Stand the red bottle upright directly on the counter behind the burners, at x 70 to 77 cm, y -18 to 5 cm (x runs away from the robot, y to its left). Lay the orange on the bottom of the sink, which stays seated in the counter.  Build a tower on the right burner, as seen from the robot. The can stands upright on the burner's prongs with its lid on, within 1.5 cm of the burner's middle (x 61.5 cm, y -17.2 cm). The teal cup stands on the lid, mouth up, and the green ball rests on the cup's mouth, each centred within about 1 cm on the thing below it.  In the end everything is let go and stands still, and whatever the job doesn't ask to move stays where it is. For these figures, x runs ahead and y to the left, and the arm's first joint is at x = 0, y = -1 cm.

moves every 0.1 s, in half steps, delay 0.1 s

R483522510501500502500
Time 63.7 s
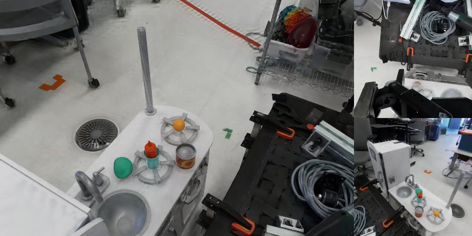C548 R553550347527596500461511409088e637468286

R464546517501502504500
R447566527502504507500
R454560523500504506500
R449564525500506506500
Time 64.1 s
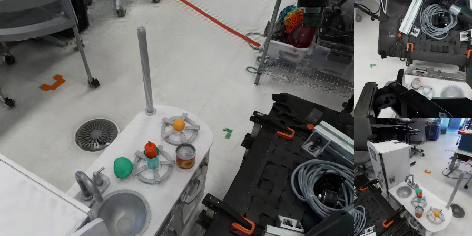C548 R549557350524597501461511408088e633466288

R446566529500506508500
R440572531502508509500
R452558524500506508500
R450560523500508508500
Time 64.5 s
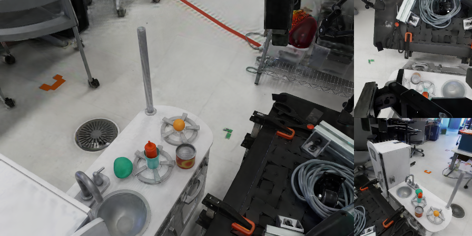C548 R542565353522598502460510409088e627464292

R447564527502508509500
R440570529501508511500
R452558524500508508500
R449562525500508508500
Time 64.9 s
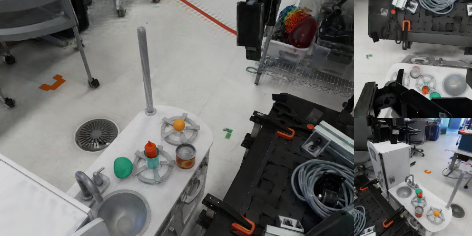C548 R535575357518598502459510409088e618463298

R444564528500508508500
R437568532499508510500
R446556529500508508500
R443558532500508508500
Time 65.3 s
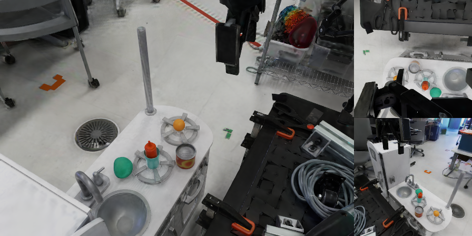C548 R529583359515599503457509410088e610462303

R438560535500508508500
R432566537500508508500
R443554532500508506500
R441560533500508508500
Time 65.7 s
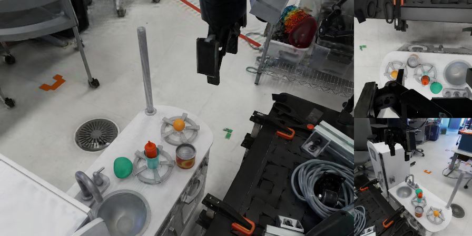C548 R522592363512599503456508411088e601463308

R438562535500508508500
R434568538501508511500
R443556532500508508500
R441562533500508508500
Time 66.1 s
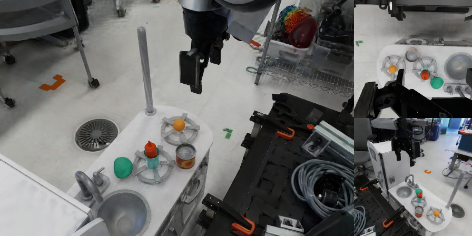C548 R514602366508600503454507412088e590466315

R438564535500508508500
R433570540502508509500
R443560534502506507500
R443564534500506508500
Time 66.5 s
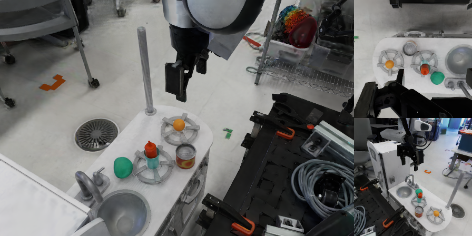C548 R508610369505600503452506412088e582469320

R440568535502506509500
R435574538501508511500
R445562533502508509500
R445568533500508508500
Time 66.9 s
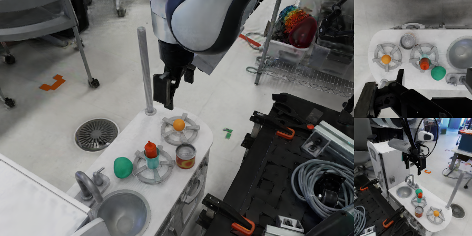C548 R502620373502600504451505413088e573475325

R443570532502508509500
R438578535501508511500
R448564529502506509500
R448570529500506508500
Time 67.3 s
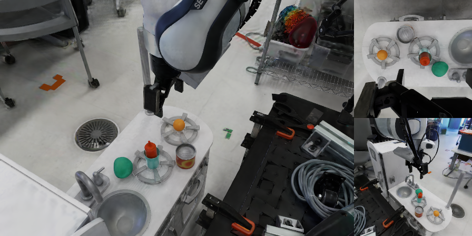C548 R496630376499600504450503414088e566482330

R448574529502506509500
R443582532501508511500
R451570526502508509500
R453576526500508508500
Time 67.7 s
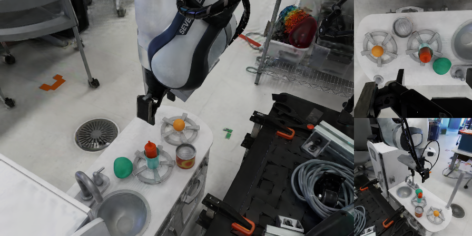C548 R491640379497600505449503414088e559490335

R453580526500506508500
R451584526501506511500
R456572523499506510500
R462568518500506508500
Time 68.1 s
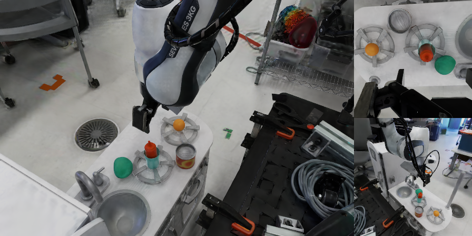C548 R487651381495600506447502415088e553499339

R466558518500504506500
R469550516500504506500
R471542515501504504500
R473536513501504504500
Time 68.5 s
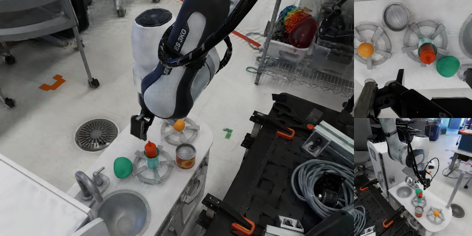C548 R484660382494600505447501415088e549507341

R476530512501504504500
R476524510501504504500
R478522511501504504500
R479522509501504504500
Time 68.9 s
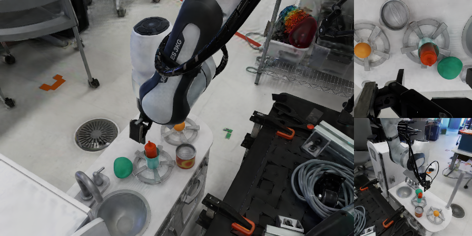C548 R483665383494600505447501415088e547511342

R479522509501504504500
R481516509501504504500
R481512507501504504500
R483506508501504504500
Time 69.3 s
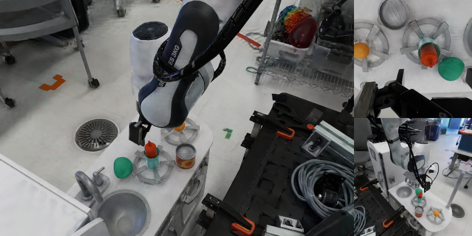C548 R482667383494600505447501415088e547513343

R484502506501504504500
R486500506501504504500
R486500505501504504500
R489502503
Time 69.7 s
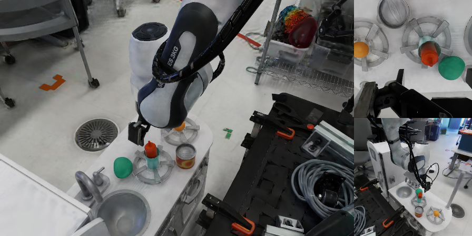C548 R482667384493600506447501415088e546514343

R491502502
R496502501
hold
hold
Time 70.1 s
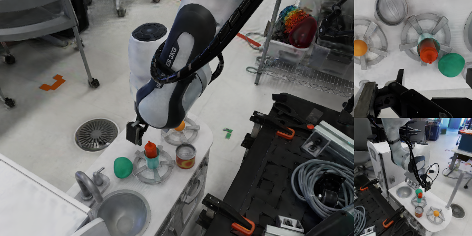C548 R480667384492599506446501416088e546515343

hold
hold
R502528501500500500476
R502552499500500500476
R502568501500500500479
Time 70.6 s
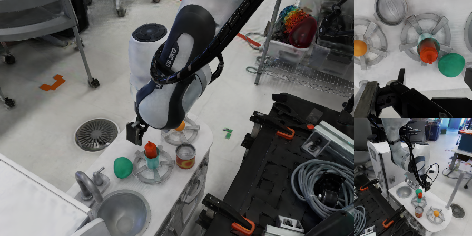C548 R480668384492599506445500416080e546516343

R500558500500500500489
R497552503
R496542505
R496536507
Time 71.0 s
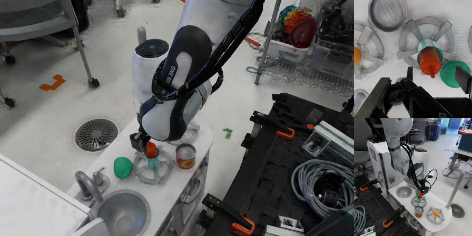C548 R481677383492600505445500416064e544522344

R496532507
R496526505
R498524506
R498522506
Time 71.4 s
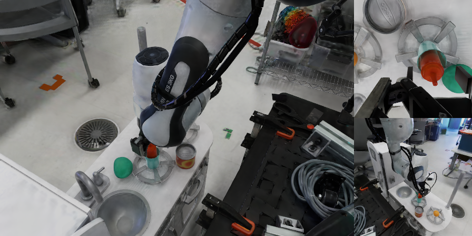C548 R481682383492600505445500416064e543527345

R498522506
R498520506
R498514506
R500510506
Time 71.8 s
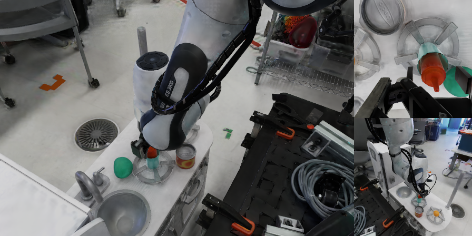C548 R481685384492600505445500416064e543529345

R500504506
R500502506
R501500504
R501500504
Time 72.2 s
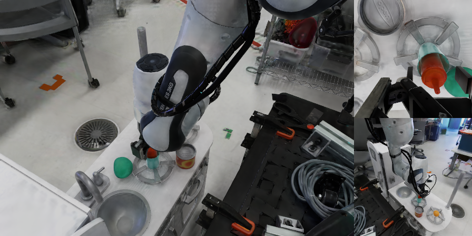C548 R481686384492600506445500416064e543530345

R503500505
R503500503
hold
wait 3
R500500500500500500460
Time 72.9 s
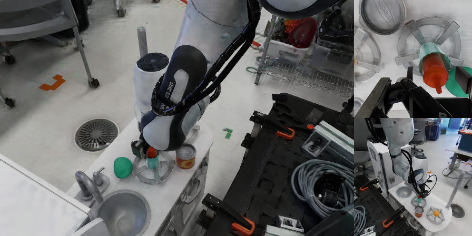C548 R481686384492600506445500416064e543530345

R500500500500500500460
R500500500500500500460
R500500500500500500460
R500500500500500500460
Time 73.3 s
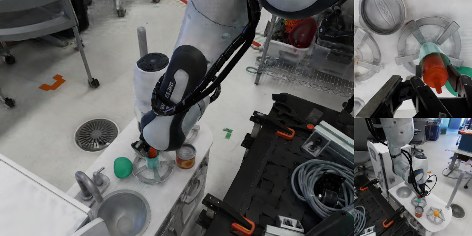C548 R481686384492600506445500416035e543530345

R500500500500500500465
R500500500500500500465
R500500500500500500465
hold
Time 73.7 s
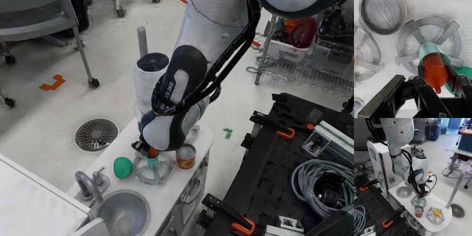C548 R481686384492600506445500416035e543530345

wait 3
R502488501
R502476499
R507442496
R512406493
R512374493
R515354492
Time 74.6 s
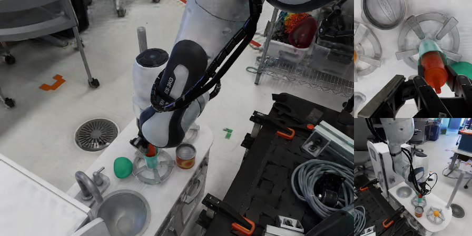C548 R479681385490599507445500416035e543527345

R520384487
R528422481496498493490
R531460477494498492490
R531482477494498492490
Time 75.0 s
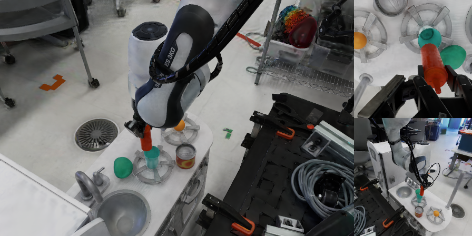C548 R478666386489599508445500416035e546515343

R526490480496498493490
R523488484495498495490
R516486488
R508484492
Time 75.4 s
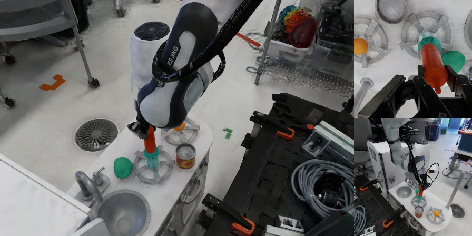C548 R481666385491599507445500416035e547514343

R504488495
R501494496
hold
R500504500
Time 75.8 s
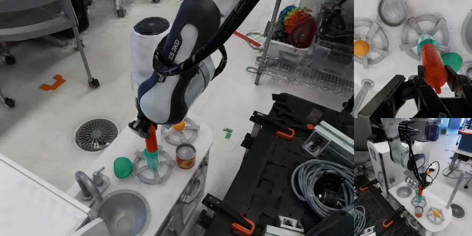C548 R481664384492599506446500416035e548511343

R499506502
R497504503
R495504503
R495504503
R495504503
R495504503
R495504503
R478506527
R459506551
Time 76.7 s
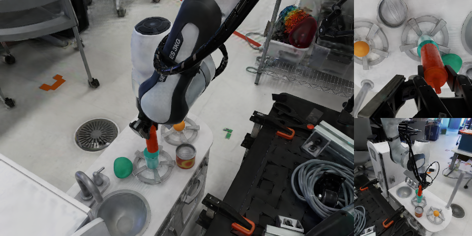C548 R482664384492600505446500416035e548512343

R445508572
R452512561
R449522565
R445532564
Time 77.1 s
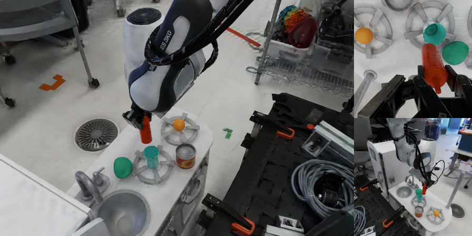C548 R476663393491599506446500416035e548516346

R437538572
R447534558
R449550556
R450564555
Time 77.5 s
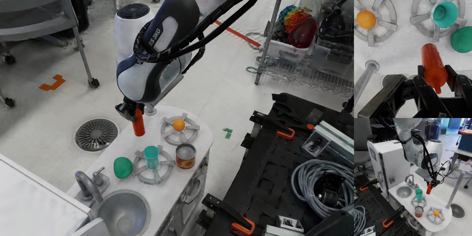C548 R470666401492599506446500416035e547524349

R447574556
R454564545
R462568533
R471568521
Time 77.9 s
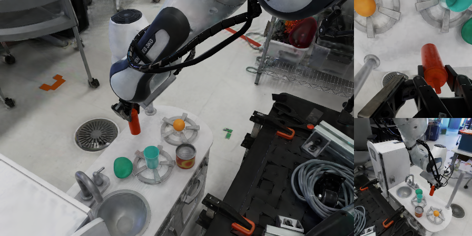C548 R466673407492600505446500416035e546536351

R476564512
R479560509
R481550507
R483542508
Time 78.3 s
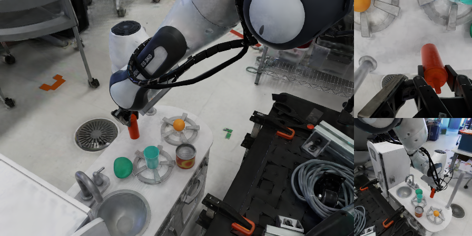C548 R464682409492600505445500416035e545547351

R483534508
R484528506
R486522505
R489522503
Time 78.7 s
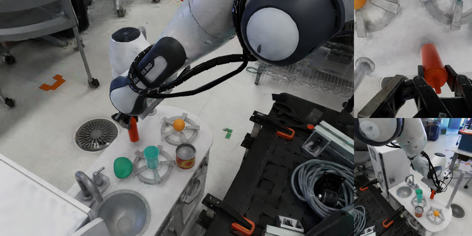C548 R463686410492599506445500416035e546552351

R489522501
R490524499
R490520497
R492514498
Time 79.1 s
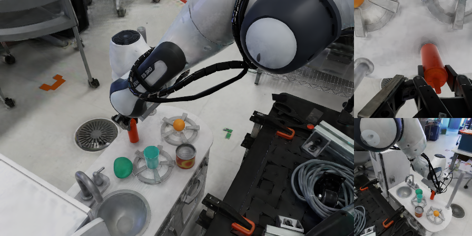C548 R463688410492599506445500416035e546555351

R492510498
R492506500
R492506498
R492506498
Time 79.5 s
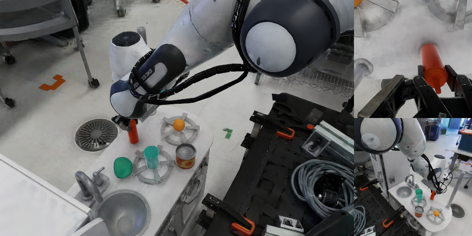C548 R463688410491599506445500416035e546556350

R494506498
R494506498
R496504499
hold
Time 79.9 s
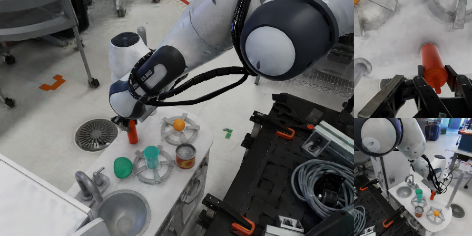C548 R462689410491599505446500416035e546557350

hold
hold
hold
hold
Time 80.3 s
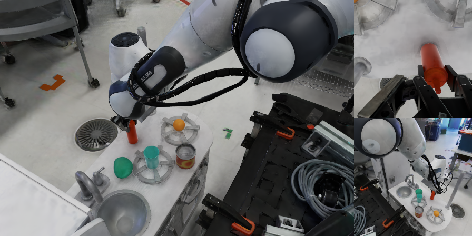C548 R462689410491599505446500416035e546558350

hold
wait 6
R504500501501500498529
R504500501501500498529
R504500501501500498529
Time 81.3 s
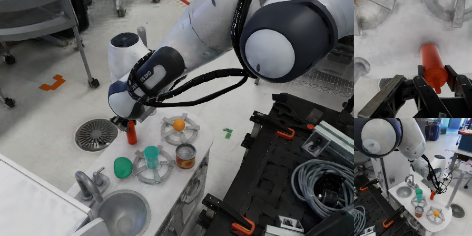C548 R462689410491600505446500416043e546558350

R502498501500500500521
R499498502500502500512
hold
hold
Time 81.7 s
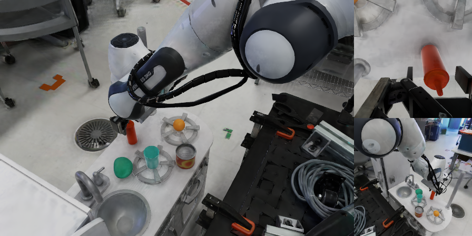C548 R462690410492600505446500416064e546558350

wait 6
R512462503
R523428506
R553428511499502496500
R581438514497502495500
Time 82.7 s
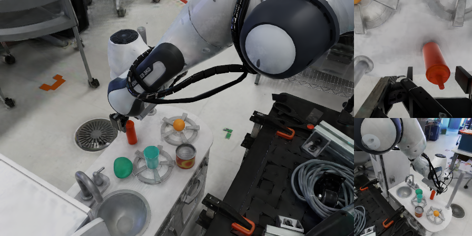C548 R463684412492600506445501416064e546553351

R598458513495502495500
R609478511495502496500
R611488510494500498500
R602492505494498498500
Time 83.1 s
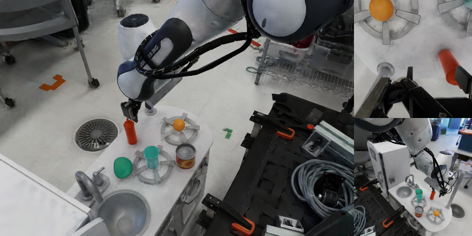C548 R474680416496600504443501418064e548544354

R600492505496496499500
R593492503496496499500
R584492503
R563490499498494501500
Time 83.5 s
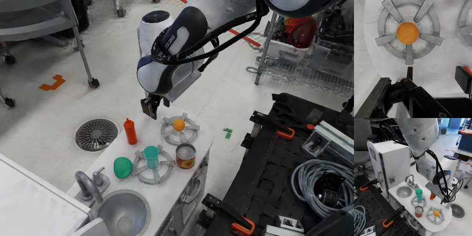C548 R490682420500600502441501419064e552538359

R551498495498494501500
R539504494499494502500
R533508493499494504500
R527510493499494504500
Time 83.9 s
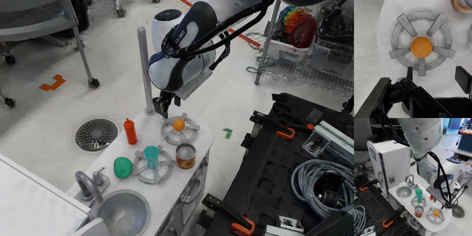C548 R496683421501600500441501419064e554536361

R522510496499494504500
R518508497501494504500
R515510498501494504500
R515512498501494504500
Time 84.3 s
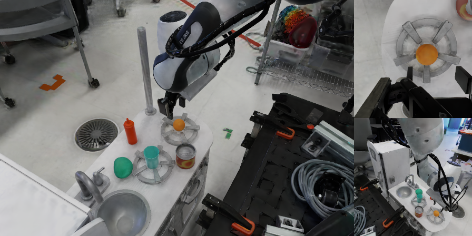C548 R500684421502600499441501419064e555536361

R515512498501494504500
R511512499501494504500
R505510497503494505500
R501508496503494505500
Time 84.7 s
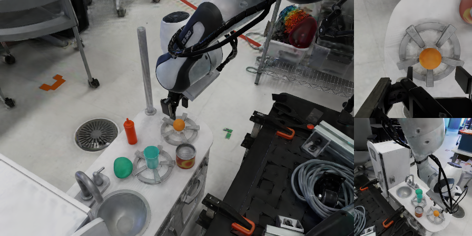C548 R502685421503600499440501420064e556536362

R499508496502494507500
R499506496502494507500
R499506496502494507500
R499506496501494504500
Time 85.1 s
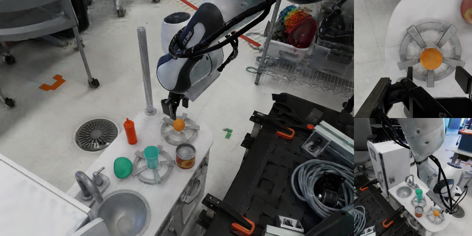C548 R503685422502600500441501419064e556536362

R497504495
R497500497
R496498499
hold
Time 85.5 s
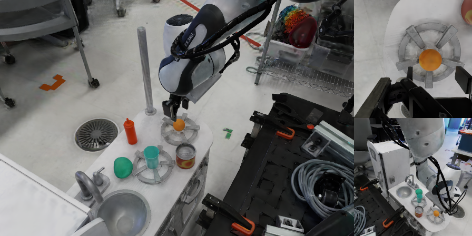C548 R503686421500600500443500418064e557536363

hold
hold
hold
hold
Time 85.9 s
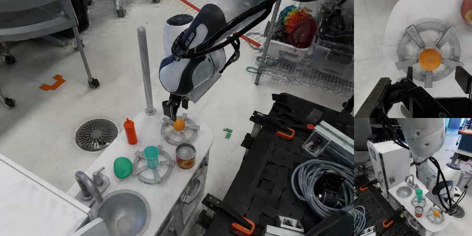C548 R502686421500600500443500418064e557537363

R500522500
R500540500
R500554500
R495548503
R492546508
R489542511
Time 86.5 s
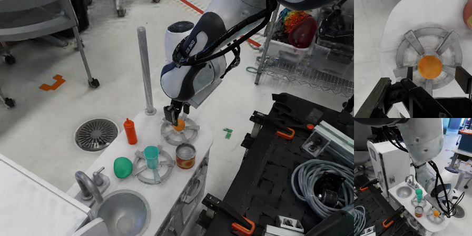C548 R504691419501600499443500418064e557540363

R489538511
R489534511
R489532511
R489530511
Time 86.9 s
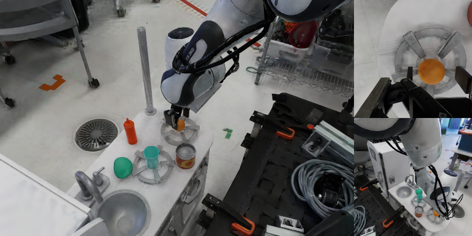C548 R504695419501600499443500418064e557544363

R489530509
R491530510
R492524508
R492518508
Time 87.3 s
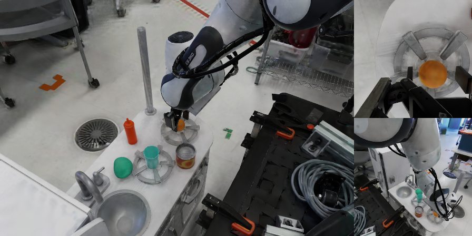C548 R503698419501600499443500418064e557547363

R492512508
R491508510
R492508508
R494508507
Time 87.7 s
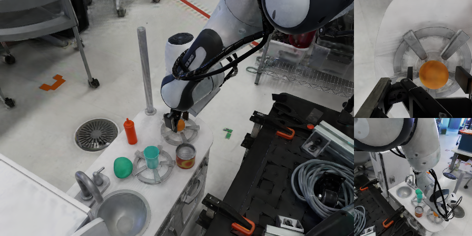C548 R503699420500600500443500418064e557549363

R497508503
R498504499
hold
hold
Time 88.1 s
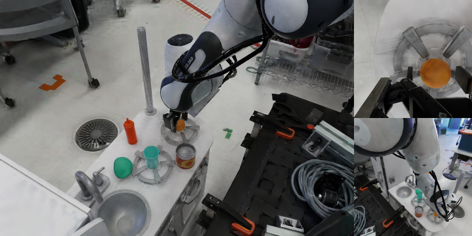C548 R502700421500600500443500418064e557551363

hold
hold
hold
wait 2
R504498499
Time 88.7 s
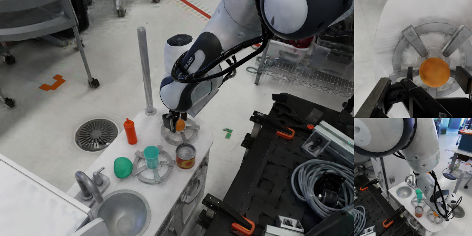C548 R502700421500600500443500418064e557551363

R504498499
R504498499
R504498501
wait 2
R501496502500502500460
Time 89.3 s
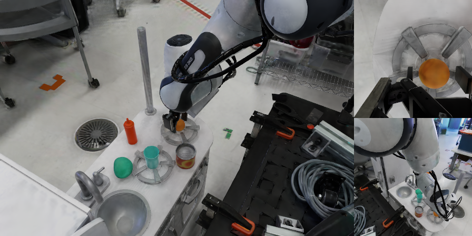C548 R502700420500600500443500418064e557551363

R501496502500502500460
R500496500500500500460
R500498500500500500460
R500498500500500500460
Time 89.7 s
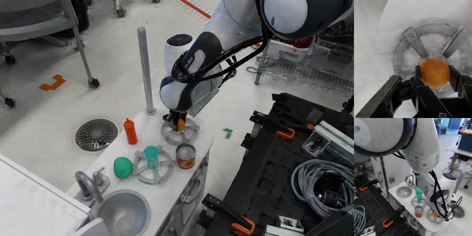C548 R502700421500600500443500418042e557551363

R501498498500500500460
R501500498500500500460
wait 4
R501488498
R501476498
R500444494500498500490
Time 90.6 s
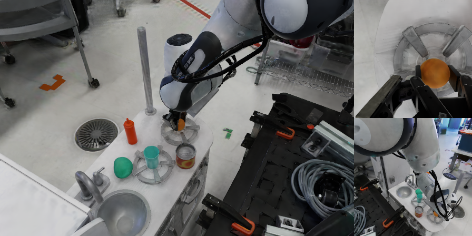C548 R502700421500600500443500418042e557550363

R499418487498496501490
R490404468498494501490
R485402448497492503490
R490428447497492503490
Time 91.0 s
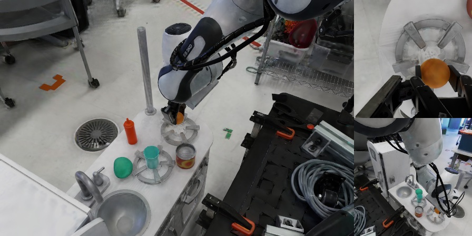C548 R501690421500600500443500418042e556542363

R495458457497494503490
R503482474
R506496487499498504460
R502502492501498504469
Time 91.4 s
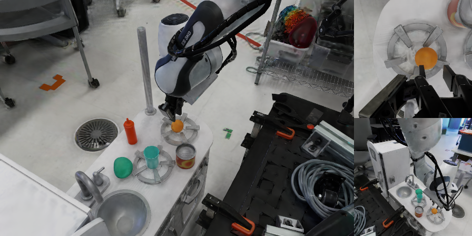C548 R500683415500600498445499416027e556533361

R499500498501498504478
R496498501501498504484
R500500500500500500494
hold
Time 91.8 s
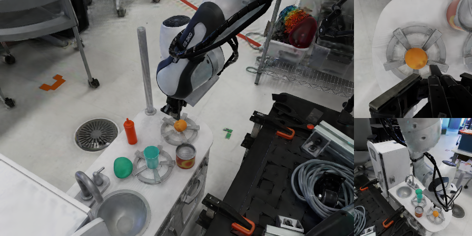C548 R500684415500600499445499416000e556533361

hold
hold
R506504508500502500540
R510506515500502500540
R513508520501502498540
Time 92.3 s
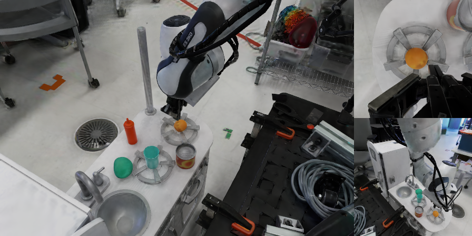C548 R501684415500600499445499417012e556532361

R513510520502502499540
R511512522502502499540
R509514521502502499534
R508514523502502499525
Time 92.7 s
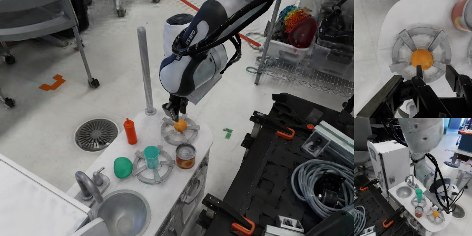C548 R503684417500600499443499418043e557532362

R506516522502502499516
R503516518502502499507
R500516515
R496516513
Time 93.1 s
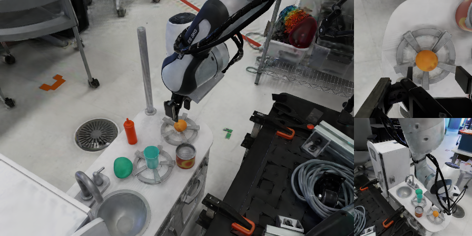C548 R504684418500600499443499418064e557533363

R495516511
R495516511
R495514511
R495512509
R496508507
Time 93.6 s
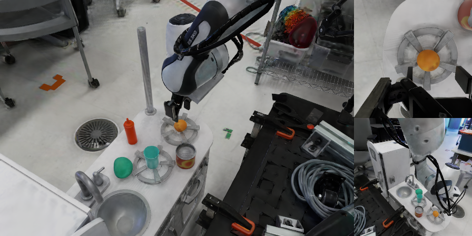C548 R504685419500600499442500418064e557534363

R497504503
hold
hold
R501496496
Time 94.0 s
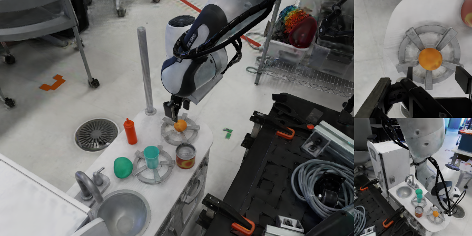C548 R503686420500600500443500418064e557536363

R503496497
R503496497
R505496497
R503496497
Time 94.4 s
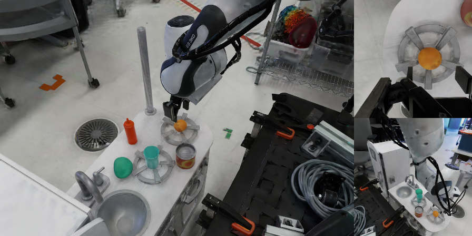C548 R503686420501600500442500418064e557536363

R503496497
R503496497
R501496498
R501496498
R501518498
R501536498
R501550498
R498548501
R495550505
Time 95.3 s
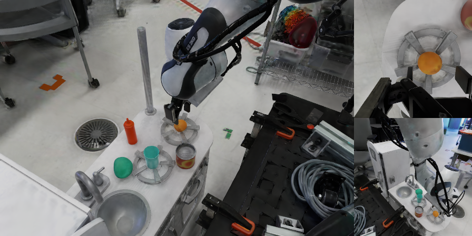C548 R505689419502600499442500418064e557538363

R492546508
R492544508
R492540508
R492538508
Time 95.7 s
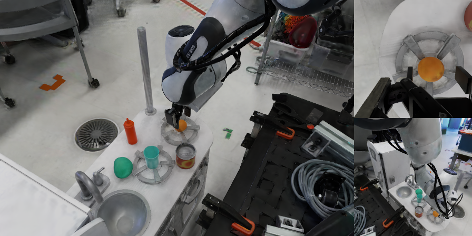C548 R505693418502600499442500418064e556542363

R489536509
R489536509
R492536508
R492530506
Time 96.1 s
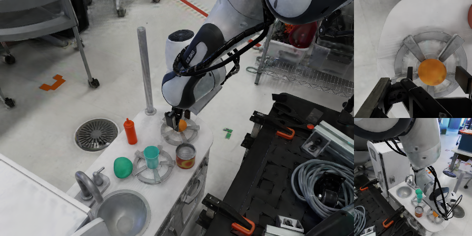C548 R505696419502600499442500418064e556545363

R492524506
R492518508
R492514508
R492514506
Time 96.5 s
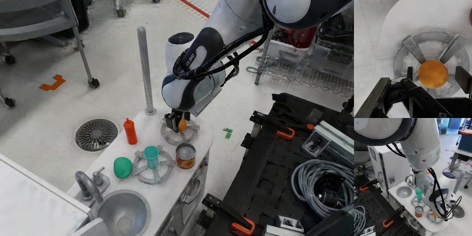C548 R504698419502600499442500418064e556547363

R495514505
R495514503
R495510503
R495506503
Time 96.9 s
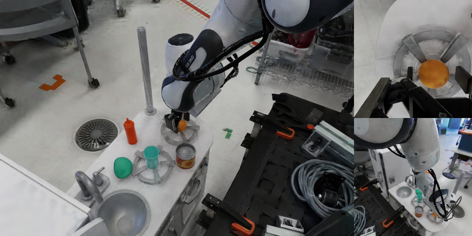C548 R504699419501600499442500418064e556548363

R497502503
R497498503
hold
hold
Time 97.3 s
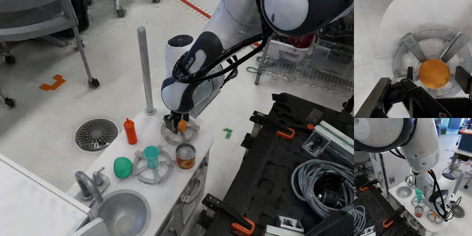C548 R503700419501600500442500418064e556549363

hold
hold
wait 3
R503500497
R503500497500500500460
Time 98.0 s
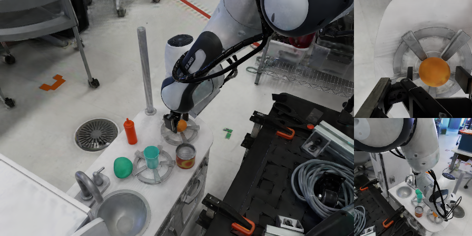C548 R503700420501600500442500418064e556549363

R503500497500500500460
R503500497498500499460
R503498497498500499460
R502498499498500499460
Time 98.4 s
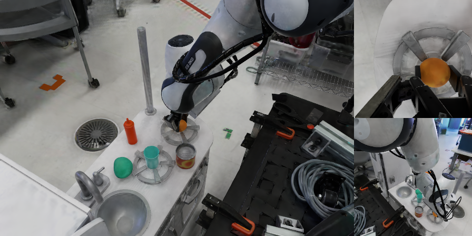C548 R503700420501600500442500418043e556549363

R502498499498500499460
R502498499498500499460
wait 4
R502486499
R502474499
R501448496498498501490
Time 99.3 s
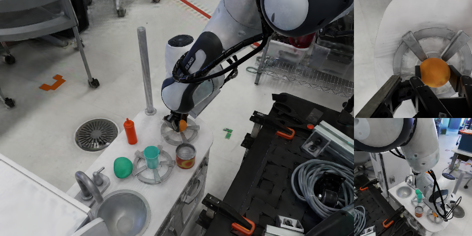C548 R503700420501600500442500418043e556548363

R498424491
R492410477497494503490
R486404461497492503490
R490428462497492503490
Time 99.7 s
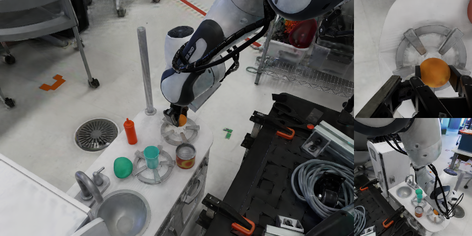C548 R503692420500600500443500418043e556542363

R494452469498494501490
R501476482499494502490
R501490488
R498494493
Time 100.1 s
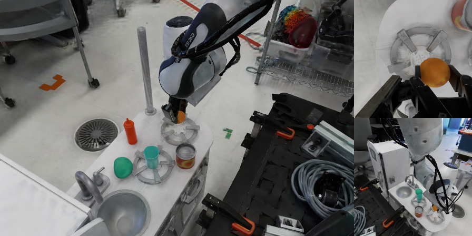C548 R502685416500600498444498417043e557534362

R495494496
R494492498
R494492500
R496494501
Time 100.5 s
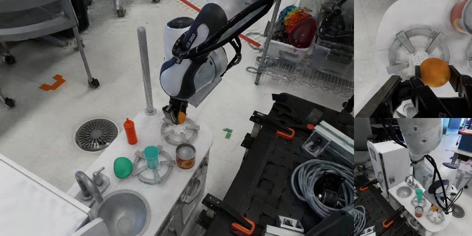C548 R502685415499600499445498416043e557533362

hold
hold
hold
hold
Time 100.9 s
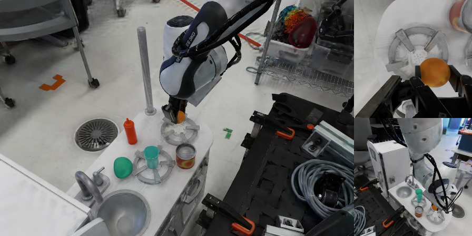C548 R502684415499600499445498416043e557532362

R490488476500498500490
R477474454498496501490
R470462438498494501490
R465464424499492502490
R465472416499492502490
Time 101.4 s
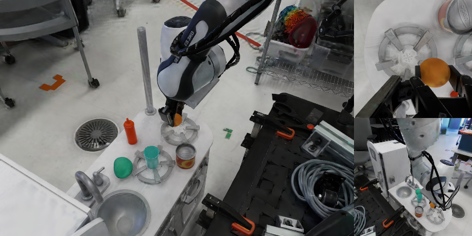C548 R497681408496600497448496415043e556529360

R465482409499494502490
R479490434
R478494436500498500490
R476496435
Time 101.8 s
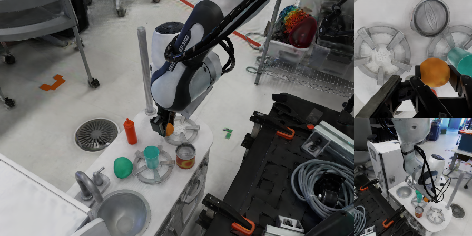C548 R492679396495600496453494412043e553525356

R469496425500498500490
R475498441
R471496438500500500490
R470496436502500501490
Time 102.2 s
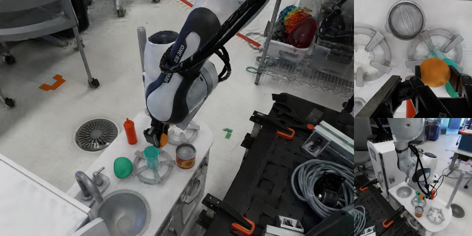C548 R487679385494600495456493411043e550524353

R465496426501500502490
R474498443
R471498440500500500490
R470498438500500500490
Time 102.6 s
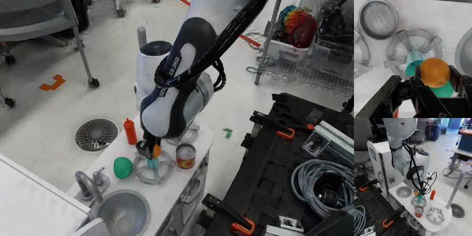C548 R483679376492600494458492409043e548523349

R464496428499500502490
R472496444
R471500440502500501490
R470502438502500501490
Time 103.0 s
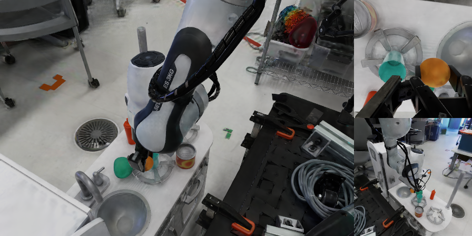C548 R478679366491599493461490408043e545523346

R464506428501500502490
R472506444
R470516442500500500490
R467524441499500502490
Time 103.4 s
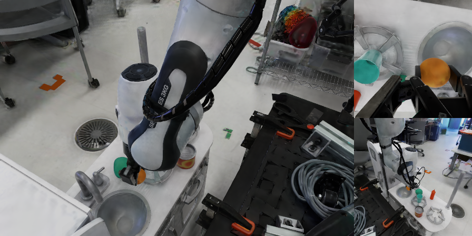C548 R473679356490599493465489407043e542523341

R460534433
R468534450499502502490
R467554454501502502490
R464572459501500504490
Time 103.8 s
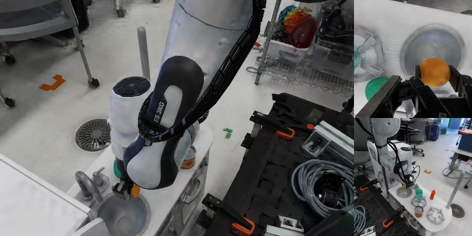C548 R470680346489599491468488406043e539524337

R459588460
R462606471501502504490
R465618484
R468622495501502504490
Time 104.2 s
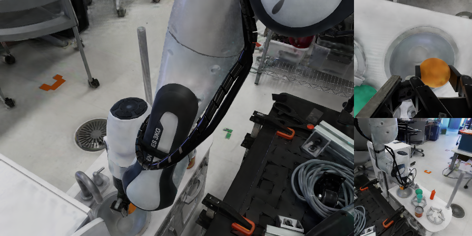C548 R468689339488599490470487405043e537532335

R472598505
R471590508
R471582508
R471576508
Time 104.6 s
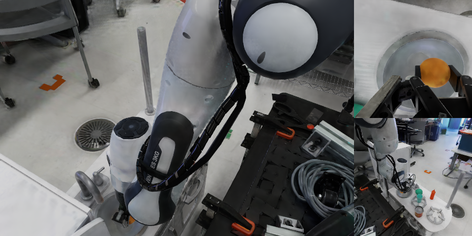C548 R467701338488599490470487406043e535544334

R475570508
R478564504
R481558503
R482550503
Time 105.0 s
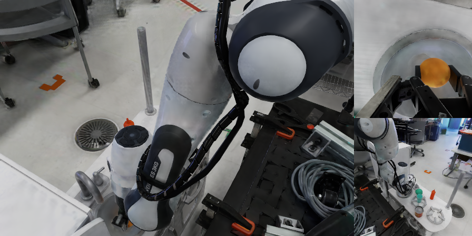C548 R465708338486599490469486406043e536552334

R484546504
R487538503
R489538503
R489538501
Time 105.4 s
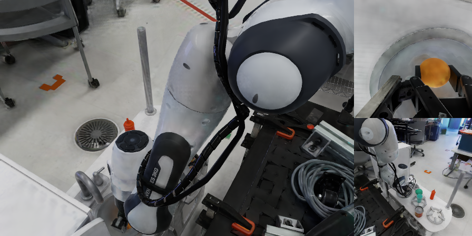C548 R464712339485598491469486406043e536556333

R491538502
R494534500
R494530500
R494526500
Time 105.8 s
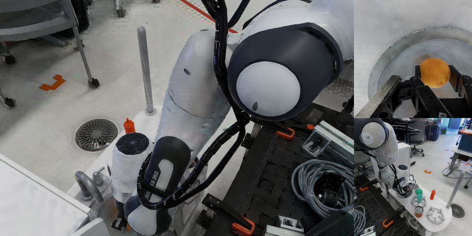C548 R464714339485598491469486406043e536558333

R494522500
R496520499
R498520499
R496518501
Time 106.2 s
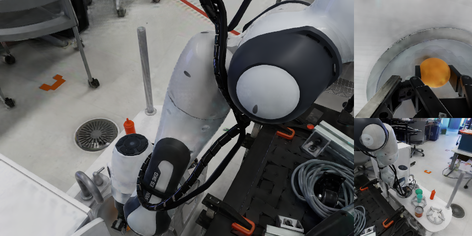C548 R464715338486599490470486406043e536560333

R493512504
R492506508
R493500509
R496498507
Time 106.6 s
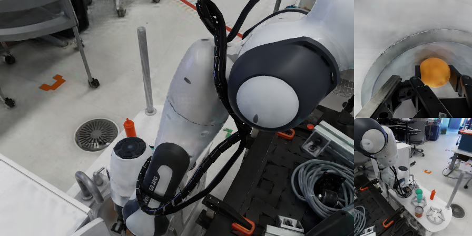C548 R463717338486599490470487406043e537562332

R501496504
hold
R504498499
R504498499
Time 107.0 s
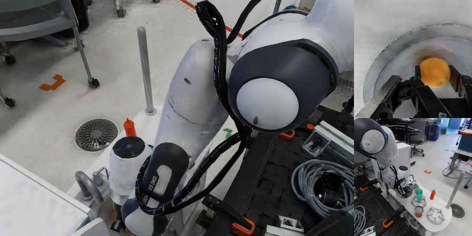C548 R463717339486599491470487405043e537562332

R502498499
R502498499
R502498499
R502498499
R502498499
R502498499
R502498499501502498514
R502498499501500498509
R502498499500500500509
R502496499
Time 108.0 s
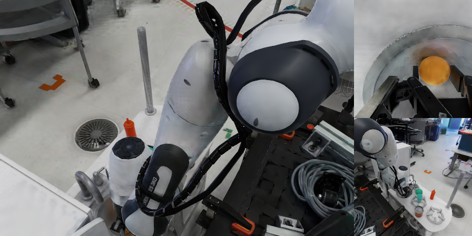C548 R463717339487599491470488406050e537562331

R502496501
R502496501
R499496502
R499496502
R499496502
hold
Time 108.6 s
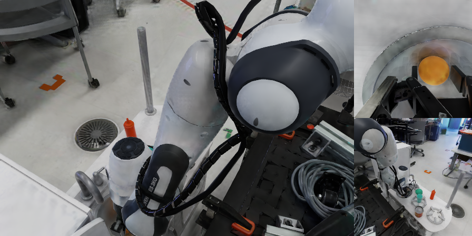C548 R463717339487599491470488405052e536562331

hold
R504462501
R506424500
R510388501
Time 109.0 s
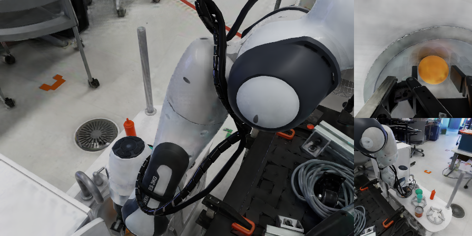C548 R463715339487599491470488405052e536559332

R515366500
R521356500
R526356497
R526396495
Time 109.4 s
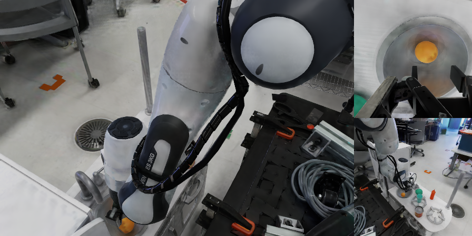C548 R463698340486599492470488405052e535544333

R523438492
R517474490
R509496490
R500504492
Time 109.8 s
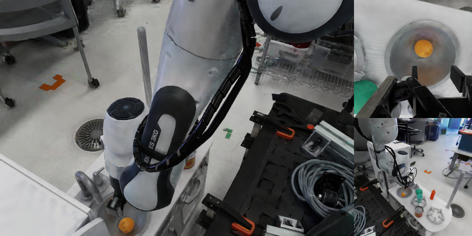C548 R466688340488599492470488405052e536531334

R493502494
R489502495
R488500497
R490502497
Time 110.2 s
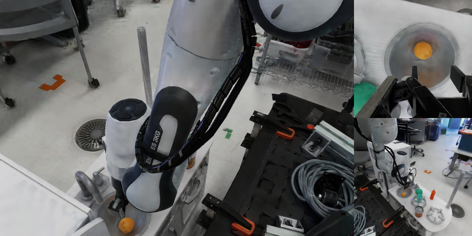C548 R467688339487599492470488405052e536531334

R494502498
R496504501
R498504501
R498504501
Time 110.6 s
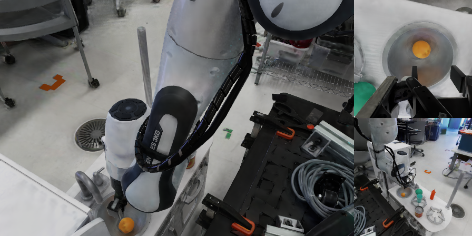C548 R466687339487599491469487406052e537531334

R498504501
R496504499
R496504499
R496504499
R498504501
R498502501
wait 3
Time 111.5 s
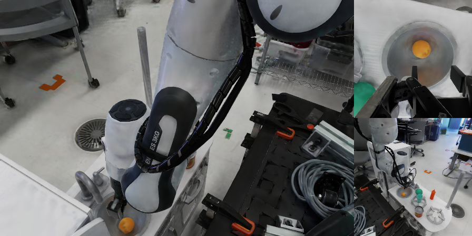C548 R466688339486599491469487406052e537531335

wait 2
R522476525501500496536
R544452550502502492536
R563450571503502488533
R581452581502502486524
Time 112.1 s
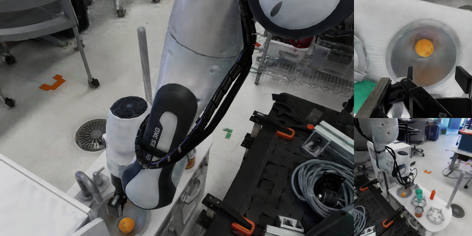C548 R467687342486599492468488406068e537531336

R593460578500502484516
R577468550500500485507
R576474546500500485500
R578478547500498484500
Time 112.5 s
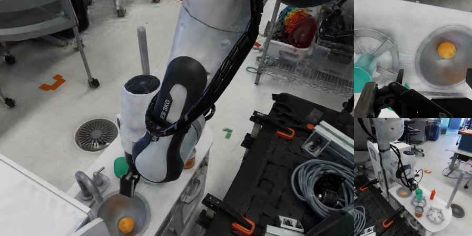C548 R476684356489599493465490407088e541526342

R584480556502498484500
R571478544502498486500
R573478549502498486500
R577478552500498485500
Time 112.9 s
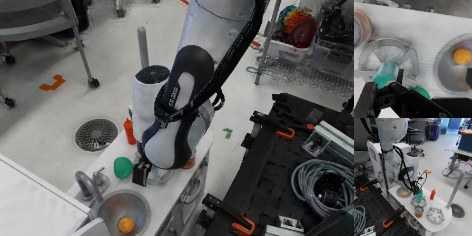C548 R483684364493600495464492407088e544524345

R585478561500500484500
R572478547500498485500
R573478549500498485500
R575478550500498485500
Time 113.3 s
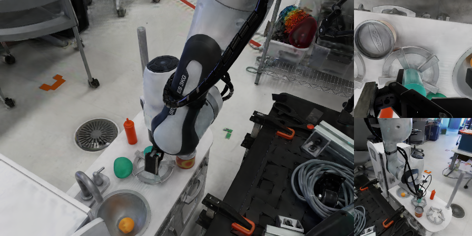C548 R491684372496600496462494408088e546524348

R577478552500500485500
R569478544500500485500
R563482536499498487500
R556488530499498487500
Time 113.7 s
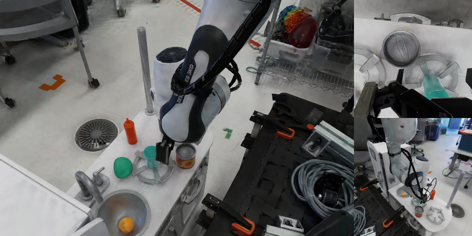C548 R498684380499600496461496408088e549523351

R549490524499498487500
R546492521499498487500
R541494518501498490500
R535494516501498490500
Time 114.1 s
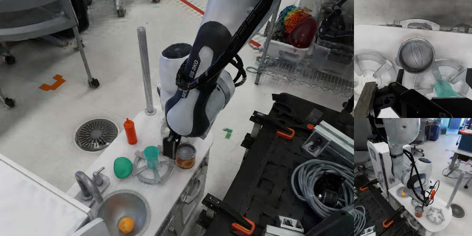C548 R503685385502600497460498408088e550523352

R534496513498498491500
R532498513498496491500
R532500513498496491500
R529500514498498491500
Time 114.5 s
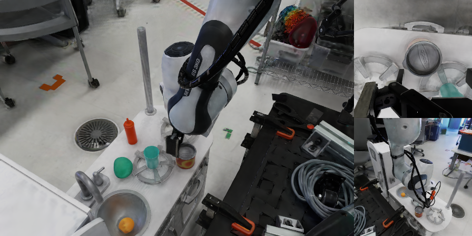C548 R505685387503600497460499408088e550523353

R526500511500498492500
R521498508500498492500
R517498505500496494500
R514498502500496494500
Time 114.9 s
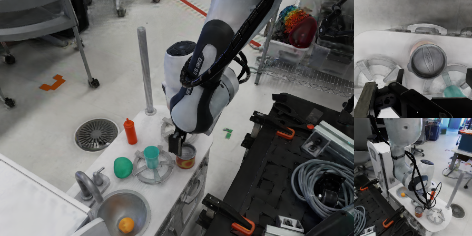C548 R507685388504600497460499408088e551523354

R514498502500496494500
R514498502500498494500
R513496504500498494500
R510496503
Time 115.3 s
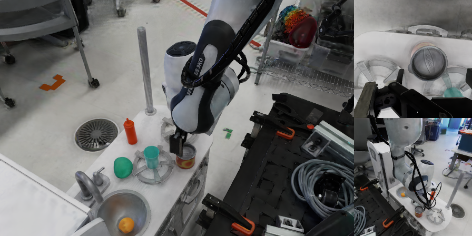C548 R508685388505600497461500408088e551523354

R504496501
R500494500
R498494499
R498496499
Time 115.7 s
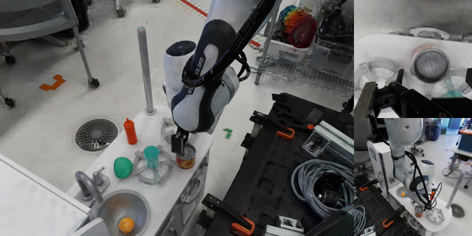C548 R509685388507600497462500408088e551523354

R499496498
R499496498
R501496498
R501496498
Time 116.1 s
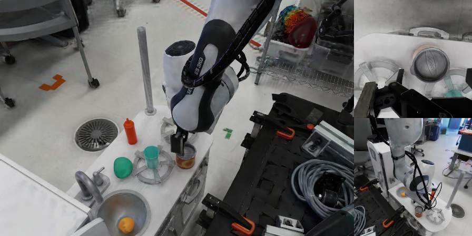C548 R508685388507600497461500408088e551523354

R502496499
hold
hold
hold
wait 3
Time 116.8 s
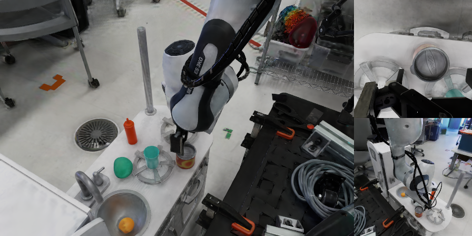C548 R508685388507600497461500408088e551523353

hold
hold
hold
hold
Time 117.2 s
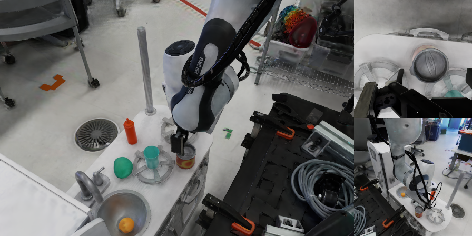C548 R509685388507600497461500408088e551523353

hold
R499532502
R499556502
R498574501
R493570504
R487572509
R484568514
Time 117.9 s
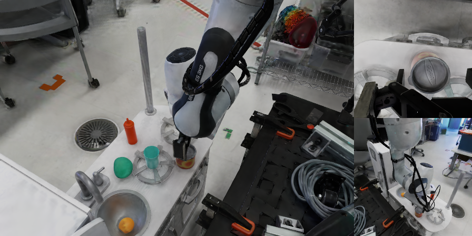C548 R511690386509600496461500408088e550527354

R481564516503500505500
R481560516503500505500
R482554514503500505500
R482550514503500505500
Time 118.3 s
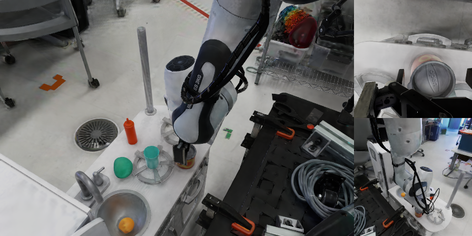C548 R511696386509599496461500408088e549532354

R484548512503500505500
R484546512503500505500
R484546512503500505500
R484540512503500505500
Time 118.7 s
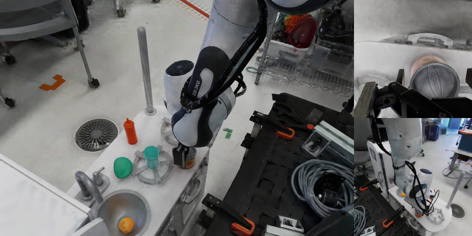C548 R510699387509599496461500408088e549536355

R485534510503500505500
R487530511503500505500
R487526511503500505500
R487524511503500505500
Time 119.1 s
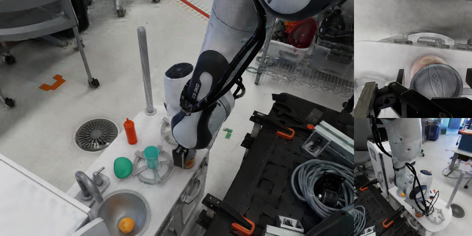C548 R510701387509599496461500408088e549537355

R487524509503500505500
R490522508503500505500
R493518504
R497510503
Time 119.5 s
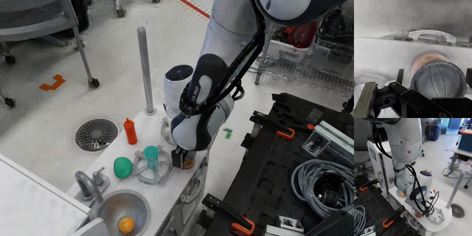C548 R509703388508600497461500408088e549539355

R497502503
R499496502
R499494502
R500494500
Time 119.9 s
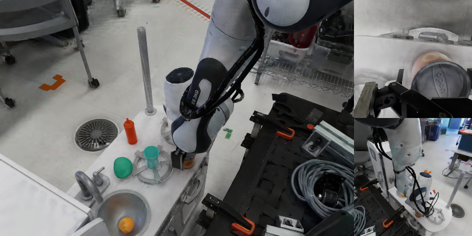C548 R508704388507600497461500408088e549541355

R502494499
R503496497
R503496497
R503496497
R503496497
R503496497
R503496497500500500460
R503496497500500500460
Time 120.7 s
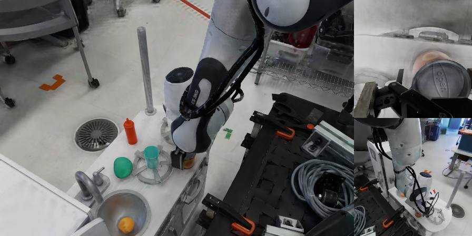C548 R508704388507600497461500408085e549541355

R503496497500500500460
R502496499500500500460
R502494499500500500460
R500496500500500500460
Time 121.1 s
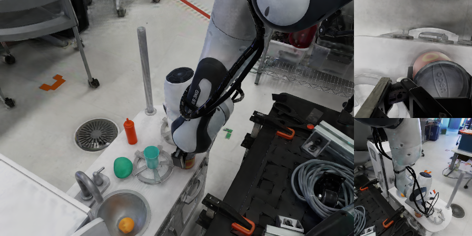C548 R509704388507600497461500408063e549541355

R500496500500500500460
R500498500500500500460
hold
hold
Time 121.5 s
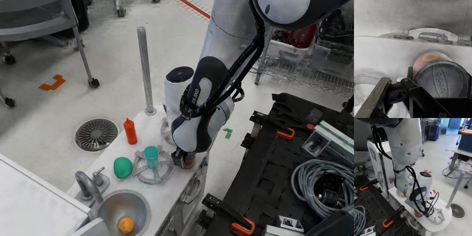C548 R509704388507600497461500408063e549540355

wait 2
R499488502
R499476502
R498452508500502500490
R498432514500506500490
R501442513
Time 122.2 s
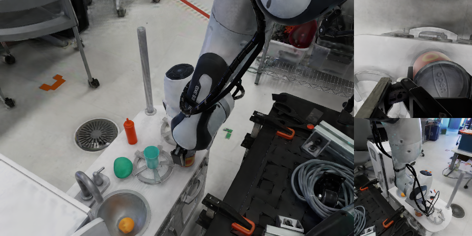C548 R508701389507600498461500408063e549538355

R505460505
R509480496
R510496492495504496490
R507502491
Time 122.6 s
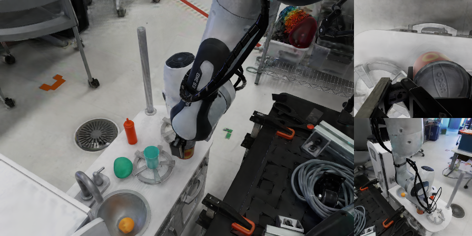C548 R508694390506600498460501408063e550532355

R501502496
R496500499
R492500500
R491500502
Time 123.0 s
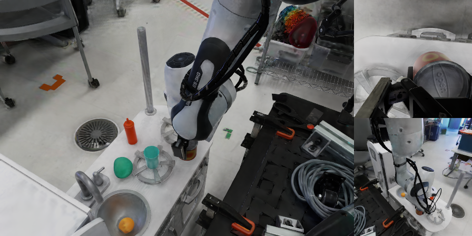C548 R509694390507600497459500409063e550532355

R493500502
R495500505
R497502503
R497502503
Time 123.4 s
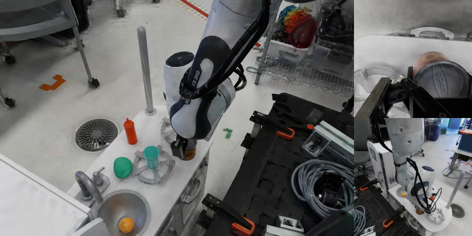C548 R509694390507600496459500409063e550532355

hold
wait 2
R500504500
R496498528502504501490
R490490557502508501490
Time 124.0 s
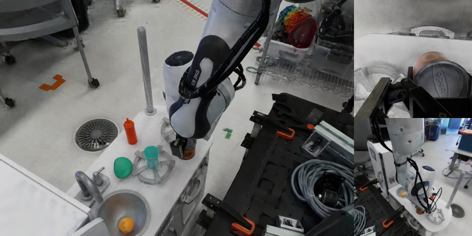C548 R508694390507600496459500409063e550532356

R489486576502510501490
R487492592500512500490
R485500598500512500490
R483510593499512502490
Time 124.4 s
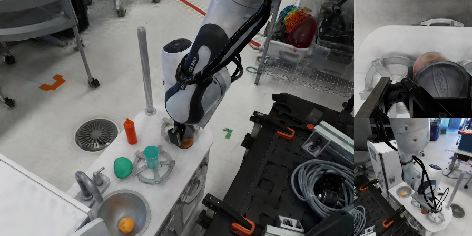C548 R507691400507600497453500412063e552532358

R482518566499508502490
R483528553499506502490
R484534543
R482534541499502502490
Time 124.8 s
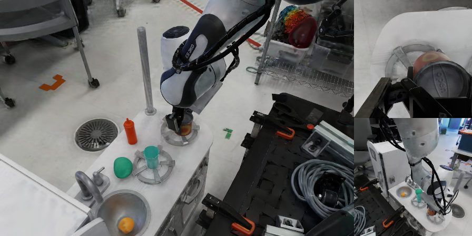C548 R506690411507600496448500415063e555537361

R483532539501502502490
R486530536
R488526530501502502490
R491524526
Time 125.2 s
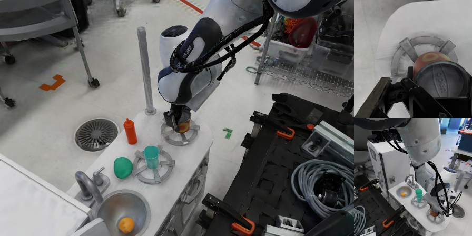C548 R505693417507600496446500416063e555542362

R490520520
R492522514
R493526509
R495528505
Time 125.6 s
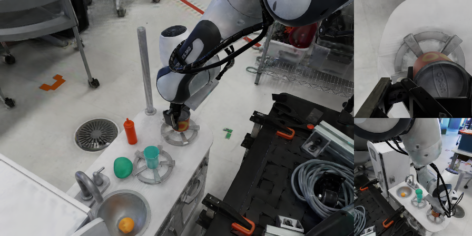C548 R504695419507600496445500417063e556545362

R495524505
R495520505
R495514505
R495510505
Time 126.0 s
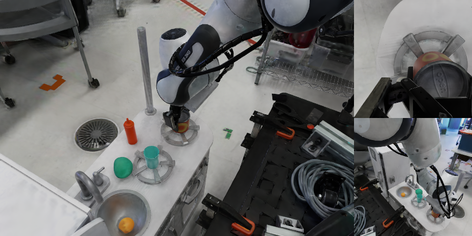C548 R504697419507600496445500417063e556547362

R497510503
R497510503
R498510501
R498508501
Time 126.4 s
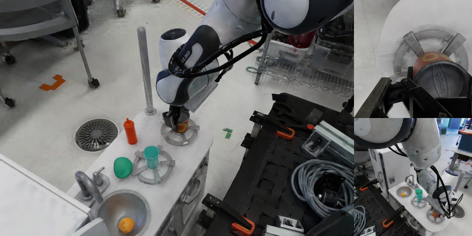C548 R504697419506600496445500416063e556548362

R499504502
hold
hold
hold
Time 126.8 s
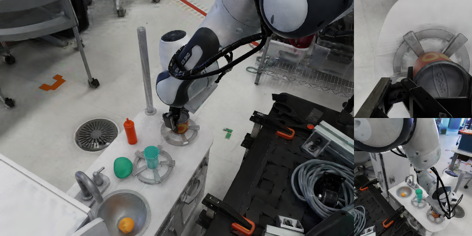C548 R503698419506600496446500416063e556549362

hold
R501498498500500500525
R501498498500500500525
R501498498500500500525
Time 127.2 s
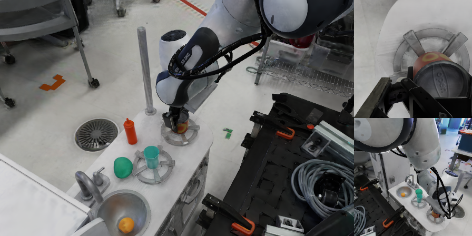C548 R503698420506600496446500416067e556549362

R501498498500500500518
R501498498500500500509
hold
hold
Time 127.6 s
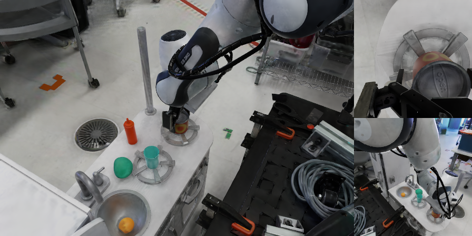C548 R503698420506600496446500416088e556549362

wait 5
R501452498
R501404496
R484376469
R470364438501500502500
R462392411
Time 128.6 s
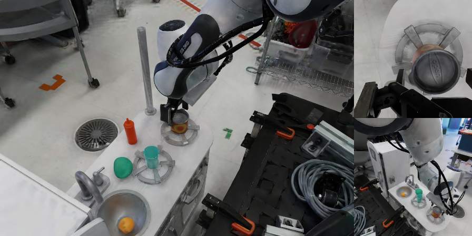C548 R501688420505600497446500416088e555541362

R462426396502504501500
R464456397504504501500
R479478426506506502500
R479488434506506502500
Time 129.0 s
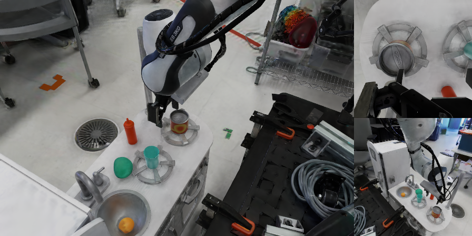C548 R493677406504600496448498415088e552528356

R474490437505506504500
R470490438507506504500
R471488446507506504500
R472494451505506504500
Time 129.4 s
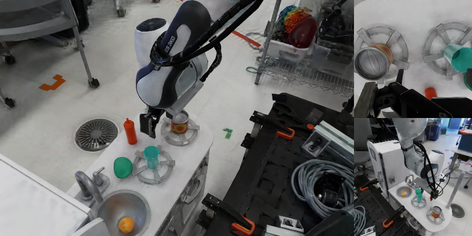C548 R488677396503600496447498415088e549525352

R478500461506506502500
R481504470506506502500
R484506477506504502500
R486508482505504504500
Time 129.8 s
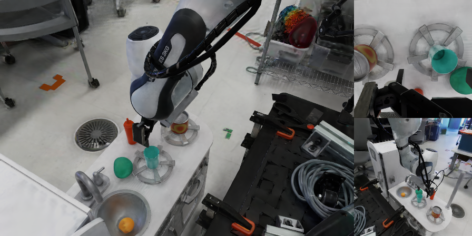C548 R484677388502600497447498415088e547524349

R487508488507504504500
R489510489507506504500
R489510489506506502500
R489512489506506502500
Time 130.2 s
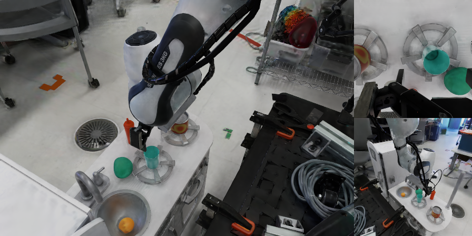C548 R483677385501600497447498415088e545524347

R488512492506504502500
R490512497506504502500
R493512502506504502500
R494510507506506502500
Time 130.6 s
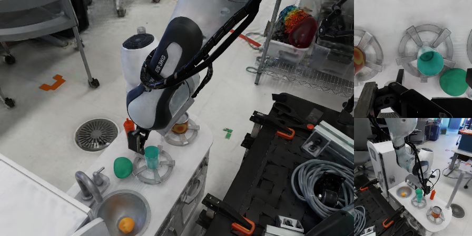C548 R482678383502600497448498415088e545524346

R495510509506506502500
R496508507506504502500
R496506505
R495504503
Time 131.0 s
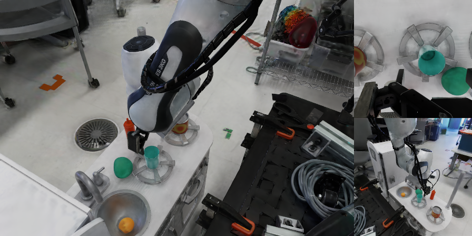C548 R482679384501600499446500416088e544525346

hold
hold
hold
hold
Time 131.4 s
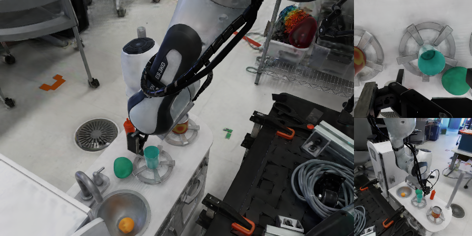C548 R481679384501600500445500416088e544525345

hold
hold
hold
hold
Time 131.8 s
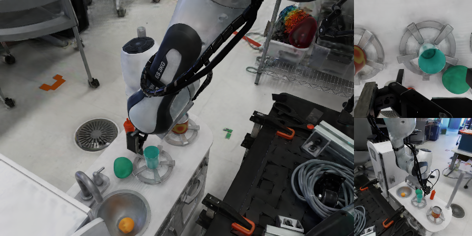C548 R481679384500600500445500416088e544526345

hold
R502522499500500500484
R503538497500500500484
R503550497500500500487
R501542498
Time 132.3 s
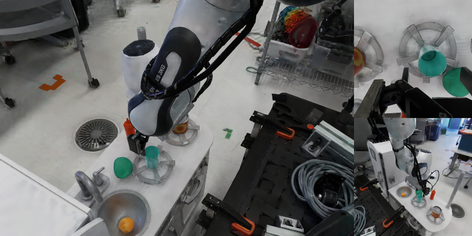C548 R482682383501600500445500416072e543528345

R496538501
R493530502
R493526502
R493522502
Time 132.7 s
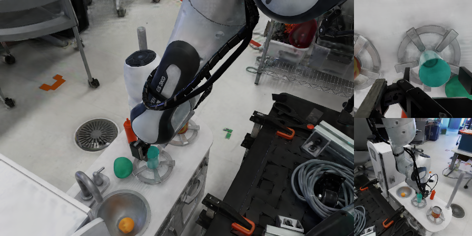C548 R482687383501600499445500416072e543532346

R495522503
R496520501
R496520501
R496518501
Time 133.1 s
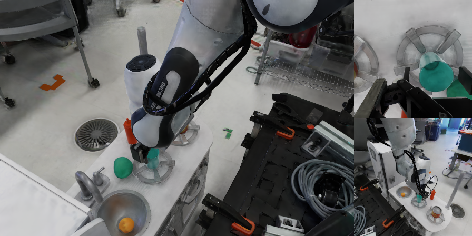C548 R482690383501600499445500416072e542535346

R495512503
R495508503
R495502503
R495500503
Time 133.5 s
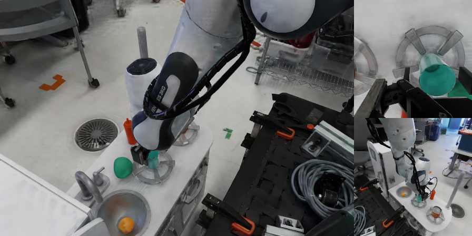C548 R482692383501600499445500416072e542537346

R496500501
hold
hold
hold
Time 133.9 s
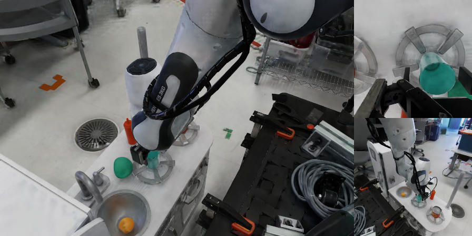C548 R482692383501600500445500416072e542537346

hold
hold
hold
hold
R502498501500500500460
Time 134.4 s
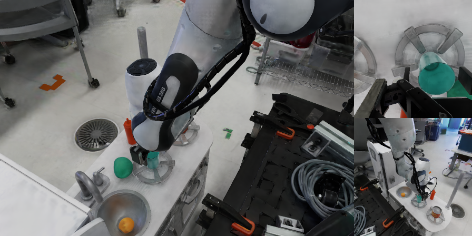C548 R481692383500600500445500416072e542537346

R501498502500500500460
R502498501500500500460
R502498501500500500460
R502498501500500500460
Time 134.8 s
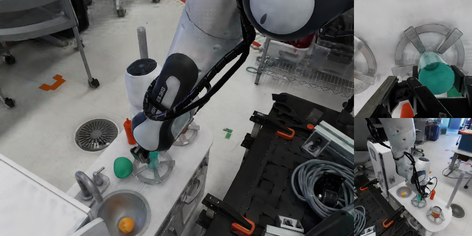C548 R481692383500600500445500416049e542537346

R502498501500500500460
R502498501500500500460
R502498501500500500460
hold
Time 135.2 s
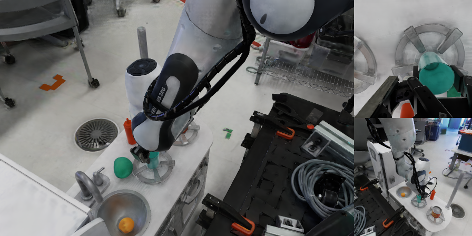C548 R481692383500600500445500416049e542537346

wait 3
R501488498
R501476498
R503442503
R507412506
R521394522
R534386534
R537414525495498496490
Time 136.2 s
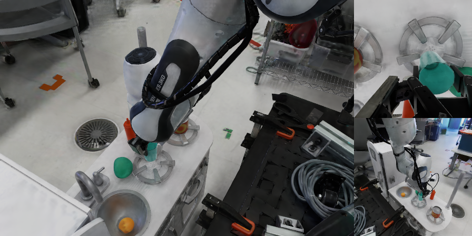C548 R480684387498600502445501417049e543531346

R537446508493498494490
R529472492493496494490
R518488480493494494490
R512492478493494496490
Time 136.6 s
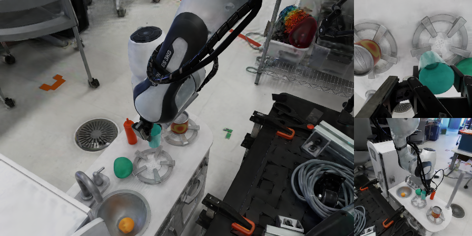C548 R484676391499600502443501418049e546523347

R509492482493494496490
R506490487495496496490
R504488493
R503490497
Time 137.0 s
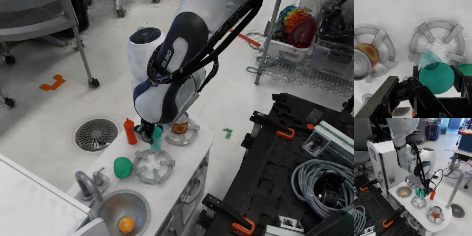C548 R484676389501600501445501416049e546523347

R502496499
hold
hold
R498504499
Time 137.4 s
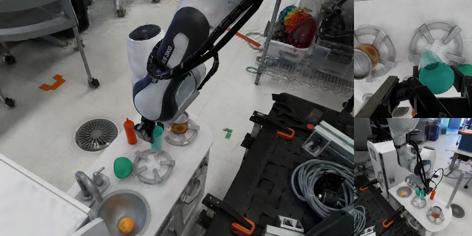C548 R485674389501600500446501416049e546521347

R498504501
R496502501
R496502501
R496502501
R498502501
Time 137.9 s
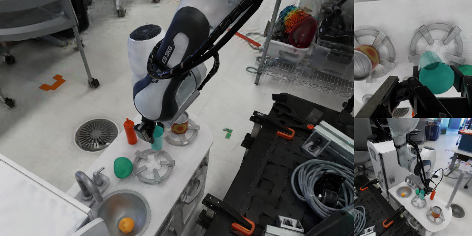C548 R485674389501600500445500416049e547521347

R498502501
R498502501
R511490526
R524476548
R531470560
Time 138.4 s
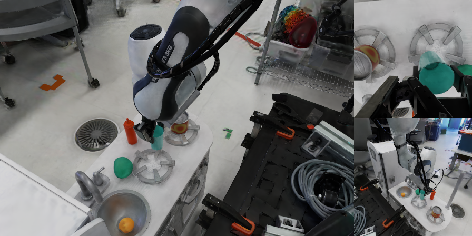C548 R486674389501600499446500416049e547521348

R540470573
R547476577
R546484573
R546492573
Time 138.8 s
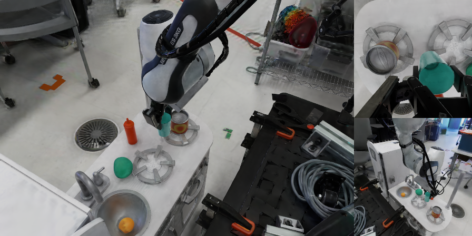C548 R491671401500600500445500416049e551520352

R542496572
R537498568
R523500550
R516512540
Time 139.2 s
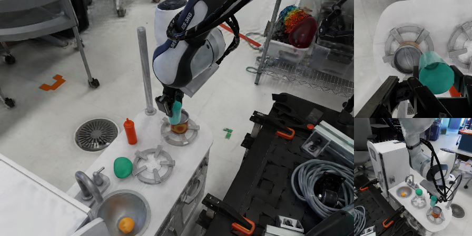C548 R499670411500600500445500416049e555519357

R510524532
R507532529
R505534528
R505532528
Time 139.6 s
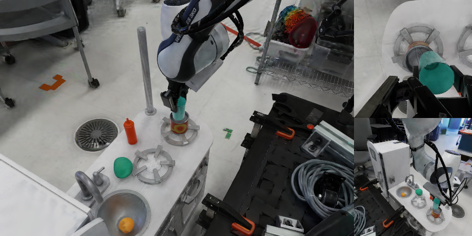C548 R502671416501600500445500416049e557521359

R503528526
R502524523
R499524518
R496526513
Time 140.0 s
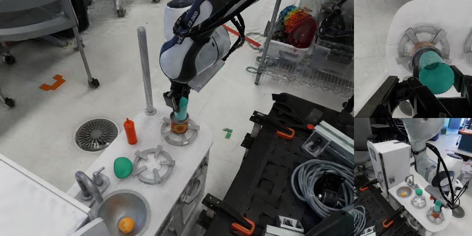C548 R504673418501600500445500416049e558524361

R493528509
R494524507
R494518507
R493514509
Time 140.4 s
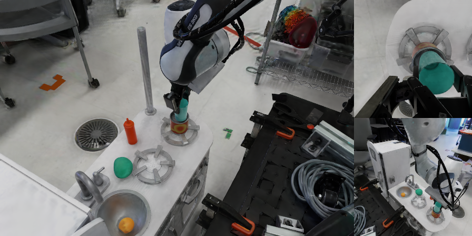C548 R504676419501600499445500416049e558526361

R493510509
R495510509
R496510507
R496510505
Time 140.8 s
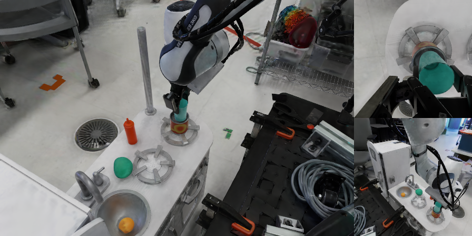C548 R503676419500600499445500416049e558527362

R498508506
R499504504
hold
hold
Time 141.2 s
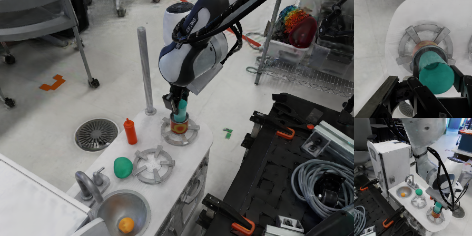C548 R503677420500600499445500416049e558528362

hold
hold
R502498499500500500540
R502498499500500500540
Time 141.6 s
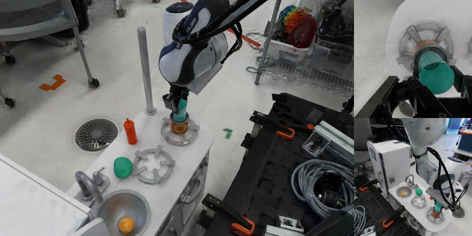C548 R503677420501600500446500416048e558528362

R502498499500500500540
R501498498500500500532
R501498498500500500523
R501498498500500500514
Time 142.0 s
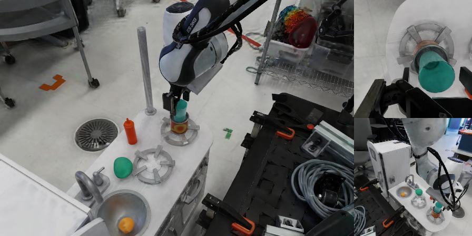C548 R503677420501600500446500416078e558528362

R501498498500500500505
hold
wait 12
R487466486500494500500
R473432472500488500500
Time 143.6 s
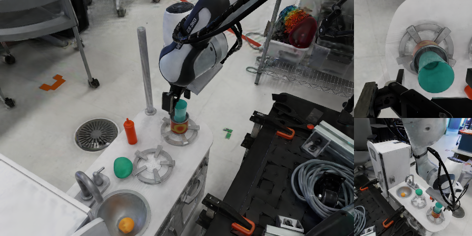C548 R503677420501600500446500416088e558527362

R453432454500480500500
R442444438501476498500
R440466432501474498500
R439488427501474498500
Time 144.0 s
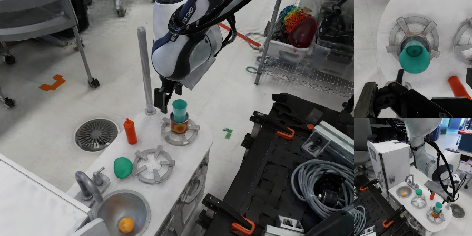C548 R495669414499600500453500412088e557522359

R441500430499474498500
R441504436499474498500
R440504440501474498500
R434504444501474498500
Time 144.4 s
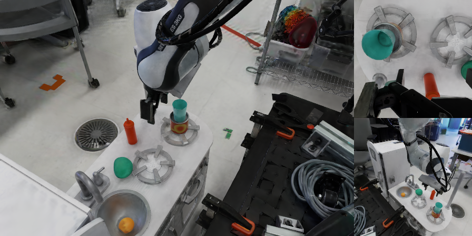C548 R485667402499600499464499407088e553520354

R432506446501474498500
R428510447502474499500
R423516448502474499500
R423524450502474499500
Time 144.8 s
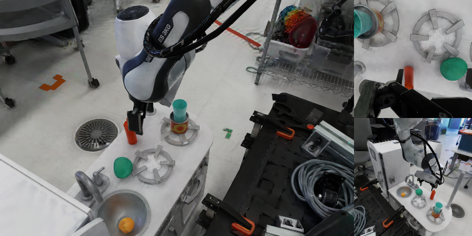C548 R476666392500600499476499403088e549520350

R422540451502474499500
R425552456502474499500
R430558462501476498500
R444554476500482500500
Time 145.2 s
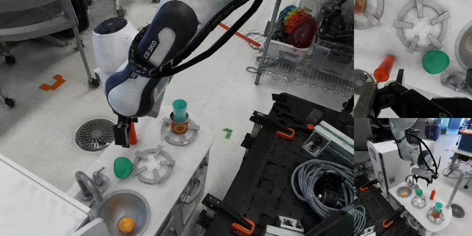C548 R467668382500600499488499401088e545524346

R455558490502484501500
R465558499502484501500
R470558502502486501500
R472554503502488501500
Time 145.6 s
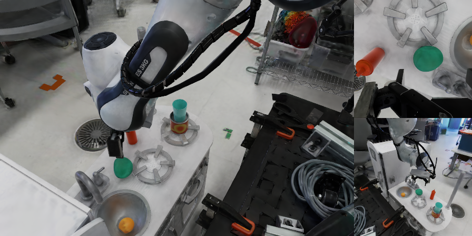C548 R462674378501600499495499400088e542530345

R473550501502488501500
R475544501502490501500
R475540499502490501500
R477538500500492500500
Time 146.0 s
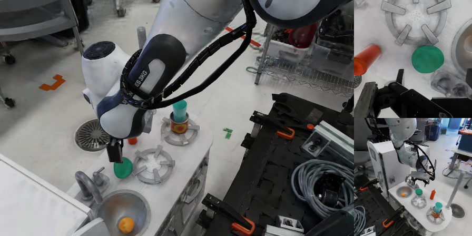C548 R461678378500600499499499400088e541535345

R477536500500492500500
R479534502502492501500
R481530503502494501500
R482526503
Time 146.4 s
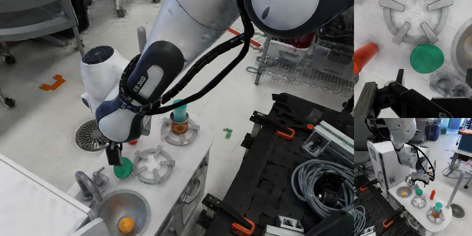C548 R460681377500600499501499400088e541538344

R484522504
R484520504
R486518505
R487518503
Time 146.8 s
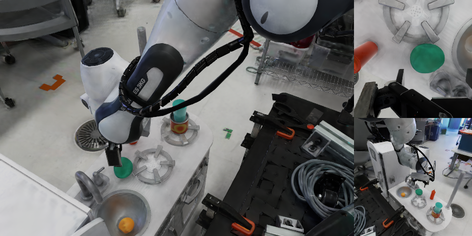C548 R460682377500600499502499400088e541539344

R487516503
R488510505
R492504508
R495498509
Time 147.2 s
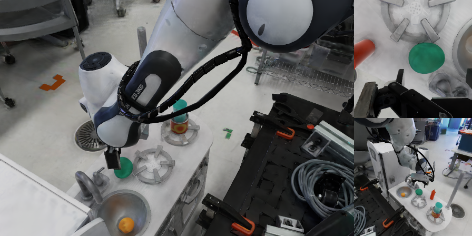C548 R458684377500600499503499400088e540542344

R500496506
R501496502
R502498499
R503498497
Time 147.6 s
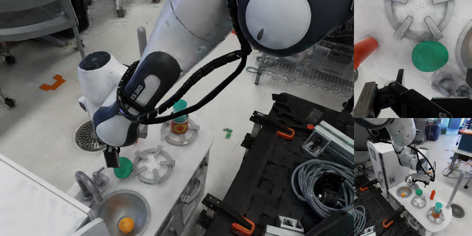C548 R458684378500600500504500400088e540543343

R503498497
R503498497
R503498497
R503498497
R503498497
R502498499
R502498499
R504526499
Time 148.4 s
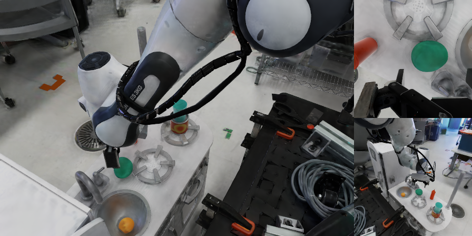C548 R458684378500600500503500400088e540544343

R506550500
R504566499
R498558501
R490556506
R485548508
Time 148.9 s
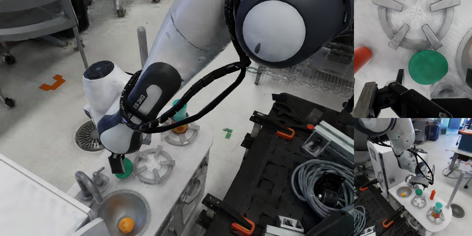C548 R461691376502600499503499400088e540547343

R483544510
R483540510
R483536508
R483534508
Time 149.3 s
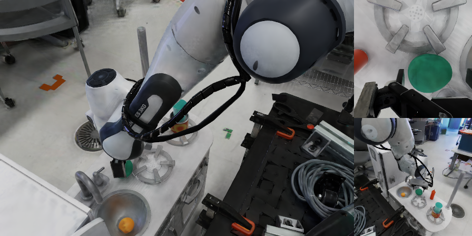C548 R461696376502600499503499400088e540553343

R485532508
R487530509
R487530509
R487524509
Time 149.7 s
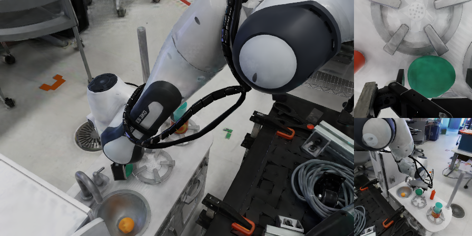C548 R460700377502600499503499400088e541557342

R488518507
R490512508
R490510508
R490508508
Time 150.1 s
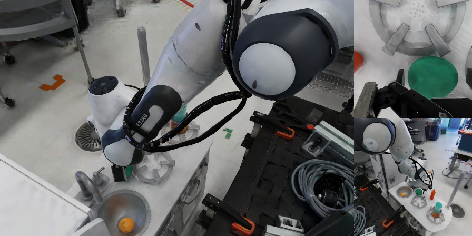C548 R460701377501600499503499400088e541559342

R490508508
R493508504
R495508503
R498504501
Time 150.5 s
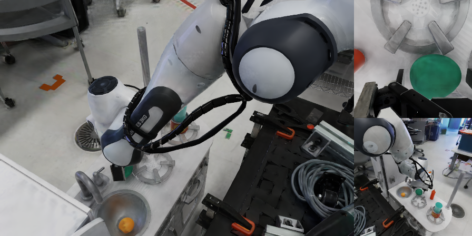C548 R459701377500600500503500400088e541560342

hold
hold
hold
hold
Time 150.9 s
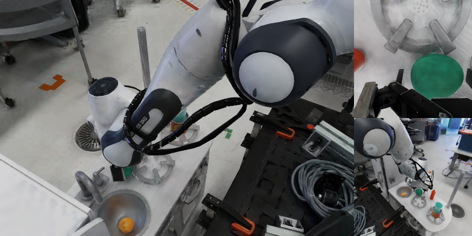C548 R459702378500600500503500400088e541561341

hold
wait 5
R502498499498500499460
R502498499498500499460
R501498498500500500460
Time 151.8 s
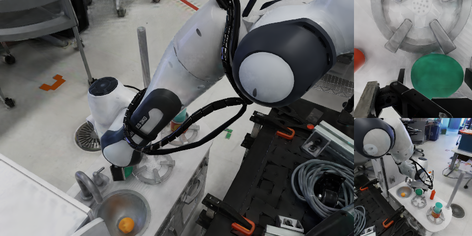C548 R459702378500600500503500400080e541561341

R501498498500500500460
R501498498500500500460
R501498498500500500460
R501498498500500500460
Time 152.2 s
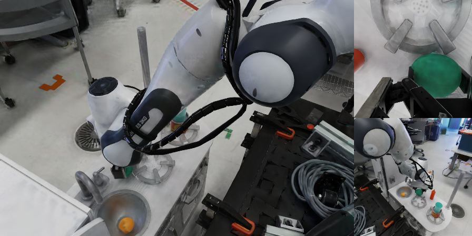C548 R459702378500600500503500400061e541561341

R501498498500500500460
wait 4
R502488501
R502476501
R503430503500504500490
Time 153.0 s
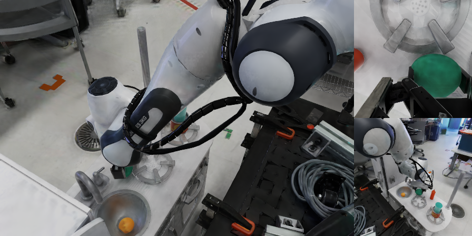C548 R459701377501600500504500400061e541558342

R505386505500510500490
R516354517500516500490
R529338523500520500490
R556344538500522500490
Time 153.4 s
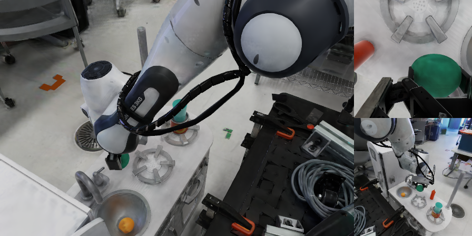C548 R457688379500600500501500400061e540547343

R578356549500522500490
R571404536501518498490
R553446519500514500490
R529480502500510500490
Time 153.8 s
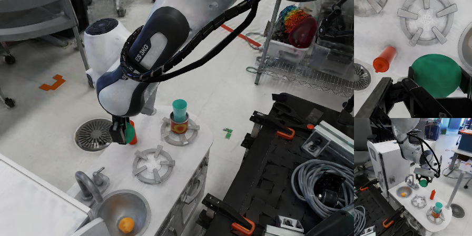C548 R464668386501600500493500400061e544527346

R510500492501506502490
R499506496501506502490
R494504500503506505490
R491502504503504503490
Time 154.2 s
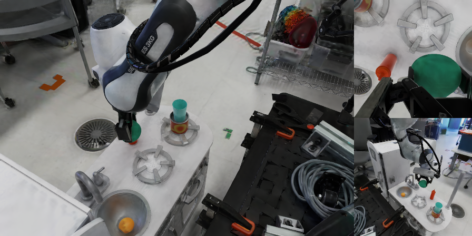C548 R468667385502600499491499400061e546523347

R492500506
R494500507
R496500507
R496500505
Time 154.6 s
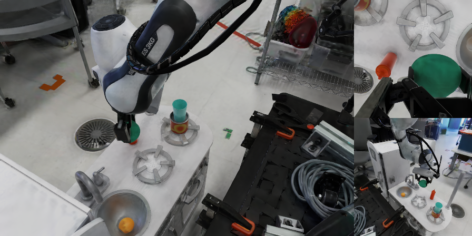C548 R467667385501600500490500401061e545523347

R496500505
R497500503
R497500503
hold
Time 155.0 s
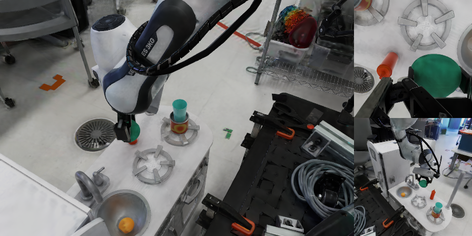C548 R467666385501600500490500401061e545523346

hold
hold
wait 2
R520490518498504499490
R540476536498508499490
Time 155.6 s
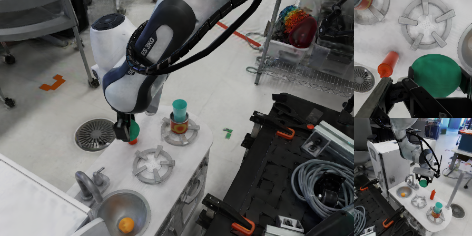C548 R467666386500600500490500401061e545523347

R551466547498508499490
R566466556498510499490
R578472555498510499490
R583480552496508499490
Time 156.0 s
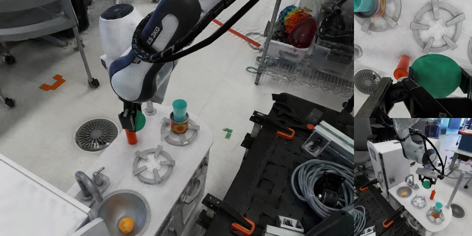C548 R472664394501600501484501401061e548521349

R586486551496508501490
R584488550495506503490
R582490550497506503490
R579490551497506503490
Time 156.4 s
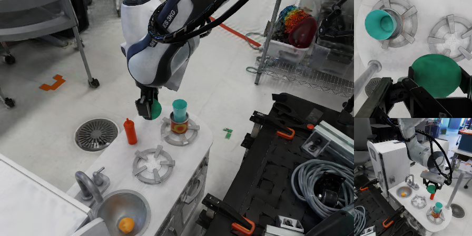C548 R483663404502600501477501403061e552519353

R577490550497506503490
R572490547499506504490
R554490530
R544498521
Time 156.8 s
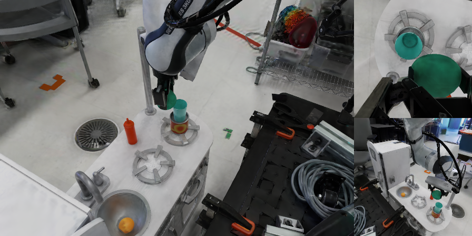C548 R494663414502600501472501404061e557517358

R536506514497500503490
R532510513
R530512512497500503490
R528514512
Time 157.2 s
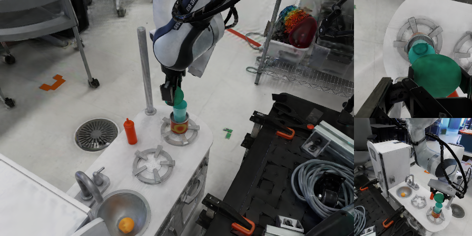C548 R499663418502600500469501405061e559517360

R523516508
R519518507499498504490
R513516506
R508518502
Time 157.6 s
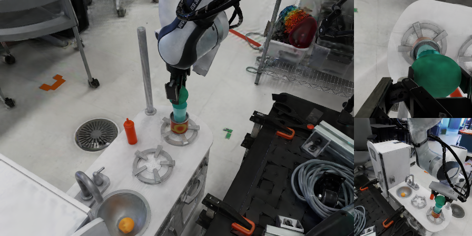C548 R503664420502600500468501405061e560518361

R504522499
R502524499499496504490
R500520500499496504490
R499516502499496504490
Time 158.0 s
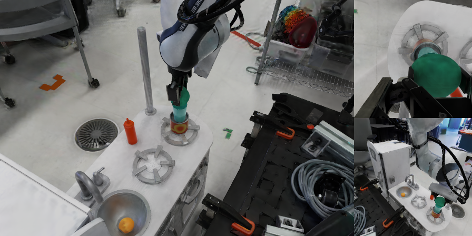C548 R503666420503600500467501405061e560519361

R497510503501496504490
R496508505501496504490
R496508505501496504490
R499508504499496504490
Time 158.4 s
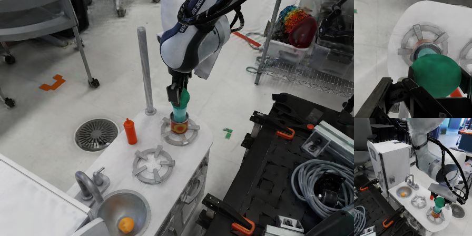C548 R503667420502600500468501405061e560519361

R499508502
R499506502
R496504501
R494502498
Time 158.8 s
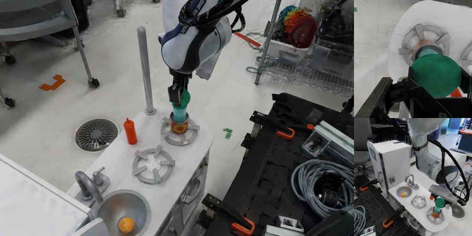C548 R504668420502600500469501405061e561520362

R495500496
R497498497
hold
hold
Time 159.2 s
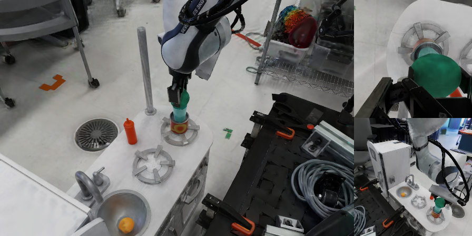C548 R503668420501600500469500405061e561520362

hold
R502500499500500500527
R502500499500500500527
R501500498500500500527
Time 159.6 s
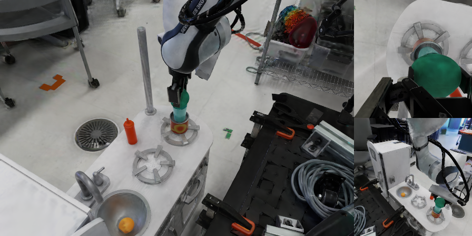C548 R503668420500600500469500405068e561520362

R501500498500500500520
R501500498500500500511
hold
hold
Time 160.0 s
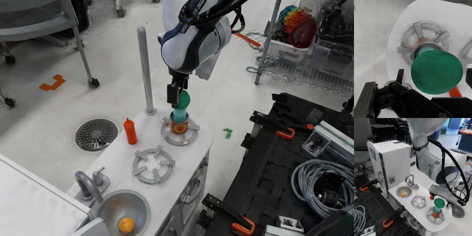C548 R503668420500600500469500405088e561520362

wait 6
R502456499
R502414499
R513376483
R526352466
R550354433
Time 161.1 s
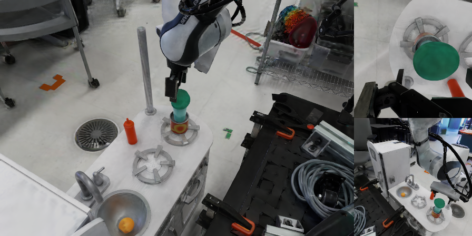C548 R501657421498600502469501405088e563512360

R569364407495500495500
R565404416495500495500
R553438438495502495500
R537466463
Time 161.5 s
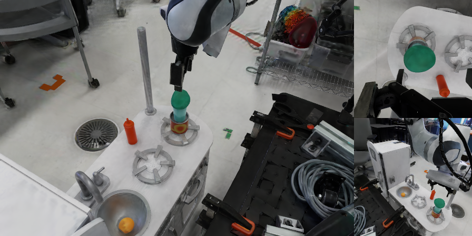C548 R506643413499600501470500405088e567499355

R524482480
R516490488
R510490492
R508488494
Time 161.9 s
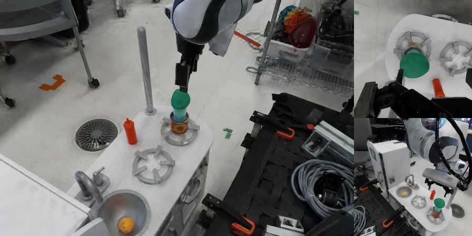C548 R509642410500600500470500405088e569495352

R503488497
R503490497
R501494496
hold
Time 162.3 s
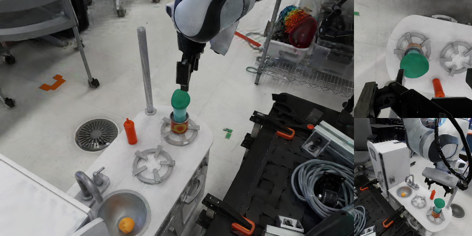C548 R509640410499600500469500405088e570494352

hold
hold
hold
hold
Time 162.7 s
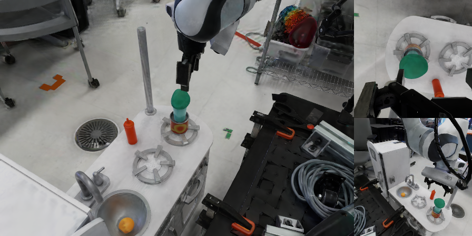C548 R510640409500600500469500405088e570493352

hold
R499502504
R499502504
R499502504
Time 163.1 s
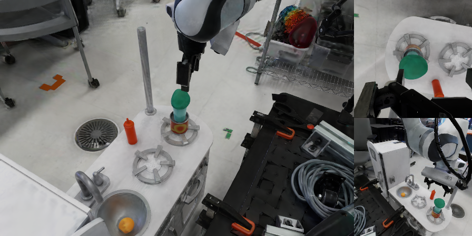C548 R510640409500600499469499405088e570493352

R499502504
R499502504
R499502504
R499502504
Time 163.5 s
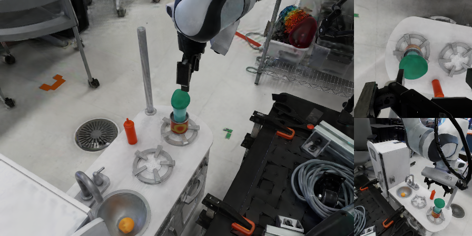C548 R510640409500600499469499405088e570493352

R497502503
R497502503
hold
hold
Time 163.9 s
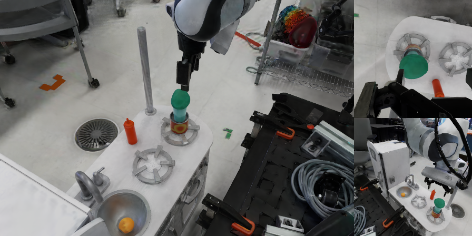C548 R510640410500600499469500405088e570493352

done
